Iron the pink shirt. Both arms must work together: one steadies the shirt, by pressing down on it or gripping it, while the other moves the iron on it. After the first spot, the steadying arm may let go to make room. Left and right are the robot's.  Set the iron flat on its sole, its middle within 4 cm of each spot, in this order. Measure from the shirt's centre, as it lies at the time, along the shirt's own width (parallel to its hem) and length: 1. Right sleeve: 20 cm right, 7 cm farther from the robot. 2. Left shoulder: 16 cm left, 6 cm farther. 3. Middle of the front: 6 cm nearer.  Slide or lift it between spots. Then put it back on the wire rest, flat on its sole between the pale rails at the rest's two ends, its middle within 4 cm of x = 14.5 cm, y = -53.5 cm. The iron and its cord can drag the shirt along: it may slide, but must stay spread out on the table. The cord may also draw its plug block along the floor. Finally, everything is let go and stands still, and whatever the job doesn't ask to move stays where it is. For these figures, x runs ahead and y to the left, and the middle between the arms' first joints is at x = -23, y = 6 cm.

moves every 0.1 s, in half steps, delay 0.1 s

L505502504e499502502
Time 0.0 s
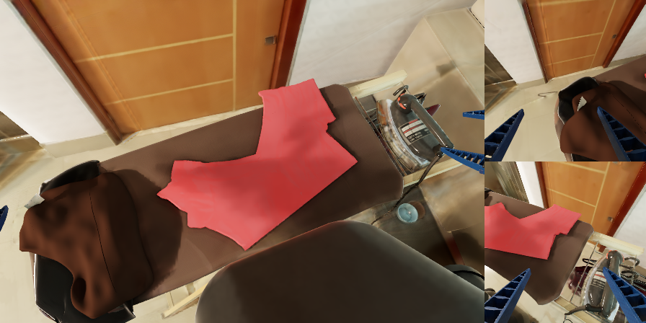C567 R607637325436558551564501577101e631611229 L377639286501559581600501499101e403621177

L519510511499504497500e499506508
L540522525497510497500e498510518
L560532534496514494500e497516527
L580538543496518494500e499520534
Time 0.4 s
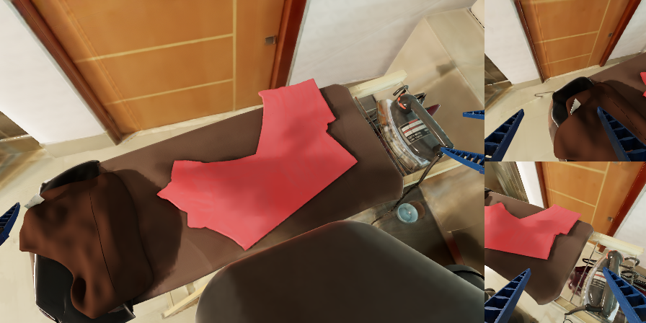C567 R607637325436558551564501577101e631611229 L382642290505560580600499495101e403622180

L601540551496522494500e498522542
L620542555494528494500e498522552
L637542555494532494500e499522561
L652540550493534495500e503520565
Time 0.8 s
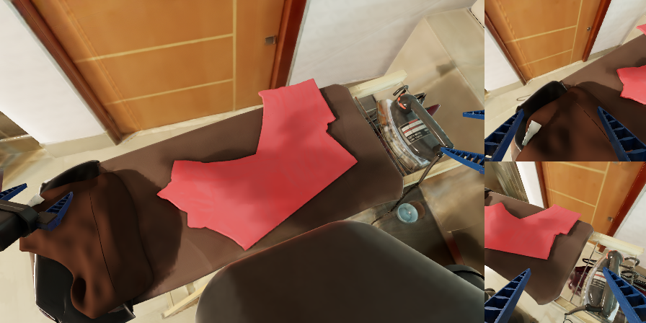C567 R607637325436558551564501577101e631611229 L404651300521563575597494478101e403627189

L664536541492538497500e503518569
L671534531494542500500e505514576
L675532520492542504500e509510577
L674530507494544506500e510504580
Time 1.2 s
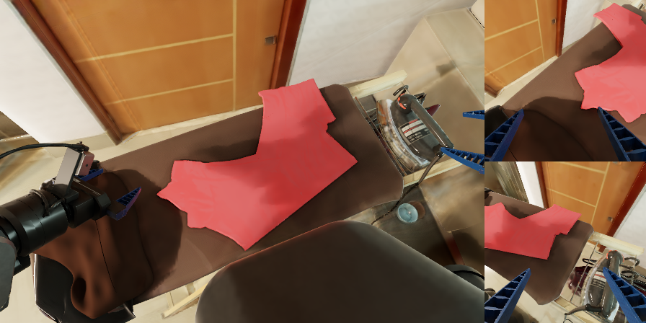C567 R607637325436558551564501577101e631611229 L438659307541566563588491453101e404630203

L668528492495546509500e512498579
L657530477494544511500e515494577
L644528464495542513500e518490574
L626530456495540515500e518488570
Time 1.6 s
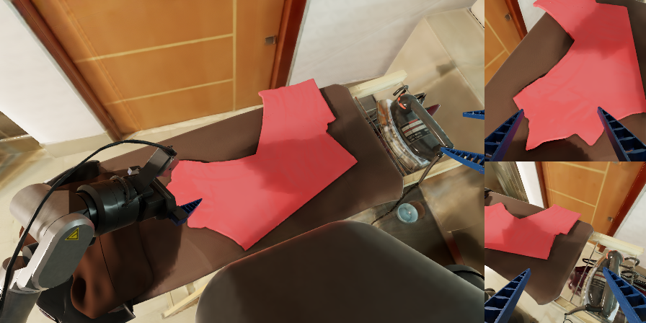C567 R607637325436558551564501577101e631611229 L472666305553572544569493428101e406630218

L608530452497538516500e520484564
L588530449498536516500e518482557
L571530449498532516500e518482551
L554526456497526514500e517484542
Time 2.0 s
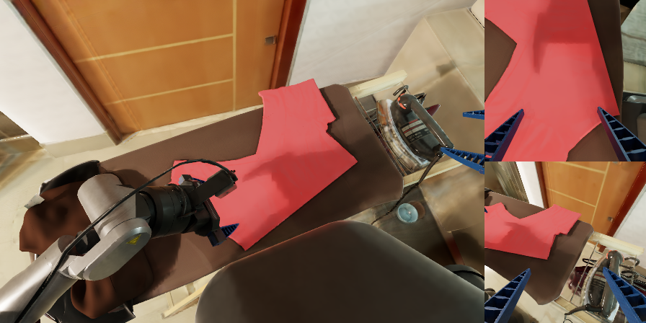C567 R607637325436558551564501577101e631611229 L492672295554579528549497413101e410627231

L539522463498520512500e514486533
L525518473499514510500e511488523
L513510481500510506500e505494515
L505504493e502498505
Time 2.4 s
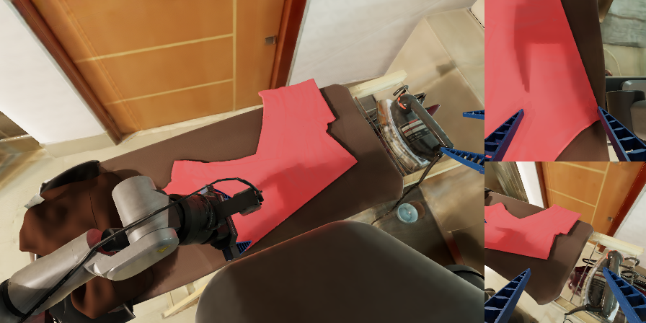C567 R607637325436558551564501577101e631611229 L500676288551583520537499407101e412624237

hold
hold
hold
hold
L500506500500500500460
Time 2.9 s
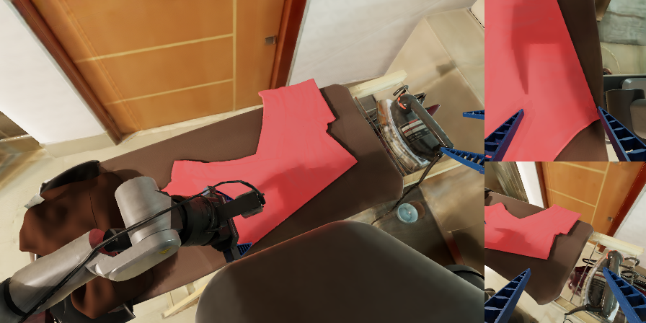C567 R607637325436558551564501577101e631611229 L500677287551584520536500407101e413624237

L500510500500500500460
L500510500500500500474
L501508498500500500493
L501510498
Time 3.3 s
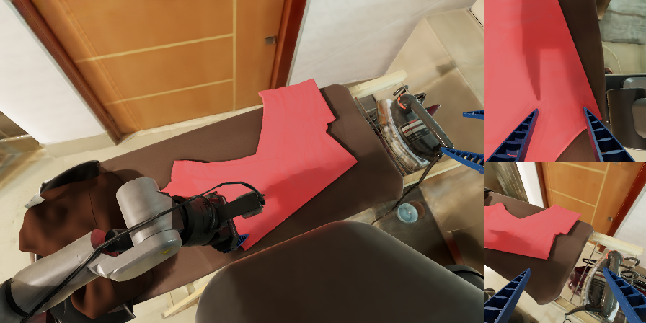C567 R607637325436558551564501577101e631611229 L500678287551584520536500407061e413625237

L503512499
L501512498
L501510498
L500512500
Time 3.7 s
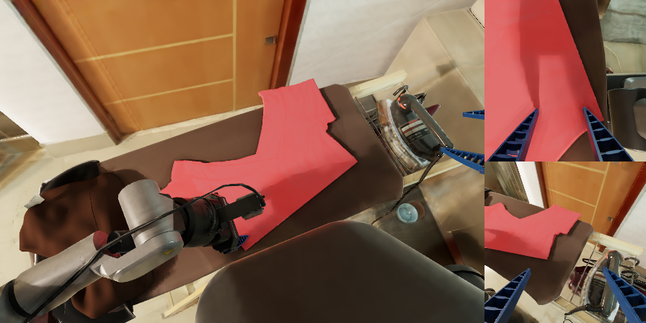C567 R607637325436558551564501577101e631611229 L500680287551584520536500407061e413625237

L500512500
L500500500
L500500500
hold
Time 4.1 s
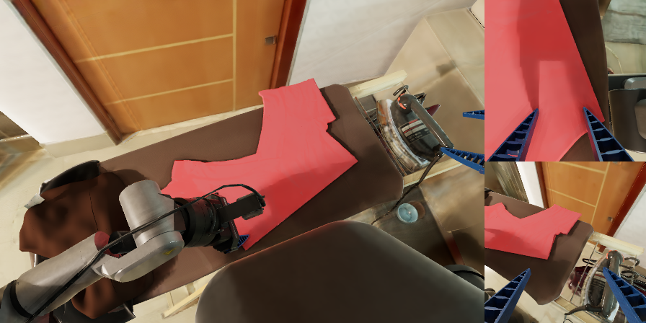C567 R607637325436558551564501577101e631611229 L500681288551584520536501407061e413626237

hold
L500506500
L500510500
L498508499
L497508497
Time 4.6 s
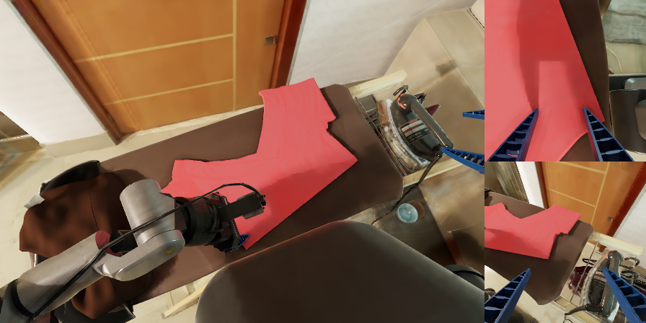C567 R607637325436558551564501577101e631610229 L501681288551584520536501407061e414626237

L497506497
L497506497
L497506497
L497506497
L497506497
L497506497
R501502504498502499500e502494505 L497506497
R504510518491506497500e507478517 L497506497
R509522533479510493500e513456536 L497506497
R515532548470516489500e515438554 L497506497
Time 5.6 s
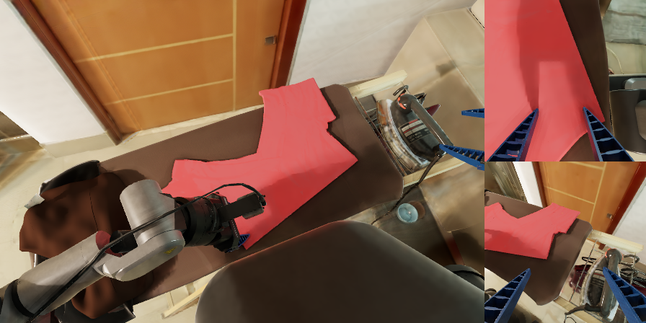C567 R608638327439561550566504575101e632607232 L501681288551583520536501407061e414626237

R520544556465520485500e510426567 L497506497
R524554559465524479500e503420580 L497506497
R528560559464526475500e493420585 L497506497
R529562555468526472500e482426591 L497506497
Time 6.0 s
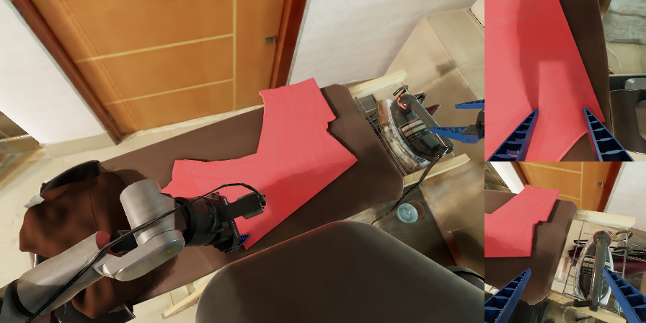C567 R612647339454578543579513560101e633593246 L501681288551583520536501407061e414626237

R532560554474526472500e472436590 L497506497
R531554545480522472500e469448582 L497506497
R528544535484518473500e466460571 L497506497
R522534527488512479500e472474556 L497506497
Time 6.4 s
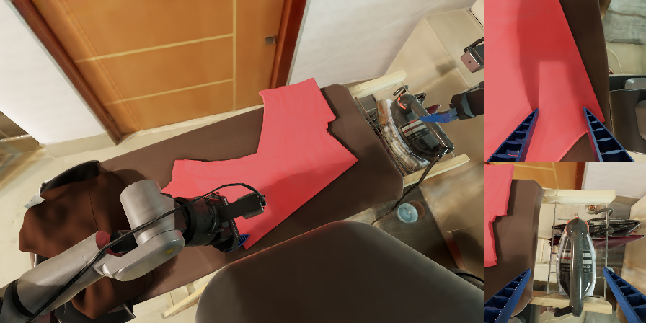C567 R618658350478591534590505543101e629581262 L501681288551583520536501407061e414626237

R513520517494506487500e482486534 L497506497
R506508506498502495500e493496513 L497506497
L497506497
L497506497
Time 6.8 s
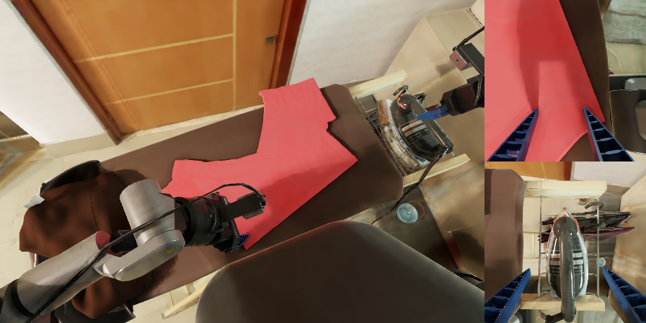C567 R620661353487594531592500539101e625577269 L501681288551583520536501407061e414626237

L497506497
L497506497
L497506497
L497506497
L497506497
L497506497
R498510499e499498504 L497506497
R494534500499498502500e491496514 L497506497
R492560499499496502500e484494526 L497506497
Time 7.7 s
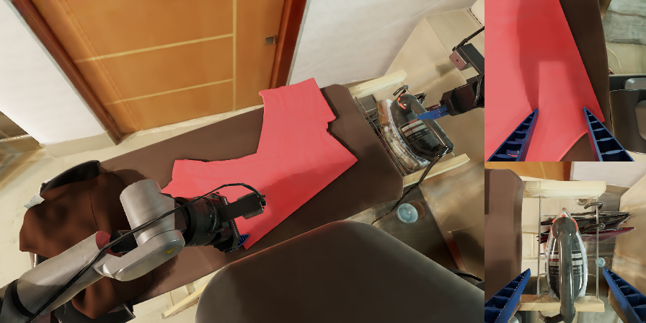C567 R620663354486594532592500540101e624577270 L501681288551583520536501407061e414626237

R505578493e480498531 L497506497
R515578486e482502532 L497506497
R519556488e488504521 L497506497
R513526492e495502509 L497506497
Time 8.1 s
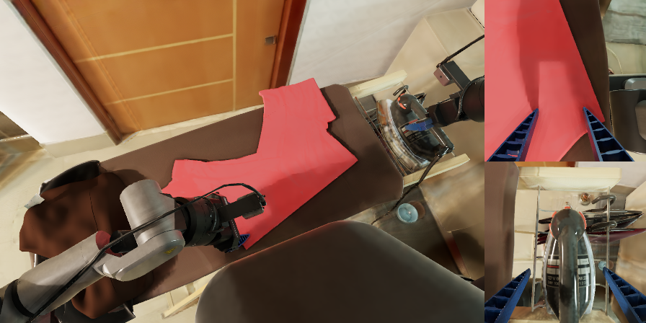C567 R620676354485594532591501541101e621577275 L501681288551583520536501407061e414626237

R506508496 L497506497
L497506497
L497506497
L497506497
L497506497
L497506497
L497506497
L497506497
R498500499501500498460 L497506497
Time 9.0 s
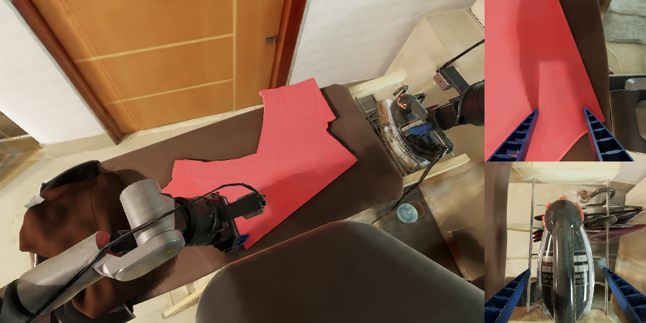C567 R621678353486594531591501541101e621577276 L501681288551583520536501407061e414626237

R498500499501500498460 L497506497
R497500503500500500460 L497506497
R499500502500502500460 L497506497
R503500499501500498460 L497506497
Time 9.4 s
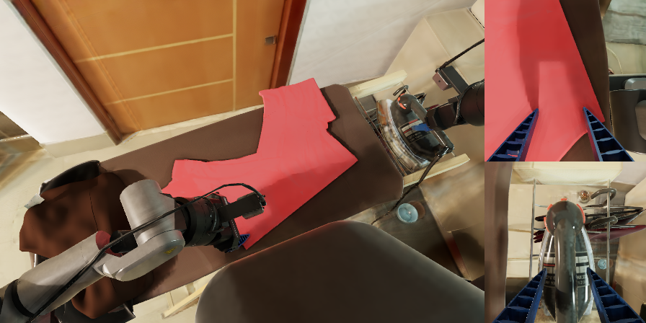C567 R621678353486594531591500540048e621577276 L501681288551583520536501407061e414626237

R501500498500500500461 L497506497
R502500501500500500476 L497506497
R502500501500500500476 L497506497
R502500501500500500476 L497506497
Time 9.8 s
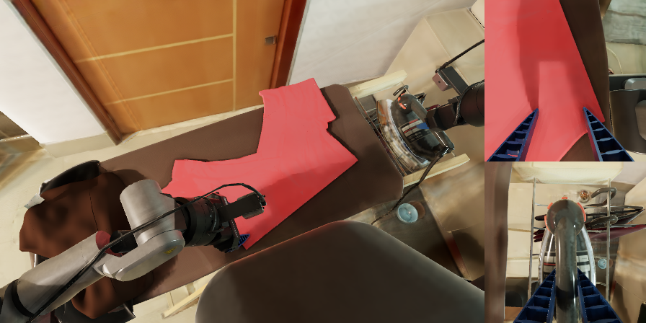C567 R621678353486594531591500541024e621577276 L501681288551583520536501407061e414626237

R499488508 L497506497
R497476516 L497506497
R493434519 L497506497
R488394521 L497506497
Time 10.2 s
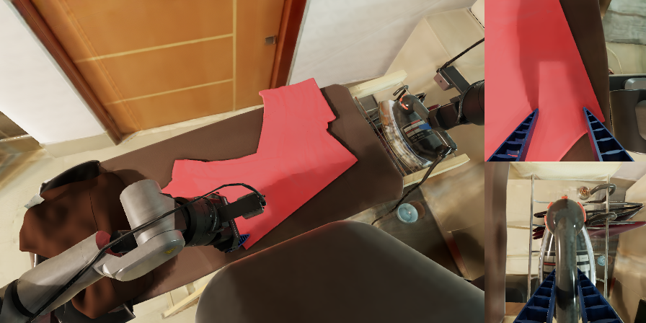C567 R622676352487595528591500541024e621577276 L501681288551583520536501407061e414626237

R487378525508500503490 L497506497
R483378524507500505490 L497506497
R484422522507500505490 L497506497
R489466519508500503490 L497506497
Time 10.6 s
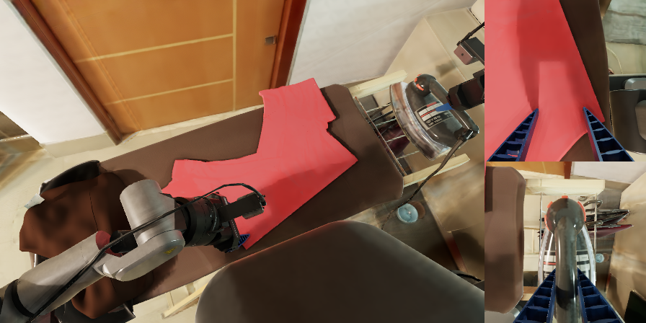C567 R621656353488595529592500540024e624576270 L501681288551583520536501407061e414626237

R493490508 L497506497
R493490508 L497506497
R490490509 L497506497
R490490509 L497506497
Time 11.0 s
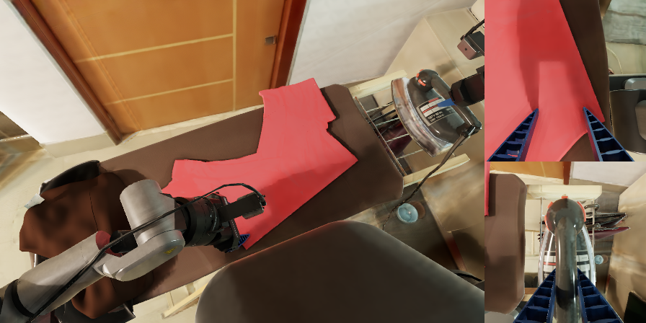C567 R621654354488595530592499540024e624576270 L501681288551583520536501407061e414626237

R493492508 L497506497
R496496505 L497506497
R499498504 L497506497
R499498504 L497506497
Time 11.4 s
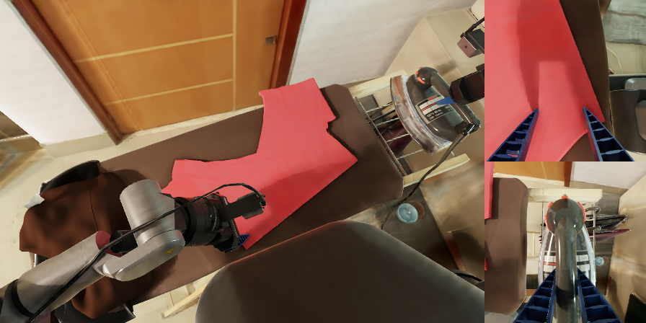C567 R620654355487594531592500540024e624576270 L501681288551583520536501407061e414626237

L497506497
L497506497
L497506497
R472496513502494501490e492496510 L497506497
R396492537503482499490e474484537 L497506497
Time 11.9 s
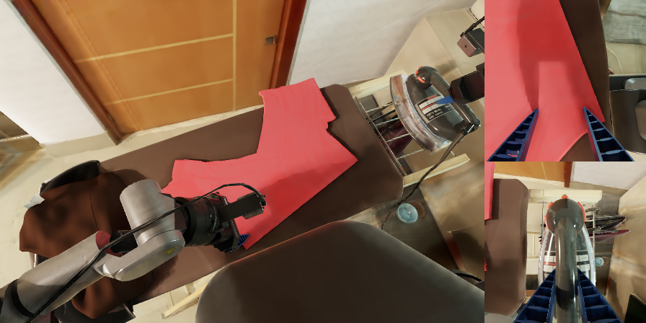C567 R619653355487594531591499540024e623576271 L501681288551583520536501407061e414626237

R298494549503468497490e447472566 L497506497
R227508528501456498490e426468584 L497506497
R217520491498452499490e416472581 L497506497
R260528457496458501490e422480566 L497506497
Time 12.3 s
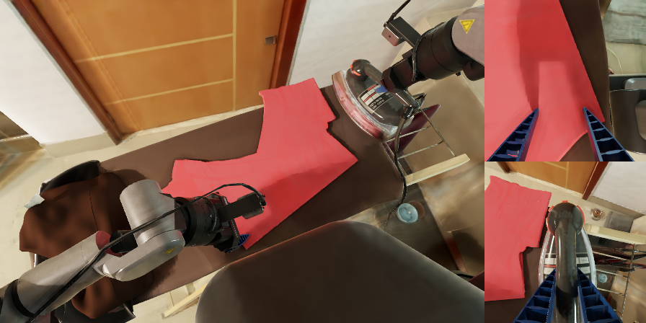C567 R577653363480594529580498560024e613571283 L501681288551583520536501407061e414626237

R350528455496472501490e447490541 L497506497
R447516475496488499490e479498516 L497506497
R499506497 L497506497
R508502501 L497506497
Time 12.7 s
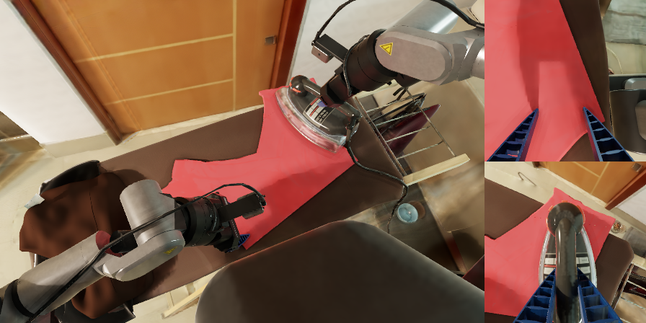C567 R549657357475594523569500573024e603569291 L501681288551583520536501407061e414626237

R506502500 L497506497
R506502500 L497506497
R506502500 L497506497
R504500499 L497506497
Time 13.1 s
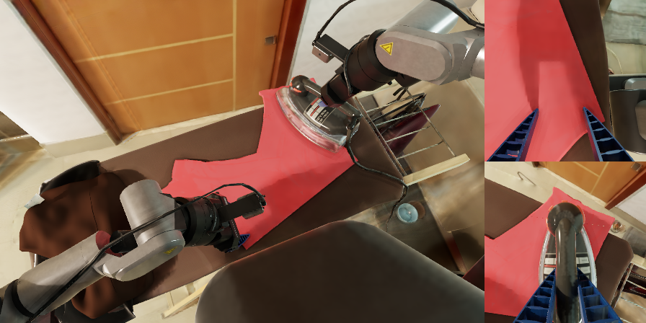C567 R550657357475594523569500572024e603569291 L501681288551583520536501407061e414626237

L497506497
L497506497
L497506497
L497506497
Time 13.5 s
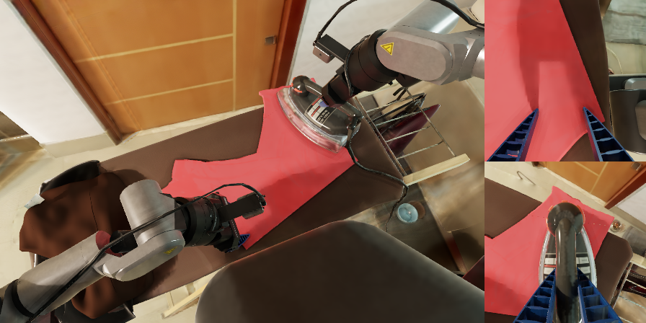C567 R550657357475594523569500572024e603569291 L501681288551583520536501407061e414626237

R500506500 L497506497
R498514499 L497506497
R497518497 L497506497
R498520495 L497506497
R499520497 L497506497
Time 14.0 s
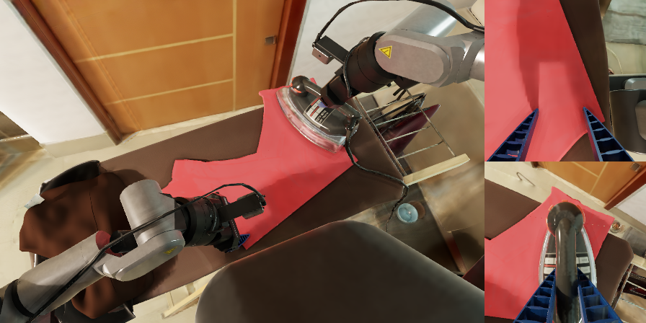C567 R550658357475594524569500572024e603569291 L501681288551583520536501407061e414626237

R499518502 L497506497
R500512513 L497506497
R501512522 L497506497
R503512522 L497506497
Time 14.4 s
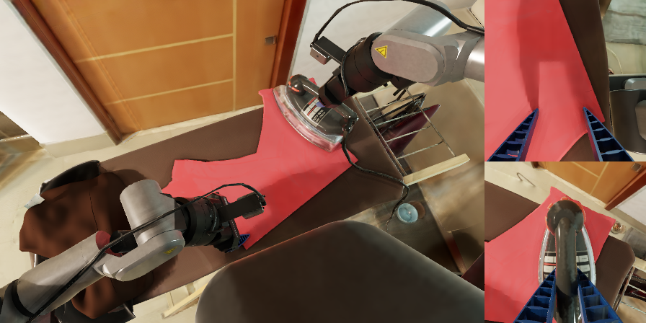C567 R549660359474594524569500572024e602570293 L501681288551583520536501407061e414626237

R504510518 L497506497
R505510515 L497506497
R505512515 L497506497
R506512513 L497506497
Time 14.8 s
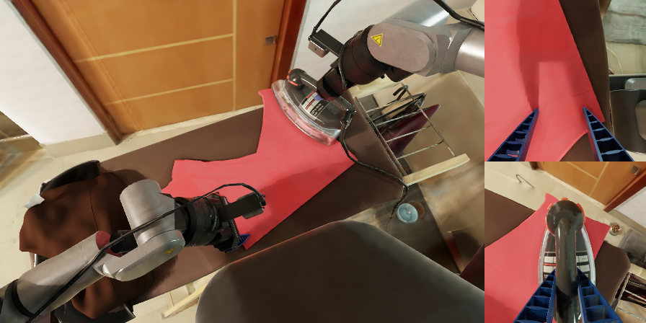C567 R548660364474594524569500572024e599571295 L501681288551583520536501407061e414626237

R507510511 L497506497
R506510508 L497506497
R506510508 L497506497
R506510506 L497506497
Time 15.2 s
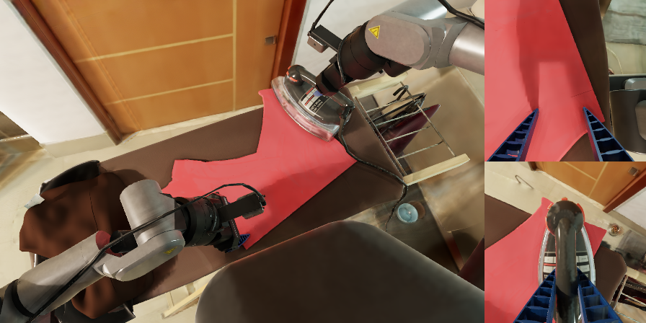C567 R548660367474594524569500572024e596572297 L501681288551583520536501407061e414626237

R506510506 L497506497
R504510506 L497506497
R504510506 L497506497
R504510506 L497506497
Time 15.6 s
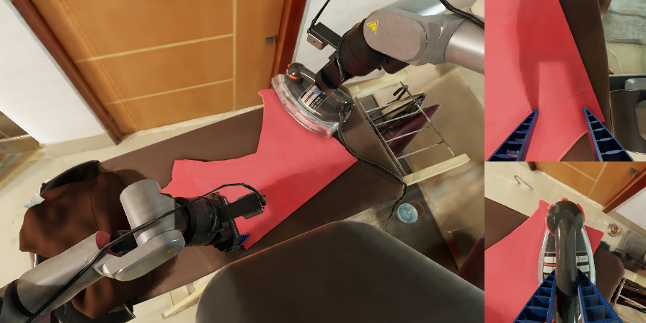C567 R548660369474594524569500572024e595573298 L501681288551583520536501407061e414626237

R504510506 L497506497
R505510504 L497506497
R505510504 L497506497
R504508506 L497506497
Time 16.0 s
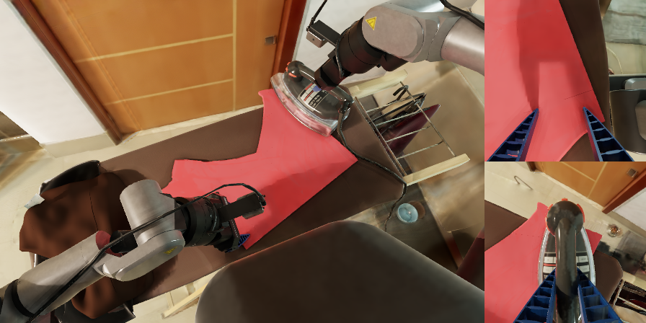C567 R548660370474594524569500572024e594573299 L501681288551583520536501407061e414626237

R506508506 L497506497
R504508506 L497506497
R504508506 L497506497
R504508501 L497506497
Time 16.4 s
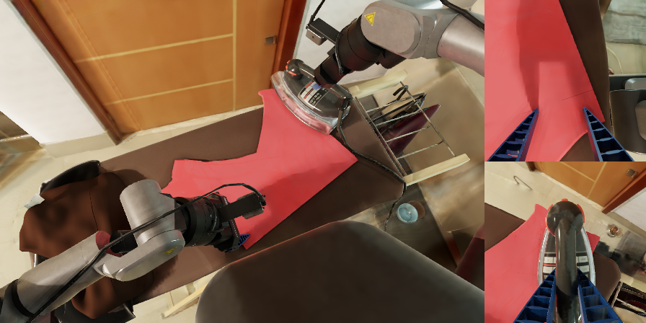C567 R548660372475594524569500572024e592574299 L501681288551583520536501407061e414626237

R504508499 L497506497
R505508498 L497506497
R505508498 L497506497
R505508498 L497506497
R505508498 L497506497
R503506497 L497506497
R503506497 L497506497
R503504497 L497506497
R503504497 L497506497
R503504499 L497506497
R503504499 L497506497
R503470499 L497506497
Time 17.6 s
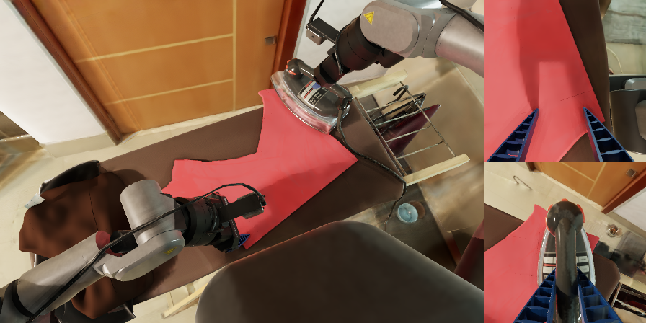C567 R548661373475594524569500572024e592574300 L501681288551583520536501407061e414626237

R503438499 L497506497
R497446503 L497506497
R486464514507502505490 L497506497
R486480510504502506490 L497506497
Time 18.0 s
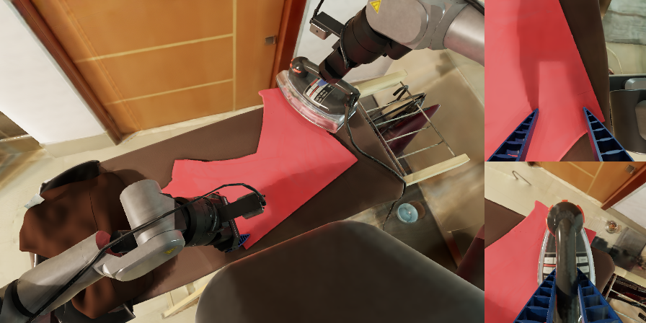C567 R550656371477595522569500572024e592572299 L501681288551583520536501407061e414626237

R488482509 L497506497
R488482509 L497506497
R486482510 L497506497
R489486507 L497506497
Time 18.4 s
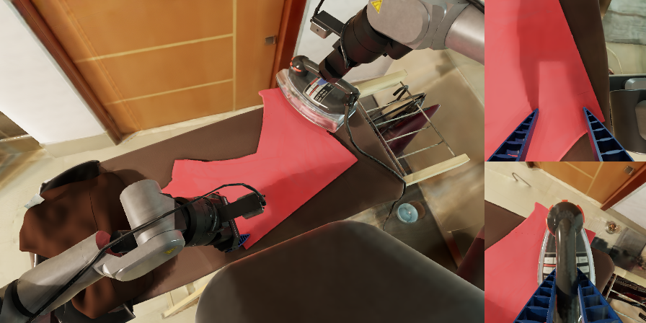C567 R550655371477595523569500572024e593572299 L501681288551583520536501407061e414626237

R494490506 L497506497
R497496503 L497506497
L497506497
L497506497
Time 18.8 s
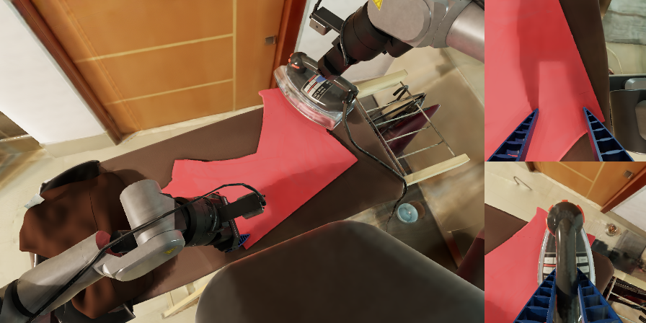C567 R549654372475594524570500572024e592572299 L501681288551583520536501407061e414626237

L497506497
R460500488500488500490e485498505 L497506497
R364502454501460498490e451494519 L497506497
R255504394500426500490e407492529 L497506497
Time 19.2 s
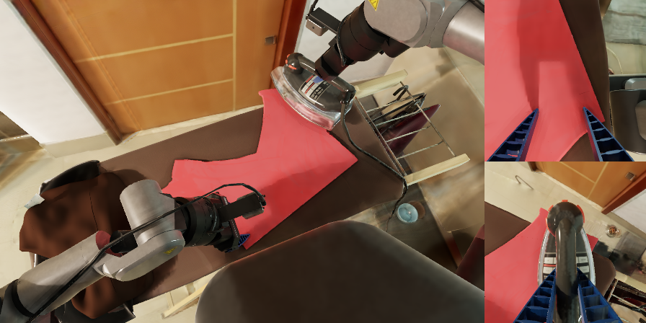C567 R543654371475594522565499576024e589571299 L501681288551583520536501407061e414626237

R200508328499404502490e380490527 L497506497
R320506381499440502490e423494513 L497506497
R359510365499442497490e428496506 L497506497
R367518342501436496490e418498503 L497506497
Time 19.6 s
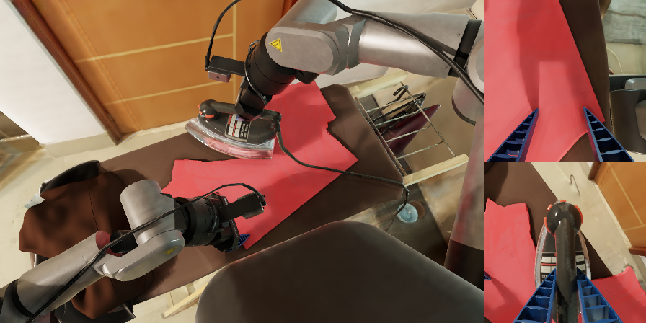C567 R497655345466594507518500598025e571570304 L501681288551583520536501407061e414626237

R377514338496442499490e426498499 L497506497
R454516416496474499490e466502499 L495508496
R505516480498496495490 L495510496
R511508510 L495508496
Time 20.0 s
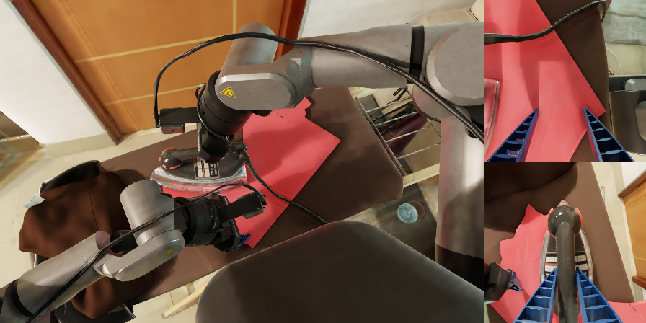C567 R478656321465594496489500599025e560569304 L501681288552583520536501407060e414626237

R511506506 L495508496
R508506501 L495508496
R508506501 L495508496
R508506501 L495508496
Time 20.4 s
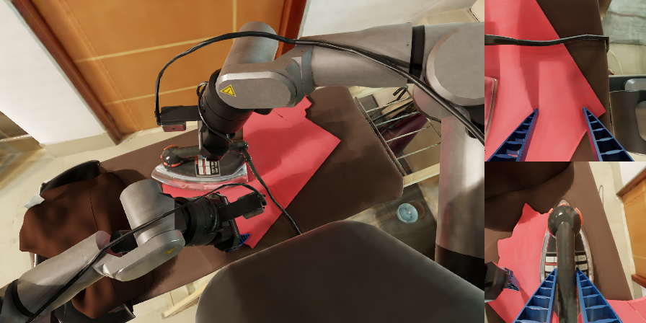C567 R478656322466594496490500599025e561569304 L501681288552583520536501407060e414626237

R506506500 L495508496
R504504499 L495508496
R504504499 L495508496
R504504499 L495508496
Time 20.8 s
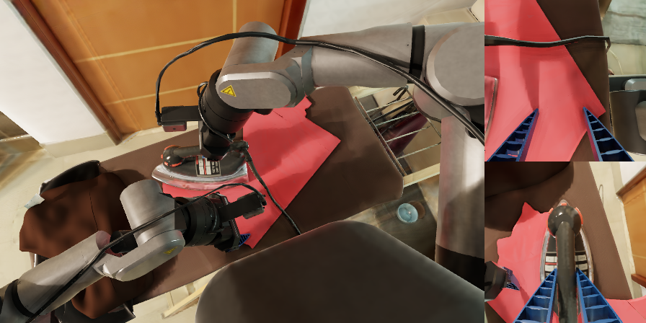C567 R479656323466594496490500599025e561569304 L501681288552583520536501407060e414626237

R503504499 L495508496
L495508496
L495508496
L495508496
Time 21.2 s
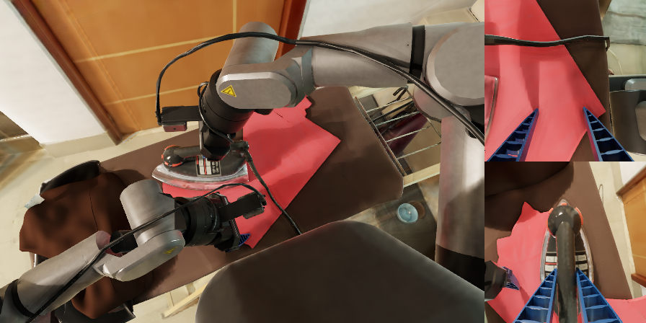C567 R479656323466594497490500599025e561569304 L501681288552583520536501407060e414626237

L495508496
R502504501 L495508496
R500508500 L495508496
R500506500500498500522 L495508496
R502506501500498500522 L495508496
R501504498500500500517 L495508496
L495508496
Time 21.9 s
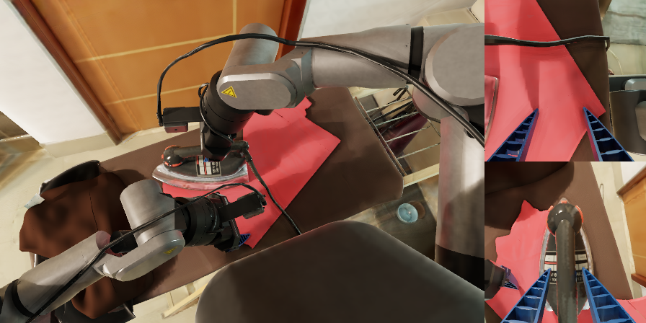C567 R479657323466594496489500599044e561570304 L501681288552583520536501407060e414626237

L495508496
R496498501 L495508496
L495508496
R498502499 L495508496
R498506499 L495508496
R500510500 L495508496
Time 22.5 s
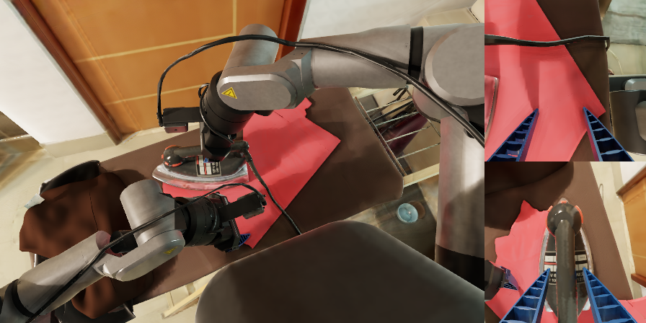C567 R479657323466594497490500599045e561570304 L501681288552583520536501407060e414626237

R502512501 L495508496
R502512501 L495508496
R502512501 L495508496
R502512501 L495508496
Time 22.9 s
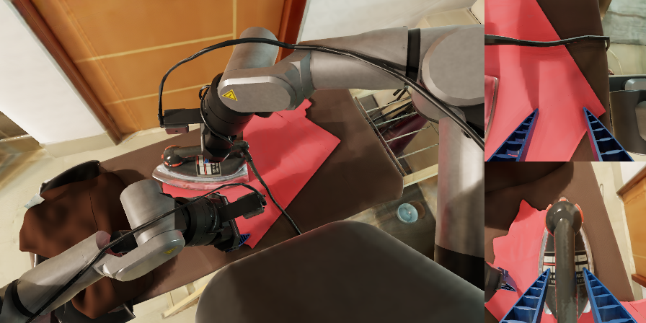C567 R479659323466594497490500599045e561571304 L501681288552583520536501407060e414626237

R502510501e504516506 L495508496
R500506500e504514506 L495508496
L495508496
L495508496
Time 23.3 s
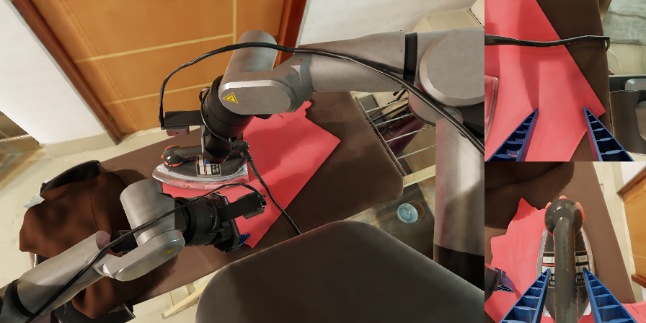C567 R479660323466594497489500599045e561573305 L501681288552583520536501407060e414626237

L495508496
L495508496
L495508496
L495508496
L495508496
R500500500500500500460 L495508496
R500500500500500500460 L495508496
R500500500500500500470 L495508496
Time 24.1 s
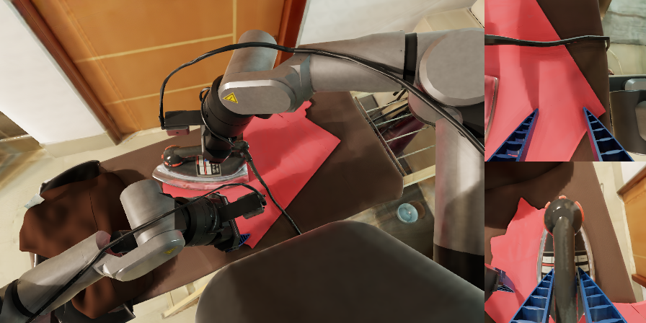C567 R479661323466594496489500599028e561573305 L501681288552583520536501407060e414626237

R502502501500500500476 L495508496
R502500501500500500476 L495508496
R500500500500500500476 L495508496
R499494497 L495508496
R498486495 L495508496
R493488491 L495508496
R485490488 L495508496
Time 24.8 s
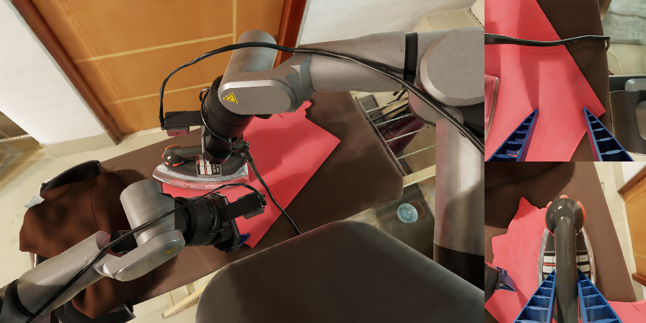C567 R480660322467594496490500599024e561572305 L501681288552583520536501407060e414626237

R482490485 L495508496
R482490485 L495508496
R481490487 L495508496
R482490490 L495508496
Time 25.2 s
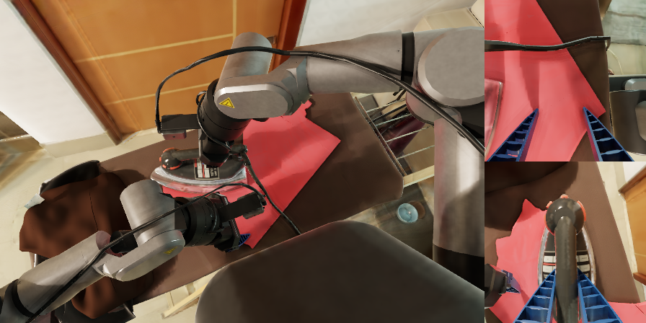C567 R478660320468595496490501599024e560572305 L501681288552583520536501407060e414626237

R482490490 L495508496
R484490492 L495508496
R484490492e499506502 L495508496
R482490491e499508502 L495508496
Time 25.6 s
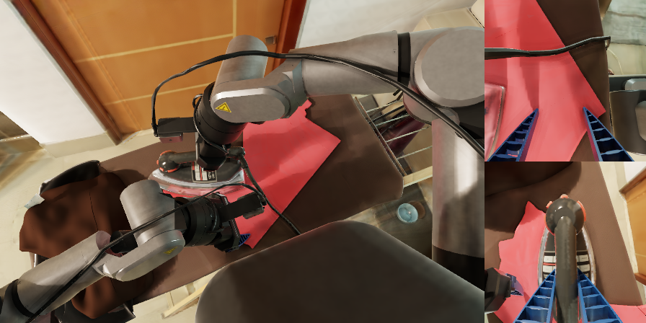C567 R477660319468595496490500599024e559571304 L501681288552583520536501407060e414626237

R482490490 L495508496
R486492491 L495508496
R487496493 L495508496
R485498495 L495508496
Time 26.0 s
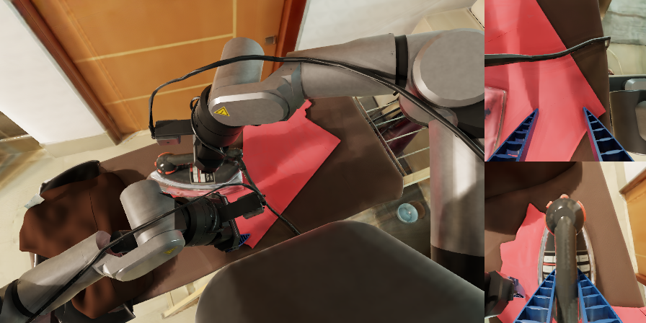C567 R476660318468595496490500599024e558573305 L501681288552583520536501407060e414626237

R485500495 L495508496
R489502496 L495508496
R491504497 L495508496
R493504495 L495508496
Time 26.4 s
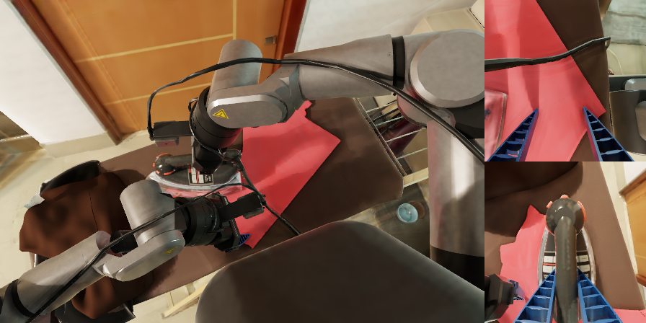C567 R475660317467594497490500599024e558573305 L501681288552583520536501407060e414626237

R493502495 L495508496
R495502496 L495508496
R495502496 L495508496
R495502496 L495508496
R495500496 L495508496
R495500496 L495508496
R495502496 L495508496
R495502496 L495508496
R495470496 L495508496
R495440496 L495508496
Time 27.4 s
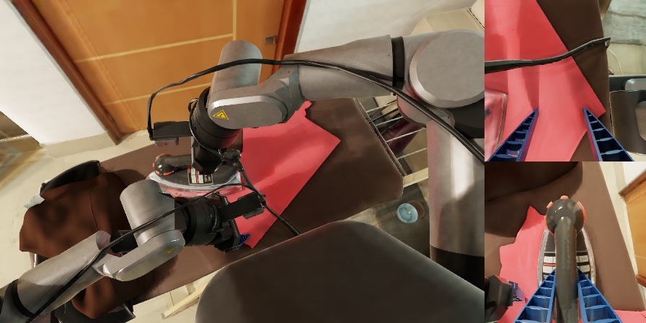C567 R475660317467594496490500599024e558573305 L501681288552583520536501407060e414626237

R492446499 L495508496
R481466506504500508490 L495508496
R488484504 L495508496
R489486502 L495508496
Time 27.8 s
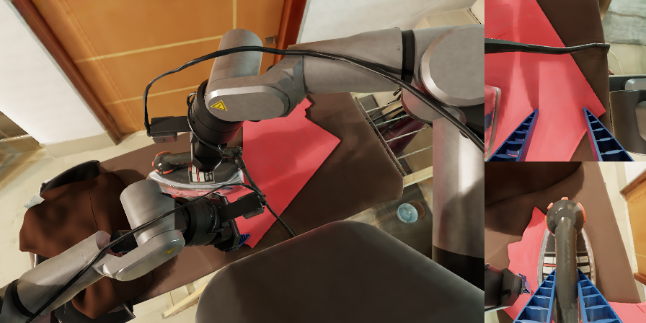C567 R476655316468595496490501599024e558570304 L501681288552583520536501407060e414626237

R488486504 L495508496
R489486502 L495508496
R490488503 L495508496
R493490502 L495508496
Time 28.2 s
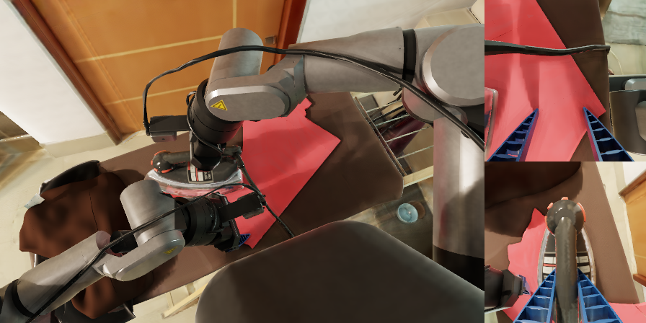C567 R475654317467594496490500599024e559570304 L501681288552583520536501407060e414626237

R496496501 L495508496
L495508496
L495508496
L495508496
R509498505e508500501 L495508496
R540500518e534500501 L495508496
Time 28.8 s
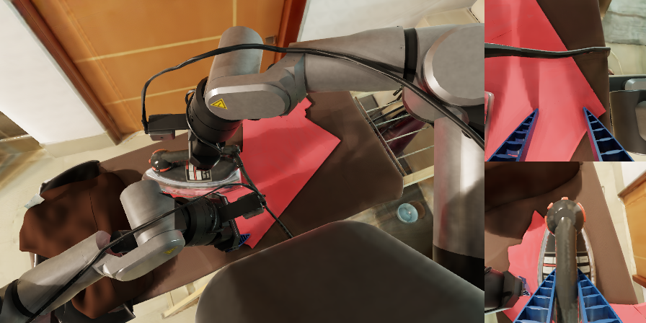C567 R475654317466594497490500599024e560570304 L501681288552583520536501407060e414626237

R581504535501504498490e568498501 L495508496
R617512542499508496490e595500496 L495508496
R637516538499508497490e613504487 L495508496
R646518526499508497490e619504476 L495508496
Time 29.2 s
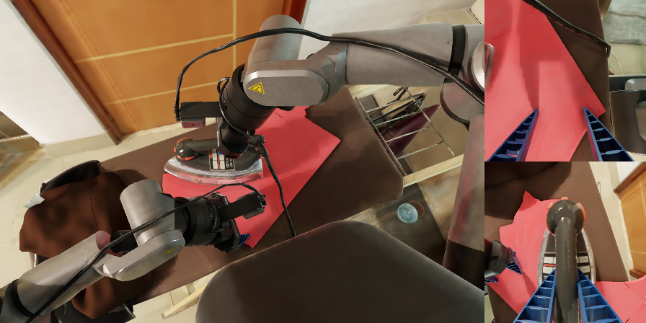C567 R491653324466594498492499600024e574569303 L501681288552583520536501407060e414626237

R640518512499508497490e614506466 L495508496
R620518498498508499490e598508463 L495508496
R595516489496506499490e576508465 L495508496
R559514489e544506477 L495508496
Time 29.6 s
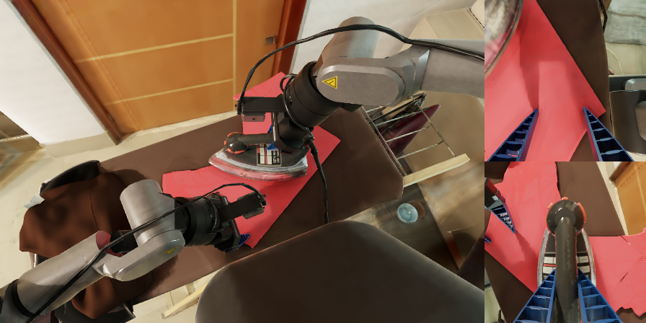C567 R517656327466594500497499600024e594570297 L501681288552583520536501407060e414626237

R524508492e516502491 L495508496
R506506494 L495508496
R502506494 L495508496
R502504494 L495508496
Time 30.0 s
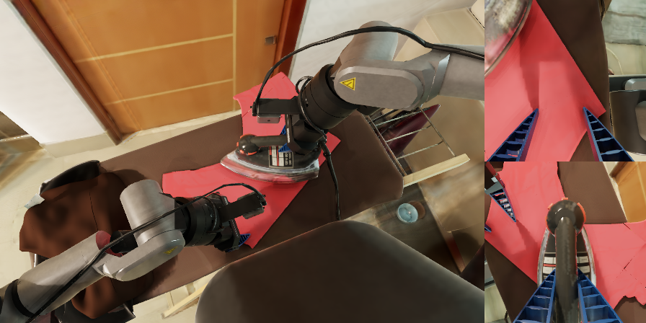C567 R522656326466594500498500600024e599571295 L501681288552583520536501407060e414626237

R502504494 L495508496
R502504494 L495508496
R502504494 L495508496
R501502496 L495508496
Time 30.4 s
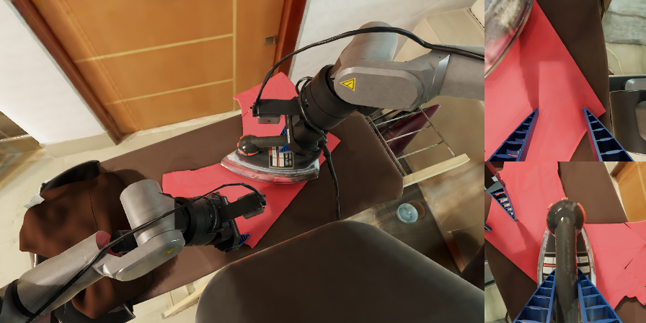C567 R522657326466594500498500600024e599571295 L501681288552583520536501407060e414626237

L495508496
L495508496
L495508496
R500506500 L495508496
R500508500 L495508496
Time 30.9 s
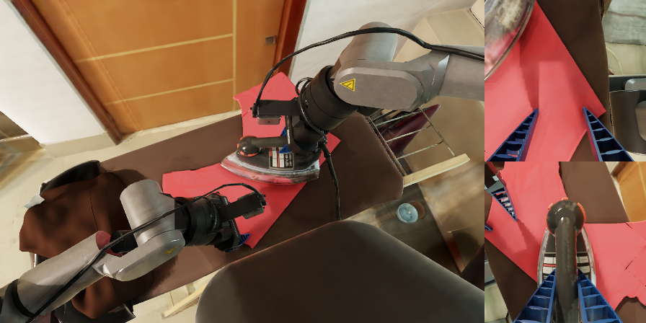C567 R522657326466594499498500600024e599571295 L501681288552583520536501407060e414626237

R502510501 L495508496
R501510503 L495508496
R500510500 L495508496
R500508500 L495508496
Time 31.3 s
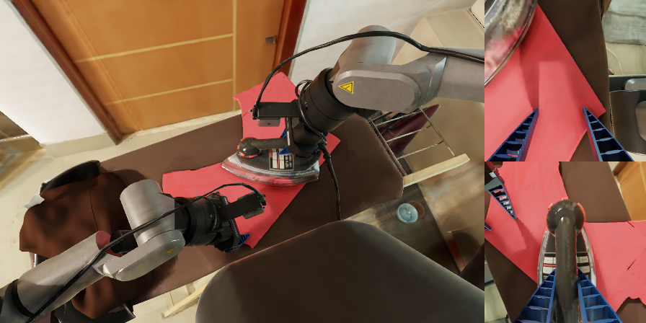C567 R522659326466594499498500600024e599571295 L501681288552583520536501407060e414626237

R500510500 L495508496
R500512500 L495508496
R500512500 L495508496
R502508501 L495508496
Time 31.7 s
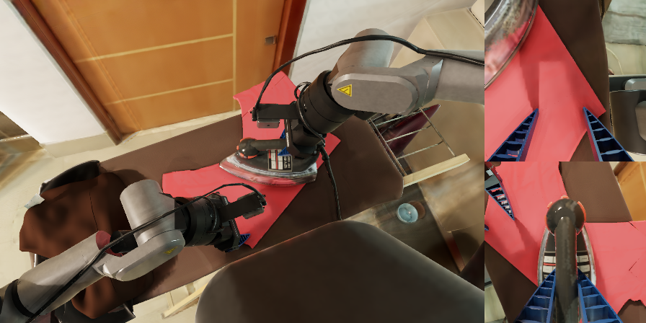C567 R522660326466594499498500600024e599572295 L501681288552583520536501407060e414626237

R502506501 L495508496
R503506499 L495508496
R503506499 L495508496
R503506499 L495508496
R503506499 L495508496
R503504499 L495508496
R503504499 L495508496
R503504499 L495508496
R513504494500508500490 L495508496499508502500
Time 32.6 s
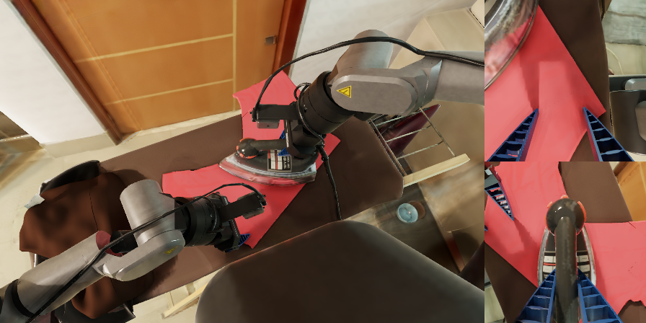C567 R522660326466594499498500600024e599572295 L501681288552583520536501407060e414626237

R522504487500516500490 L495508496499516502500
R522504487498512499490 L497506497497510501500
R523504483497512497490 L497506497497510501500
R526504480497516497490 L497506497499516502500
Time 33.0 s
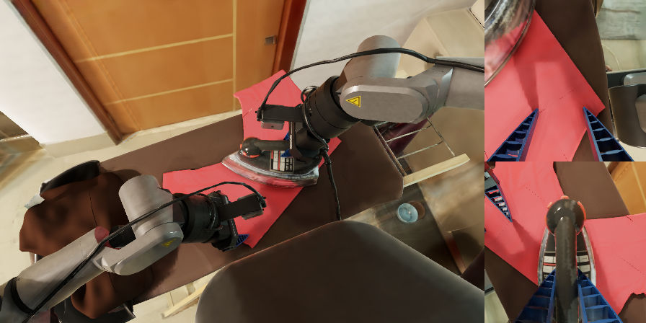C567 R524660325465594503507499600024e602571293 L501681288553583516528501404060e414625238

R523504483498512499490 L497506497499512502500
R521504482498510499490 L497508497497510501500
R522504480499514497490 L498508495497514501500
R522504480499512497490 L496506494497514501500
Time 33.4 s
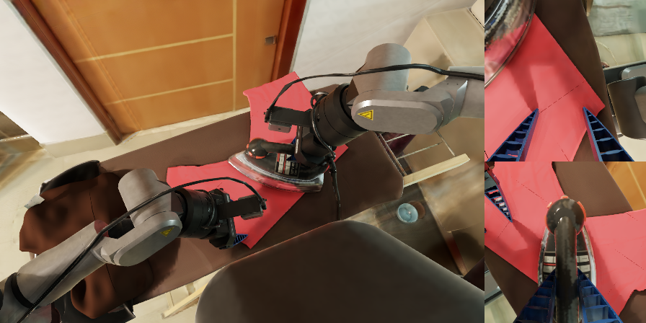C567 R528660322465594507517499599024e606571290 L501681288554583511518502402060e414625239

R514496486498506499490 L496506494497506501500
R509490493 L496508494
R503486497 L496508494
R500482500 L496508494
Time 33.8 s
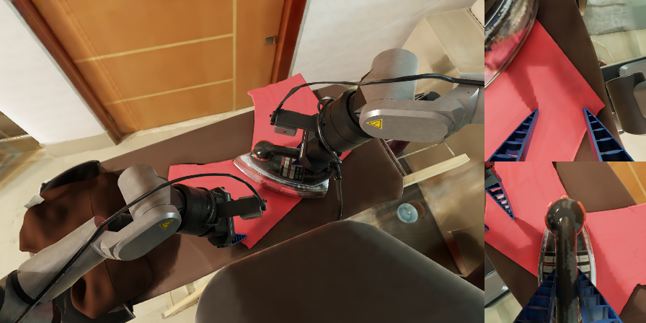C567 R530660320467594507521501598024e608571288 L501681288555583509514502401060e415624240

R497480503 L496508494
R496480505 L496508494
R496482505 L496508494
R496482505 L496508494
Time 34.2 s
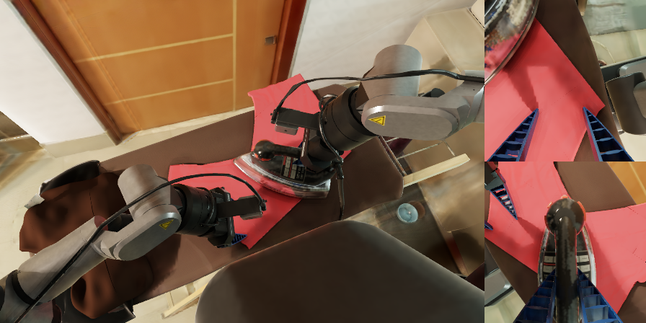C567 R530658319467594506521501598024e608570287 L501681288555583509514502401060e415624240

R496482505 L496508494
R496482505 L496508494
R498482506 L496508494e497492501
R498482506 L496508494e497492501
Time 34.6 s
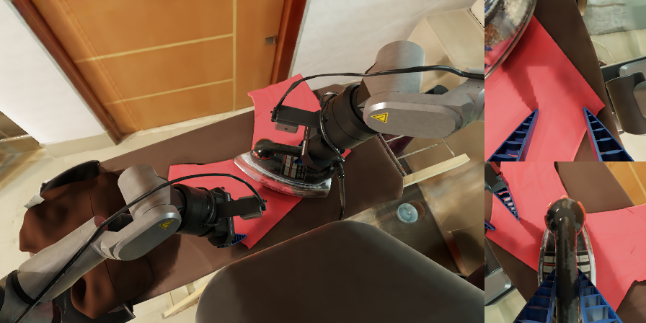C567 R530656319467594506521501598024e609570287 L501681288555583509514502401060e415624240

R497482508 L496506494
R495484507 L496506494
R496484505 L496506494
R498482506 L496506494
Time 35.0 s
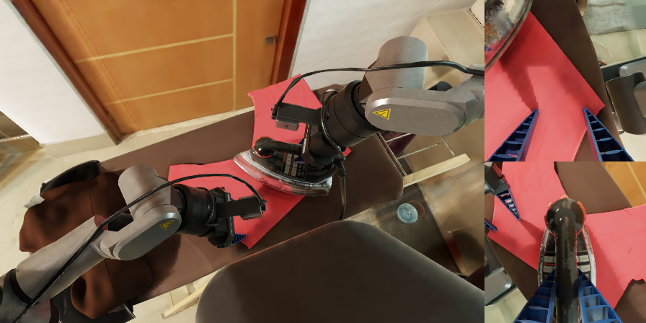C567 R530654319467594506521501598024e609569287 L501681288555583509514502401060e415623240

R498482506 L496508494
R496486505 L496508494
R496490505 L496506494
R497492503 L496506494
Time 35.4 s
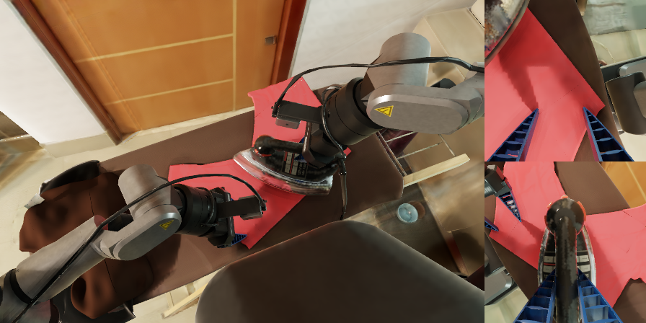C567 R530653319467594506521501598024e609569286 L501681288555583509514502401060e415623240

R497492503 L496508494
R497492503 L496508494
R499496504 L496506494
L496506494
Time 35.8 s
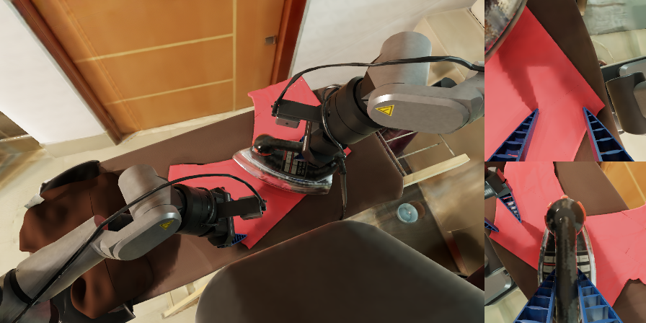C567 R530652320467594507521500598024e609569286 L501681288555583509514502401060e415623240

L496508494
L496508494
L496506494
R507500511500504500490e500500500 L496506494
R526500535498514499490e508504496 L496508494
R558504569497528501490e517508489 L496508494
R593508597497542503490e526512480 L496506494
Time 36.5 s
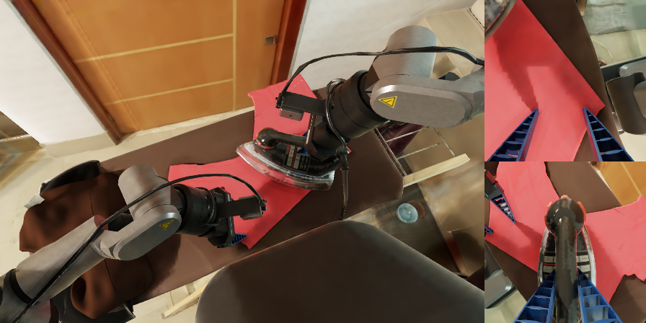C567 R533651325467594509527501596024e610570285 L501681288555583509514502401060e415623240

R631512608497554503490e531514473 L496506494
R666516608497560501490e534516470 L496508494
R695518597498562499490e533516467 L496508494
R715518576497562497490e532514465 L496506494
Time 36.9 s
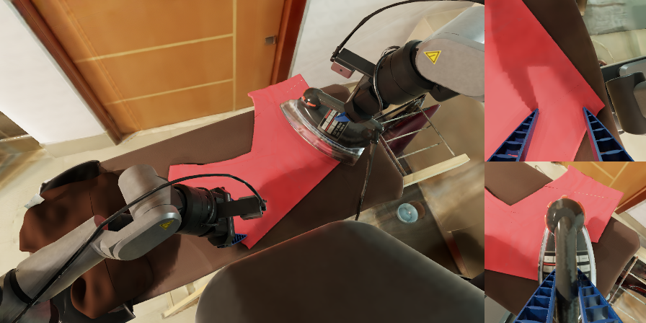C567 R562653347470593520561503579024e616572280 L501681288555583509514502401060e415623240

R722516549497562497490e530512464 L496506494
R712512524499556496490e525510464 L496508494
R685508504499546496490e522506468 L496508494
R641506491499534497490e515506476 L496506494
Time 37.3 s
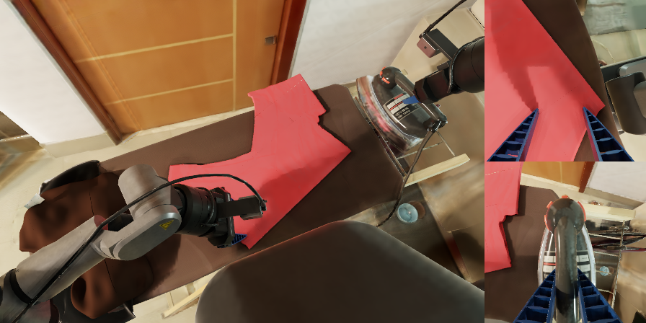C567 R605655357483594530588501548024e622575273 L501681288555583509514502401060e415623240

R584506490499522497490e510504484 L496506494
R529502496500508500490e505502493 L496508494
L496508494
L496506494
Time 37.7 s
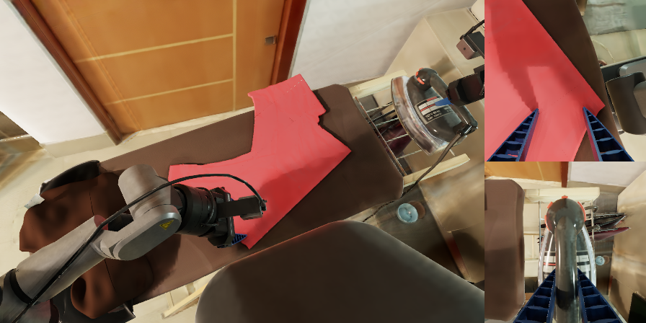C567 R620656355488594532593500536024e624575270 L501681288555583509514502401060e415623240

L496506494
L496508494
L496508494
L496506494
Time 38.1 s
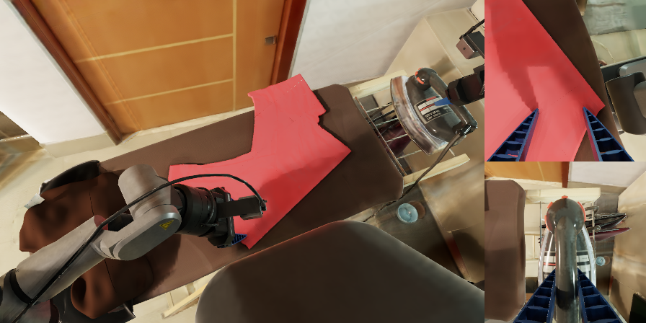C567 R620656355487594532593500536024e624575270 L501681288555583509514502401060e415623240

L496506494
L496508494
R500512500 L496508494
R500524500 L496506494
R499530497 L496506494
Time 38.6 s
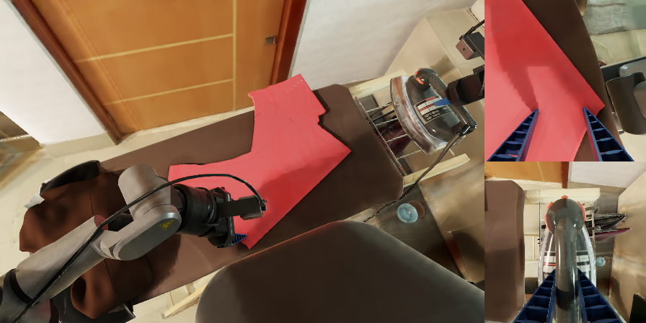C567 R621657356487594532593500536024e624575270 L501681288555583509514502401060e415623240

R498532493 L496508494
R498532495 L496508494
R499534496 L496506494
R499526496 L496506494
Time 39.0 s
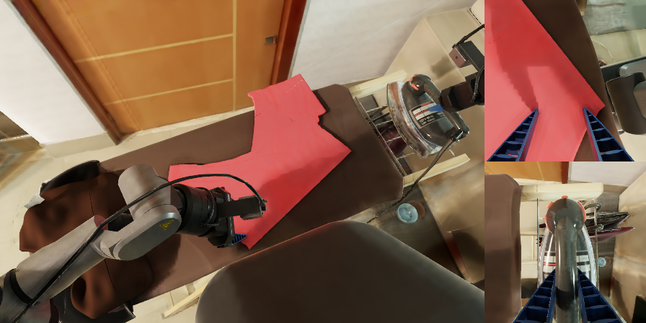C567 R620663355487594532593500536024e623576271 L501681288555583509514502401060e415623240

R499524496 L496508494
R499524497 L496508494
R499526496 L496506494
R501524496 L496506494
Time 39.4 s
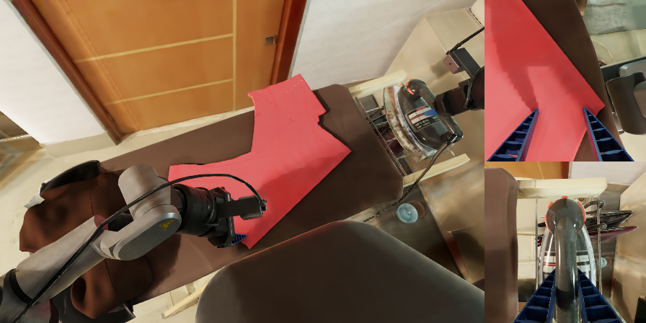C567 R620667355487594532593500536024e623576273 L501681288555583509514502401060e415623240

R501522496 L496508494
R501520498 L496508494
R503518499 L496506494
R503516497 L496506494
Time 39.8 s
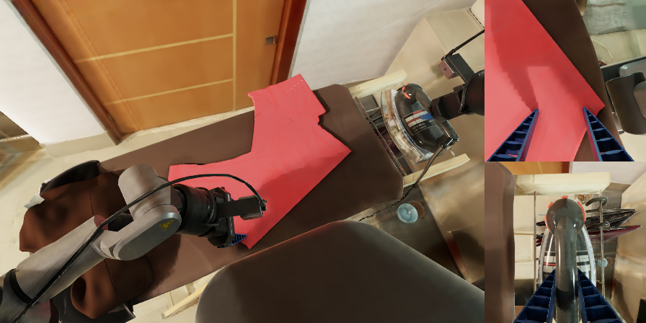C567 R620671355487594532593500536024e622577274 L501681288555583509514502401060e415623240

R503514497 L496508494
R503514497 L496508494
R503512499 L496506494
R503510499 L496506494
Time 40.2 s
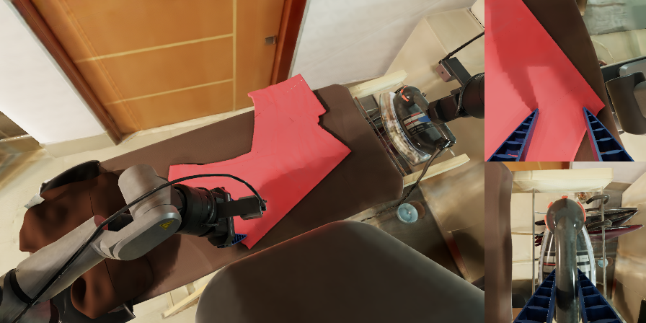C567 R620674355487594532593500537024e621577275 L501681288555583509514502401060e415623240

R503510499 L496508494
R503512499 L496508494
R503512497 L496506494
R503512497 L496506494
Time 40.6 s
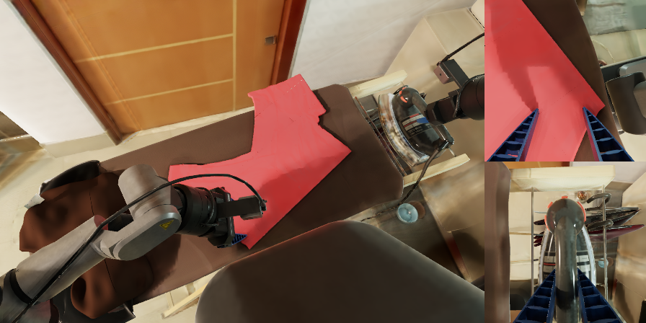C567 R620675355487594532593500537024e621578276 L501681288555583509514502401060e415623240

R503510499 L496508494
R503508499 L496508494
R503510499 L496506494
R503512497 L496506494
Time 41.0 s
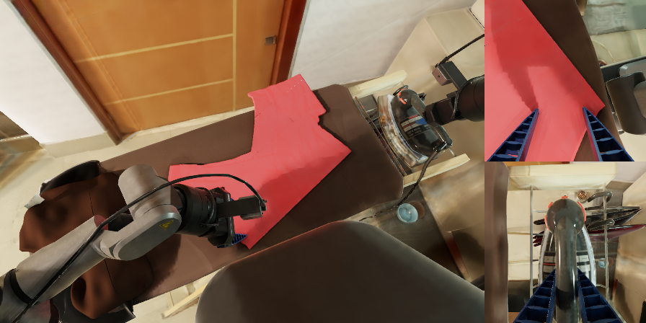C567 R620677355487594532593500537024e620578277 L501681288555583509514502401060e415623240

R503510497 L496508494
R503506497 L496508494
R503504499 L496506494
R503502499 L496506494
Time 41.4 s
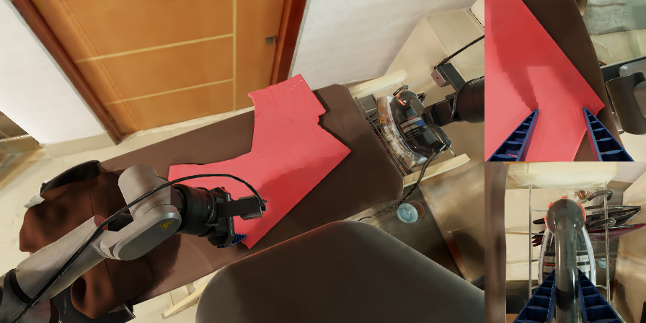C567 R620678355487594532593500537024e620578277 L501681288555583509514502401060e415623240

L496508494
R503502497 L496508494
R503502497 L496506494
L496506494
L496508494
R501504498 L496508494
R501506498 L496506494
R501506498 L496506494
R501504498 L496508494
R501504498 L496508494
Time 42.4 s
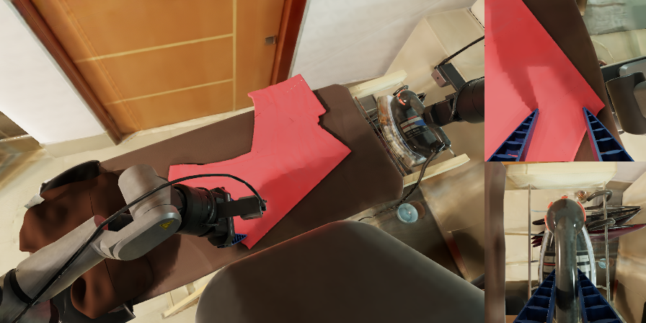C567 R620678355487594532593501536024e620578278 L501681288555583509514502401060e415623240

R501504496 L496506494
R499504496 L496506494
R499504496 L496508494
R499504496 L496508494
R499504496 L496506494
R501504498498500499532 L496506494
R501504498498500499532 L496508494
R499504496498500499525 L496508494
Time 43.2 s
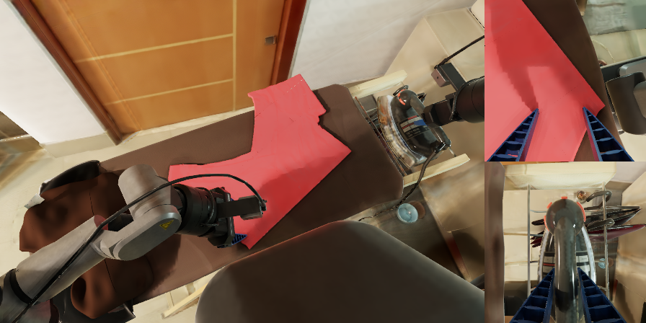C567 R620679356487594532593500536039e620578278 L501681288555583509514502401060e415623240

R499502496500500500507 L496506494
L496506494
L496508494
L496508494
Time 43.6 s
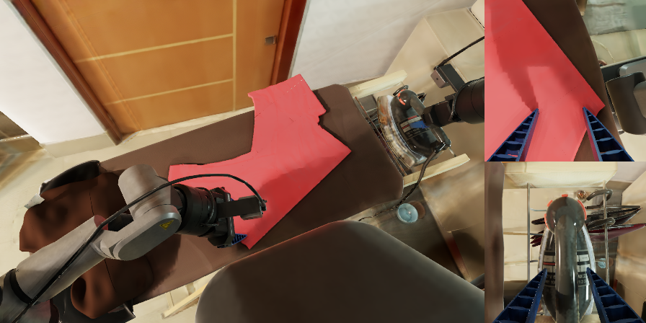C567 R620679355488594532593500536055e620578277 L501681288555583509514502401060e414623240

R500454494500500500523 L490472492
R503408491500500500523 L482436490
R500382500504500501535 L482414496
R496380499504500501525 L482414498
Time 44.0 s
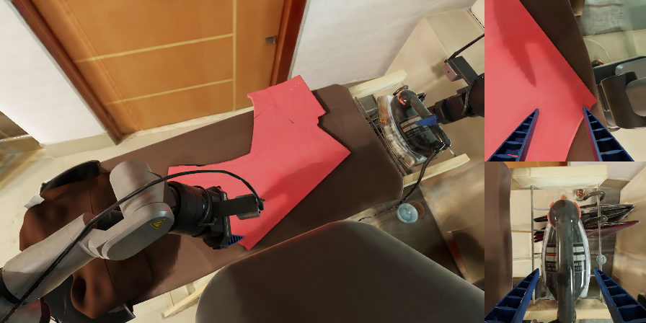C567 R622668353489595530593500536082e623576272 L499673286554584507514500401060e413619240

R495428502503500503513 L489450500
R495476507 L497484503e493478502
Le496486501
hold
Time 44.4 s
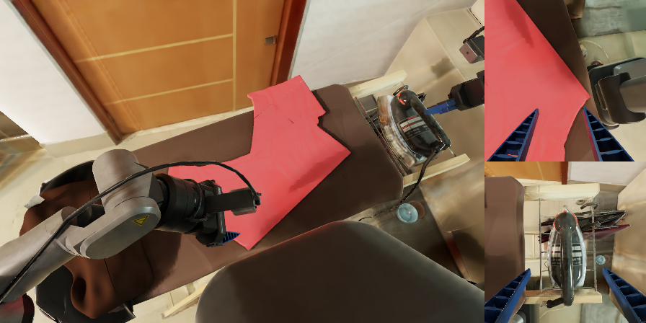C567 R621656353488594532594500535100e625576267 L497665286554584508514501401060e410613241

hold
hold
hold
hold
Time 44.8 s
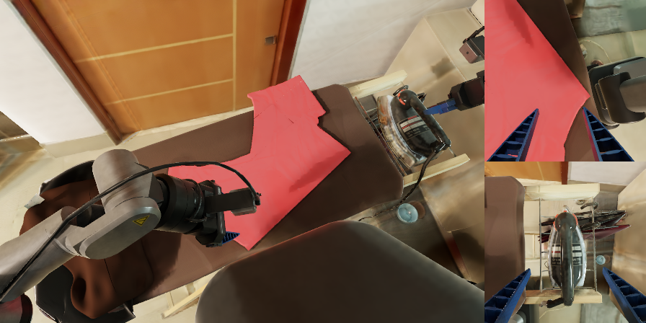C567 R621656353488594532593500536100e625576267 L497665286554584508514501401060e410613241

hold
hold
hold
hold
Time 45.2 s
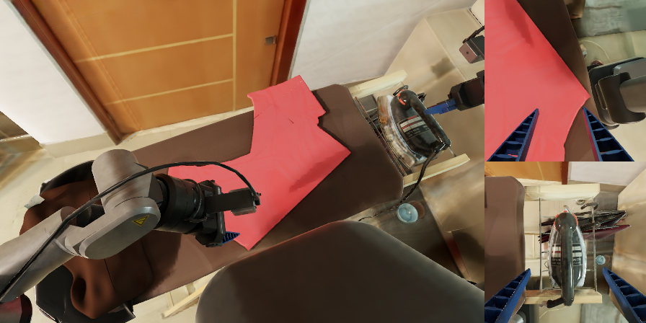C567 R621656353488594532593500536100e625576267 L497665286554584508514501401060e410613241

hold
hold
hold
hold
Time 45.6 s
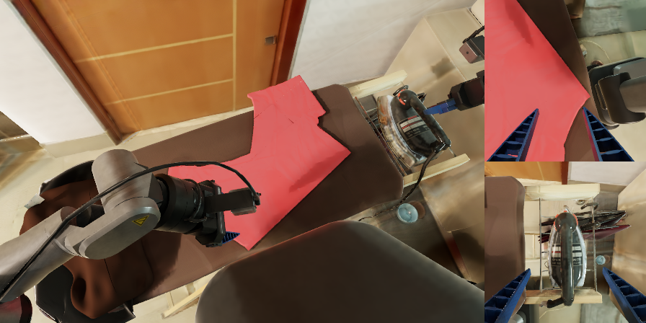C567 R621656353488594532593500536100e625576267 L497665286554584508514501401060e410613241

done
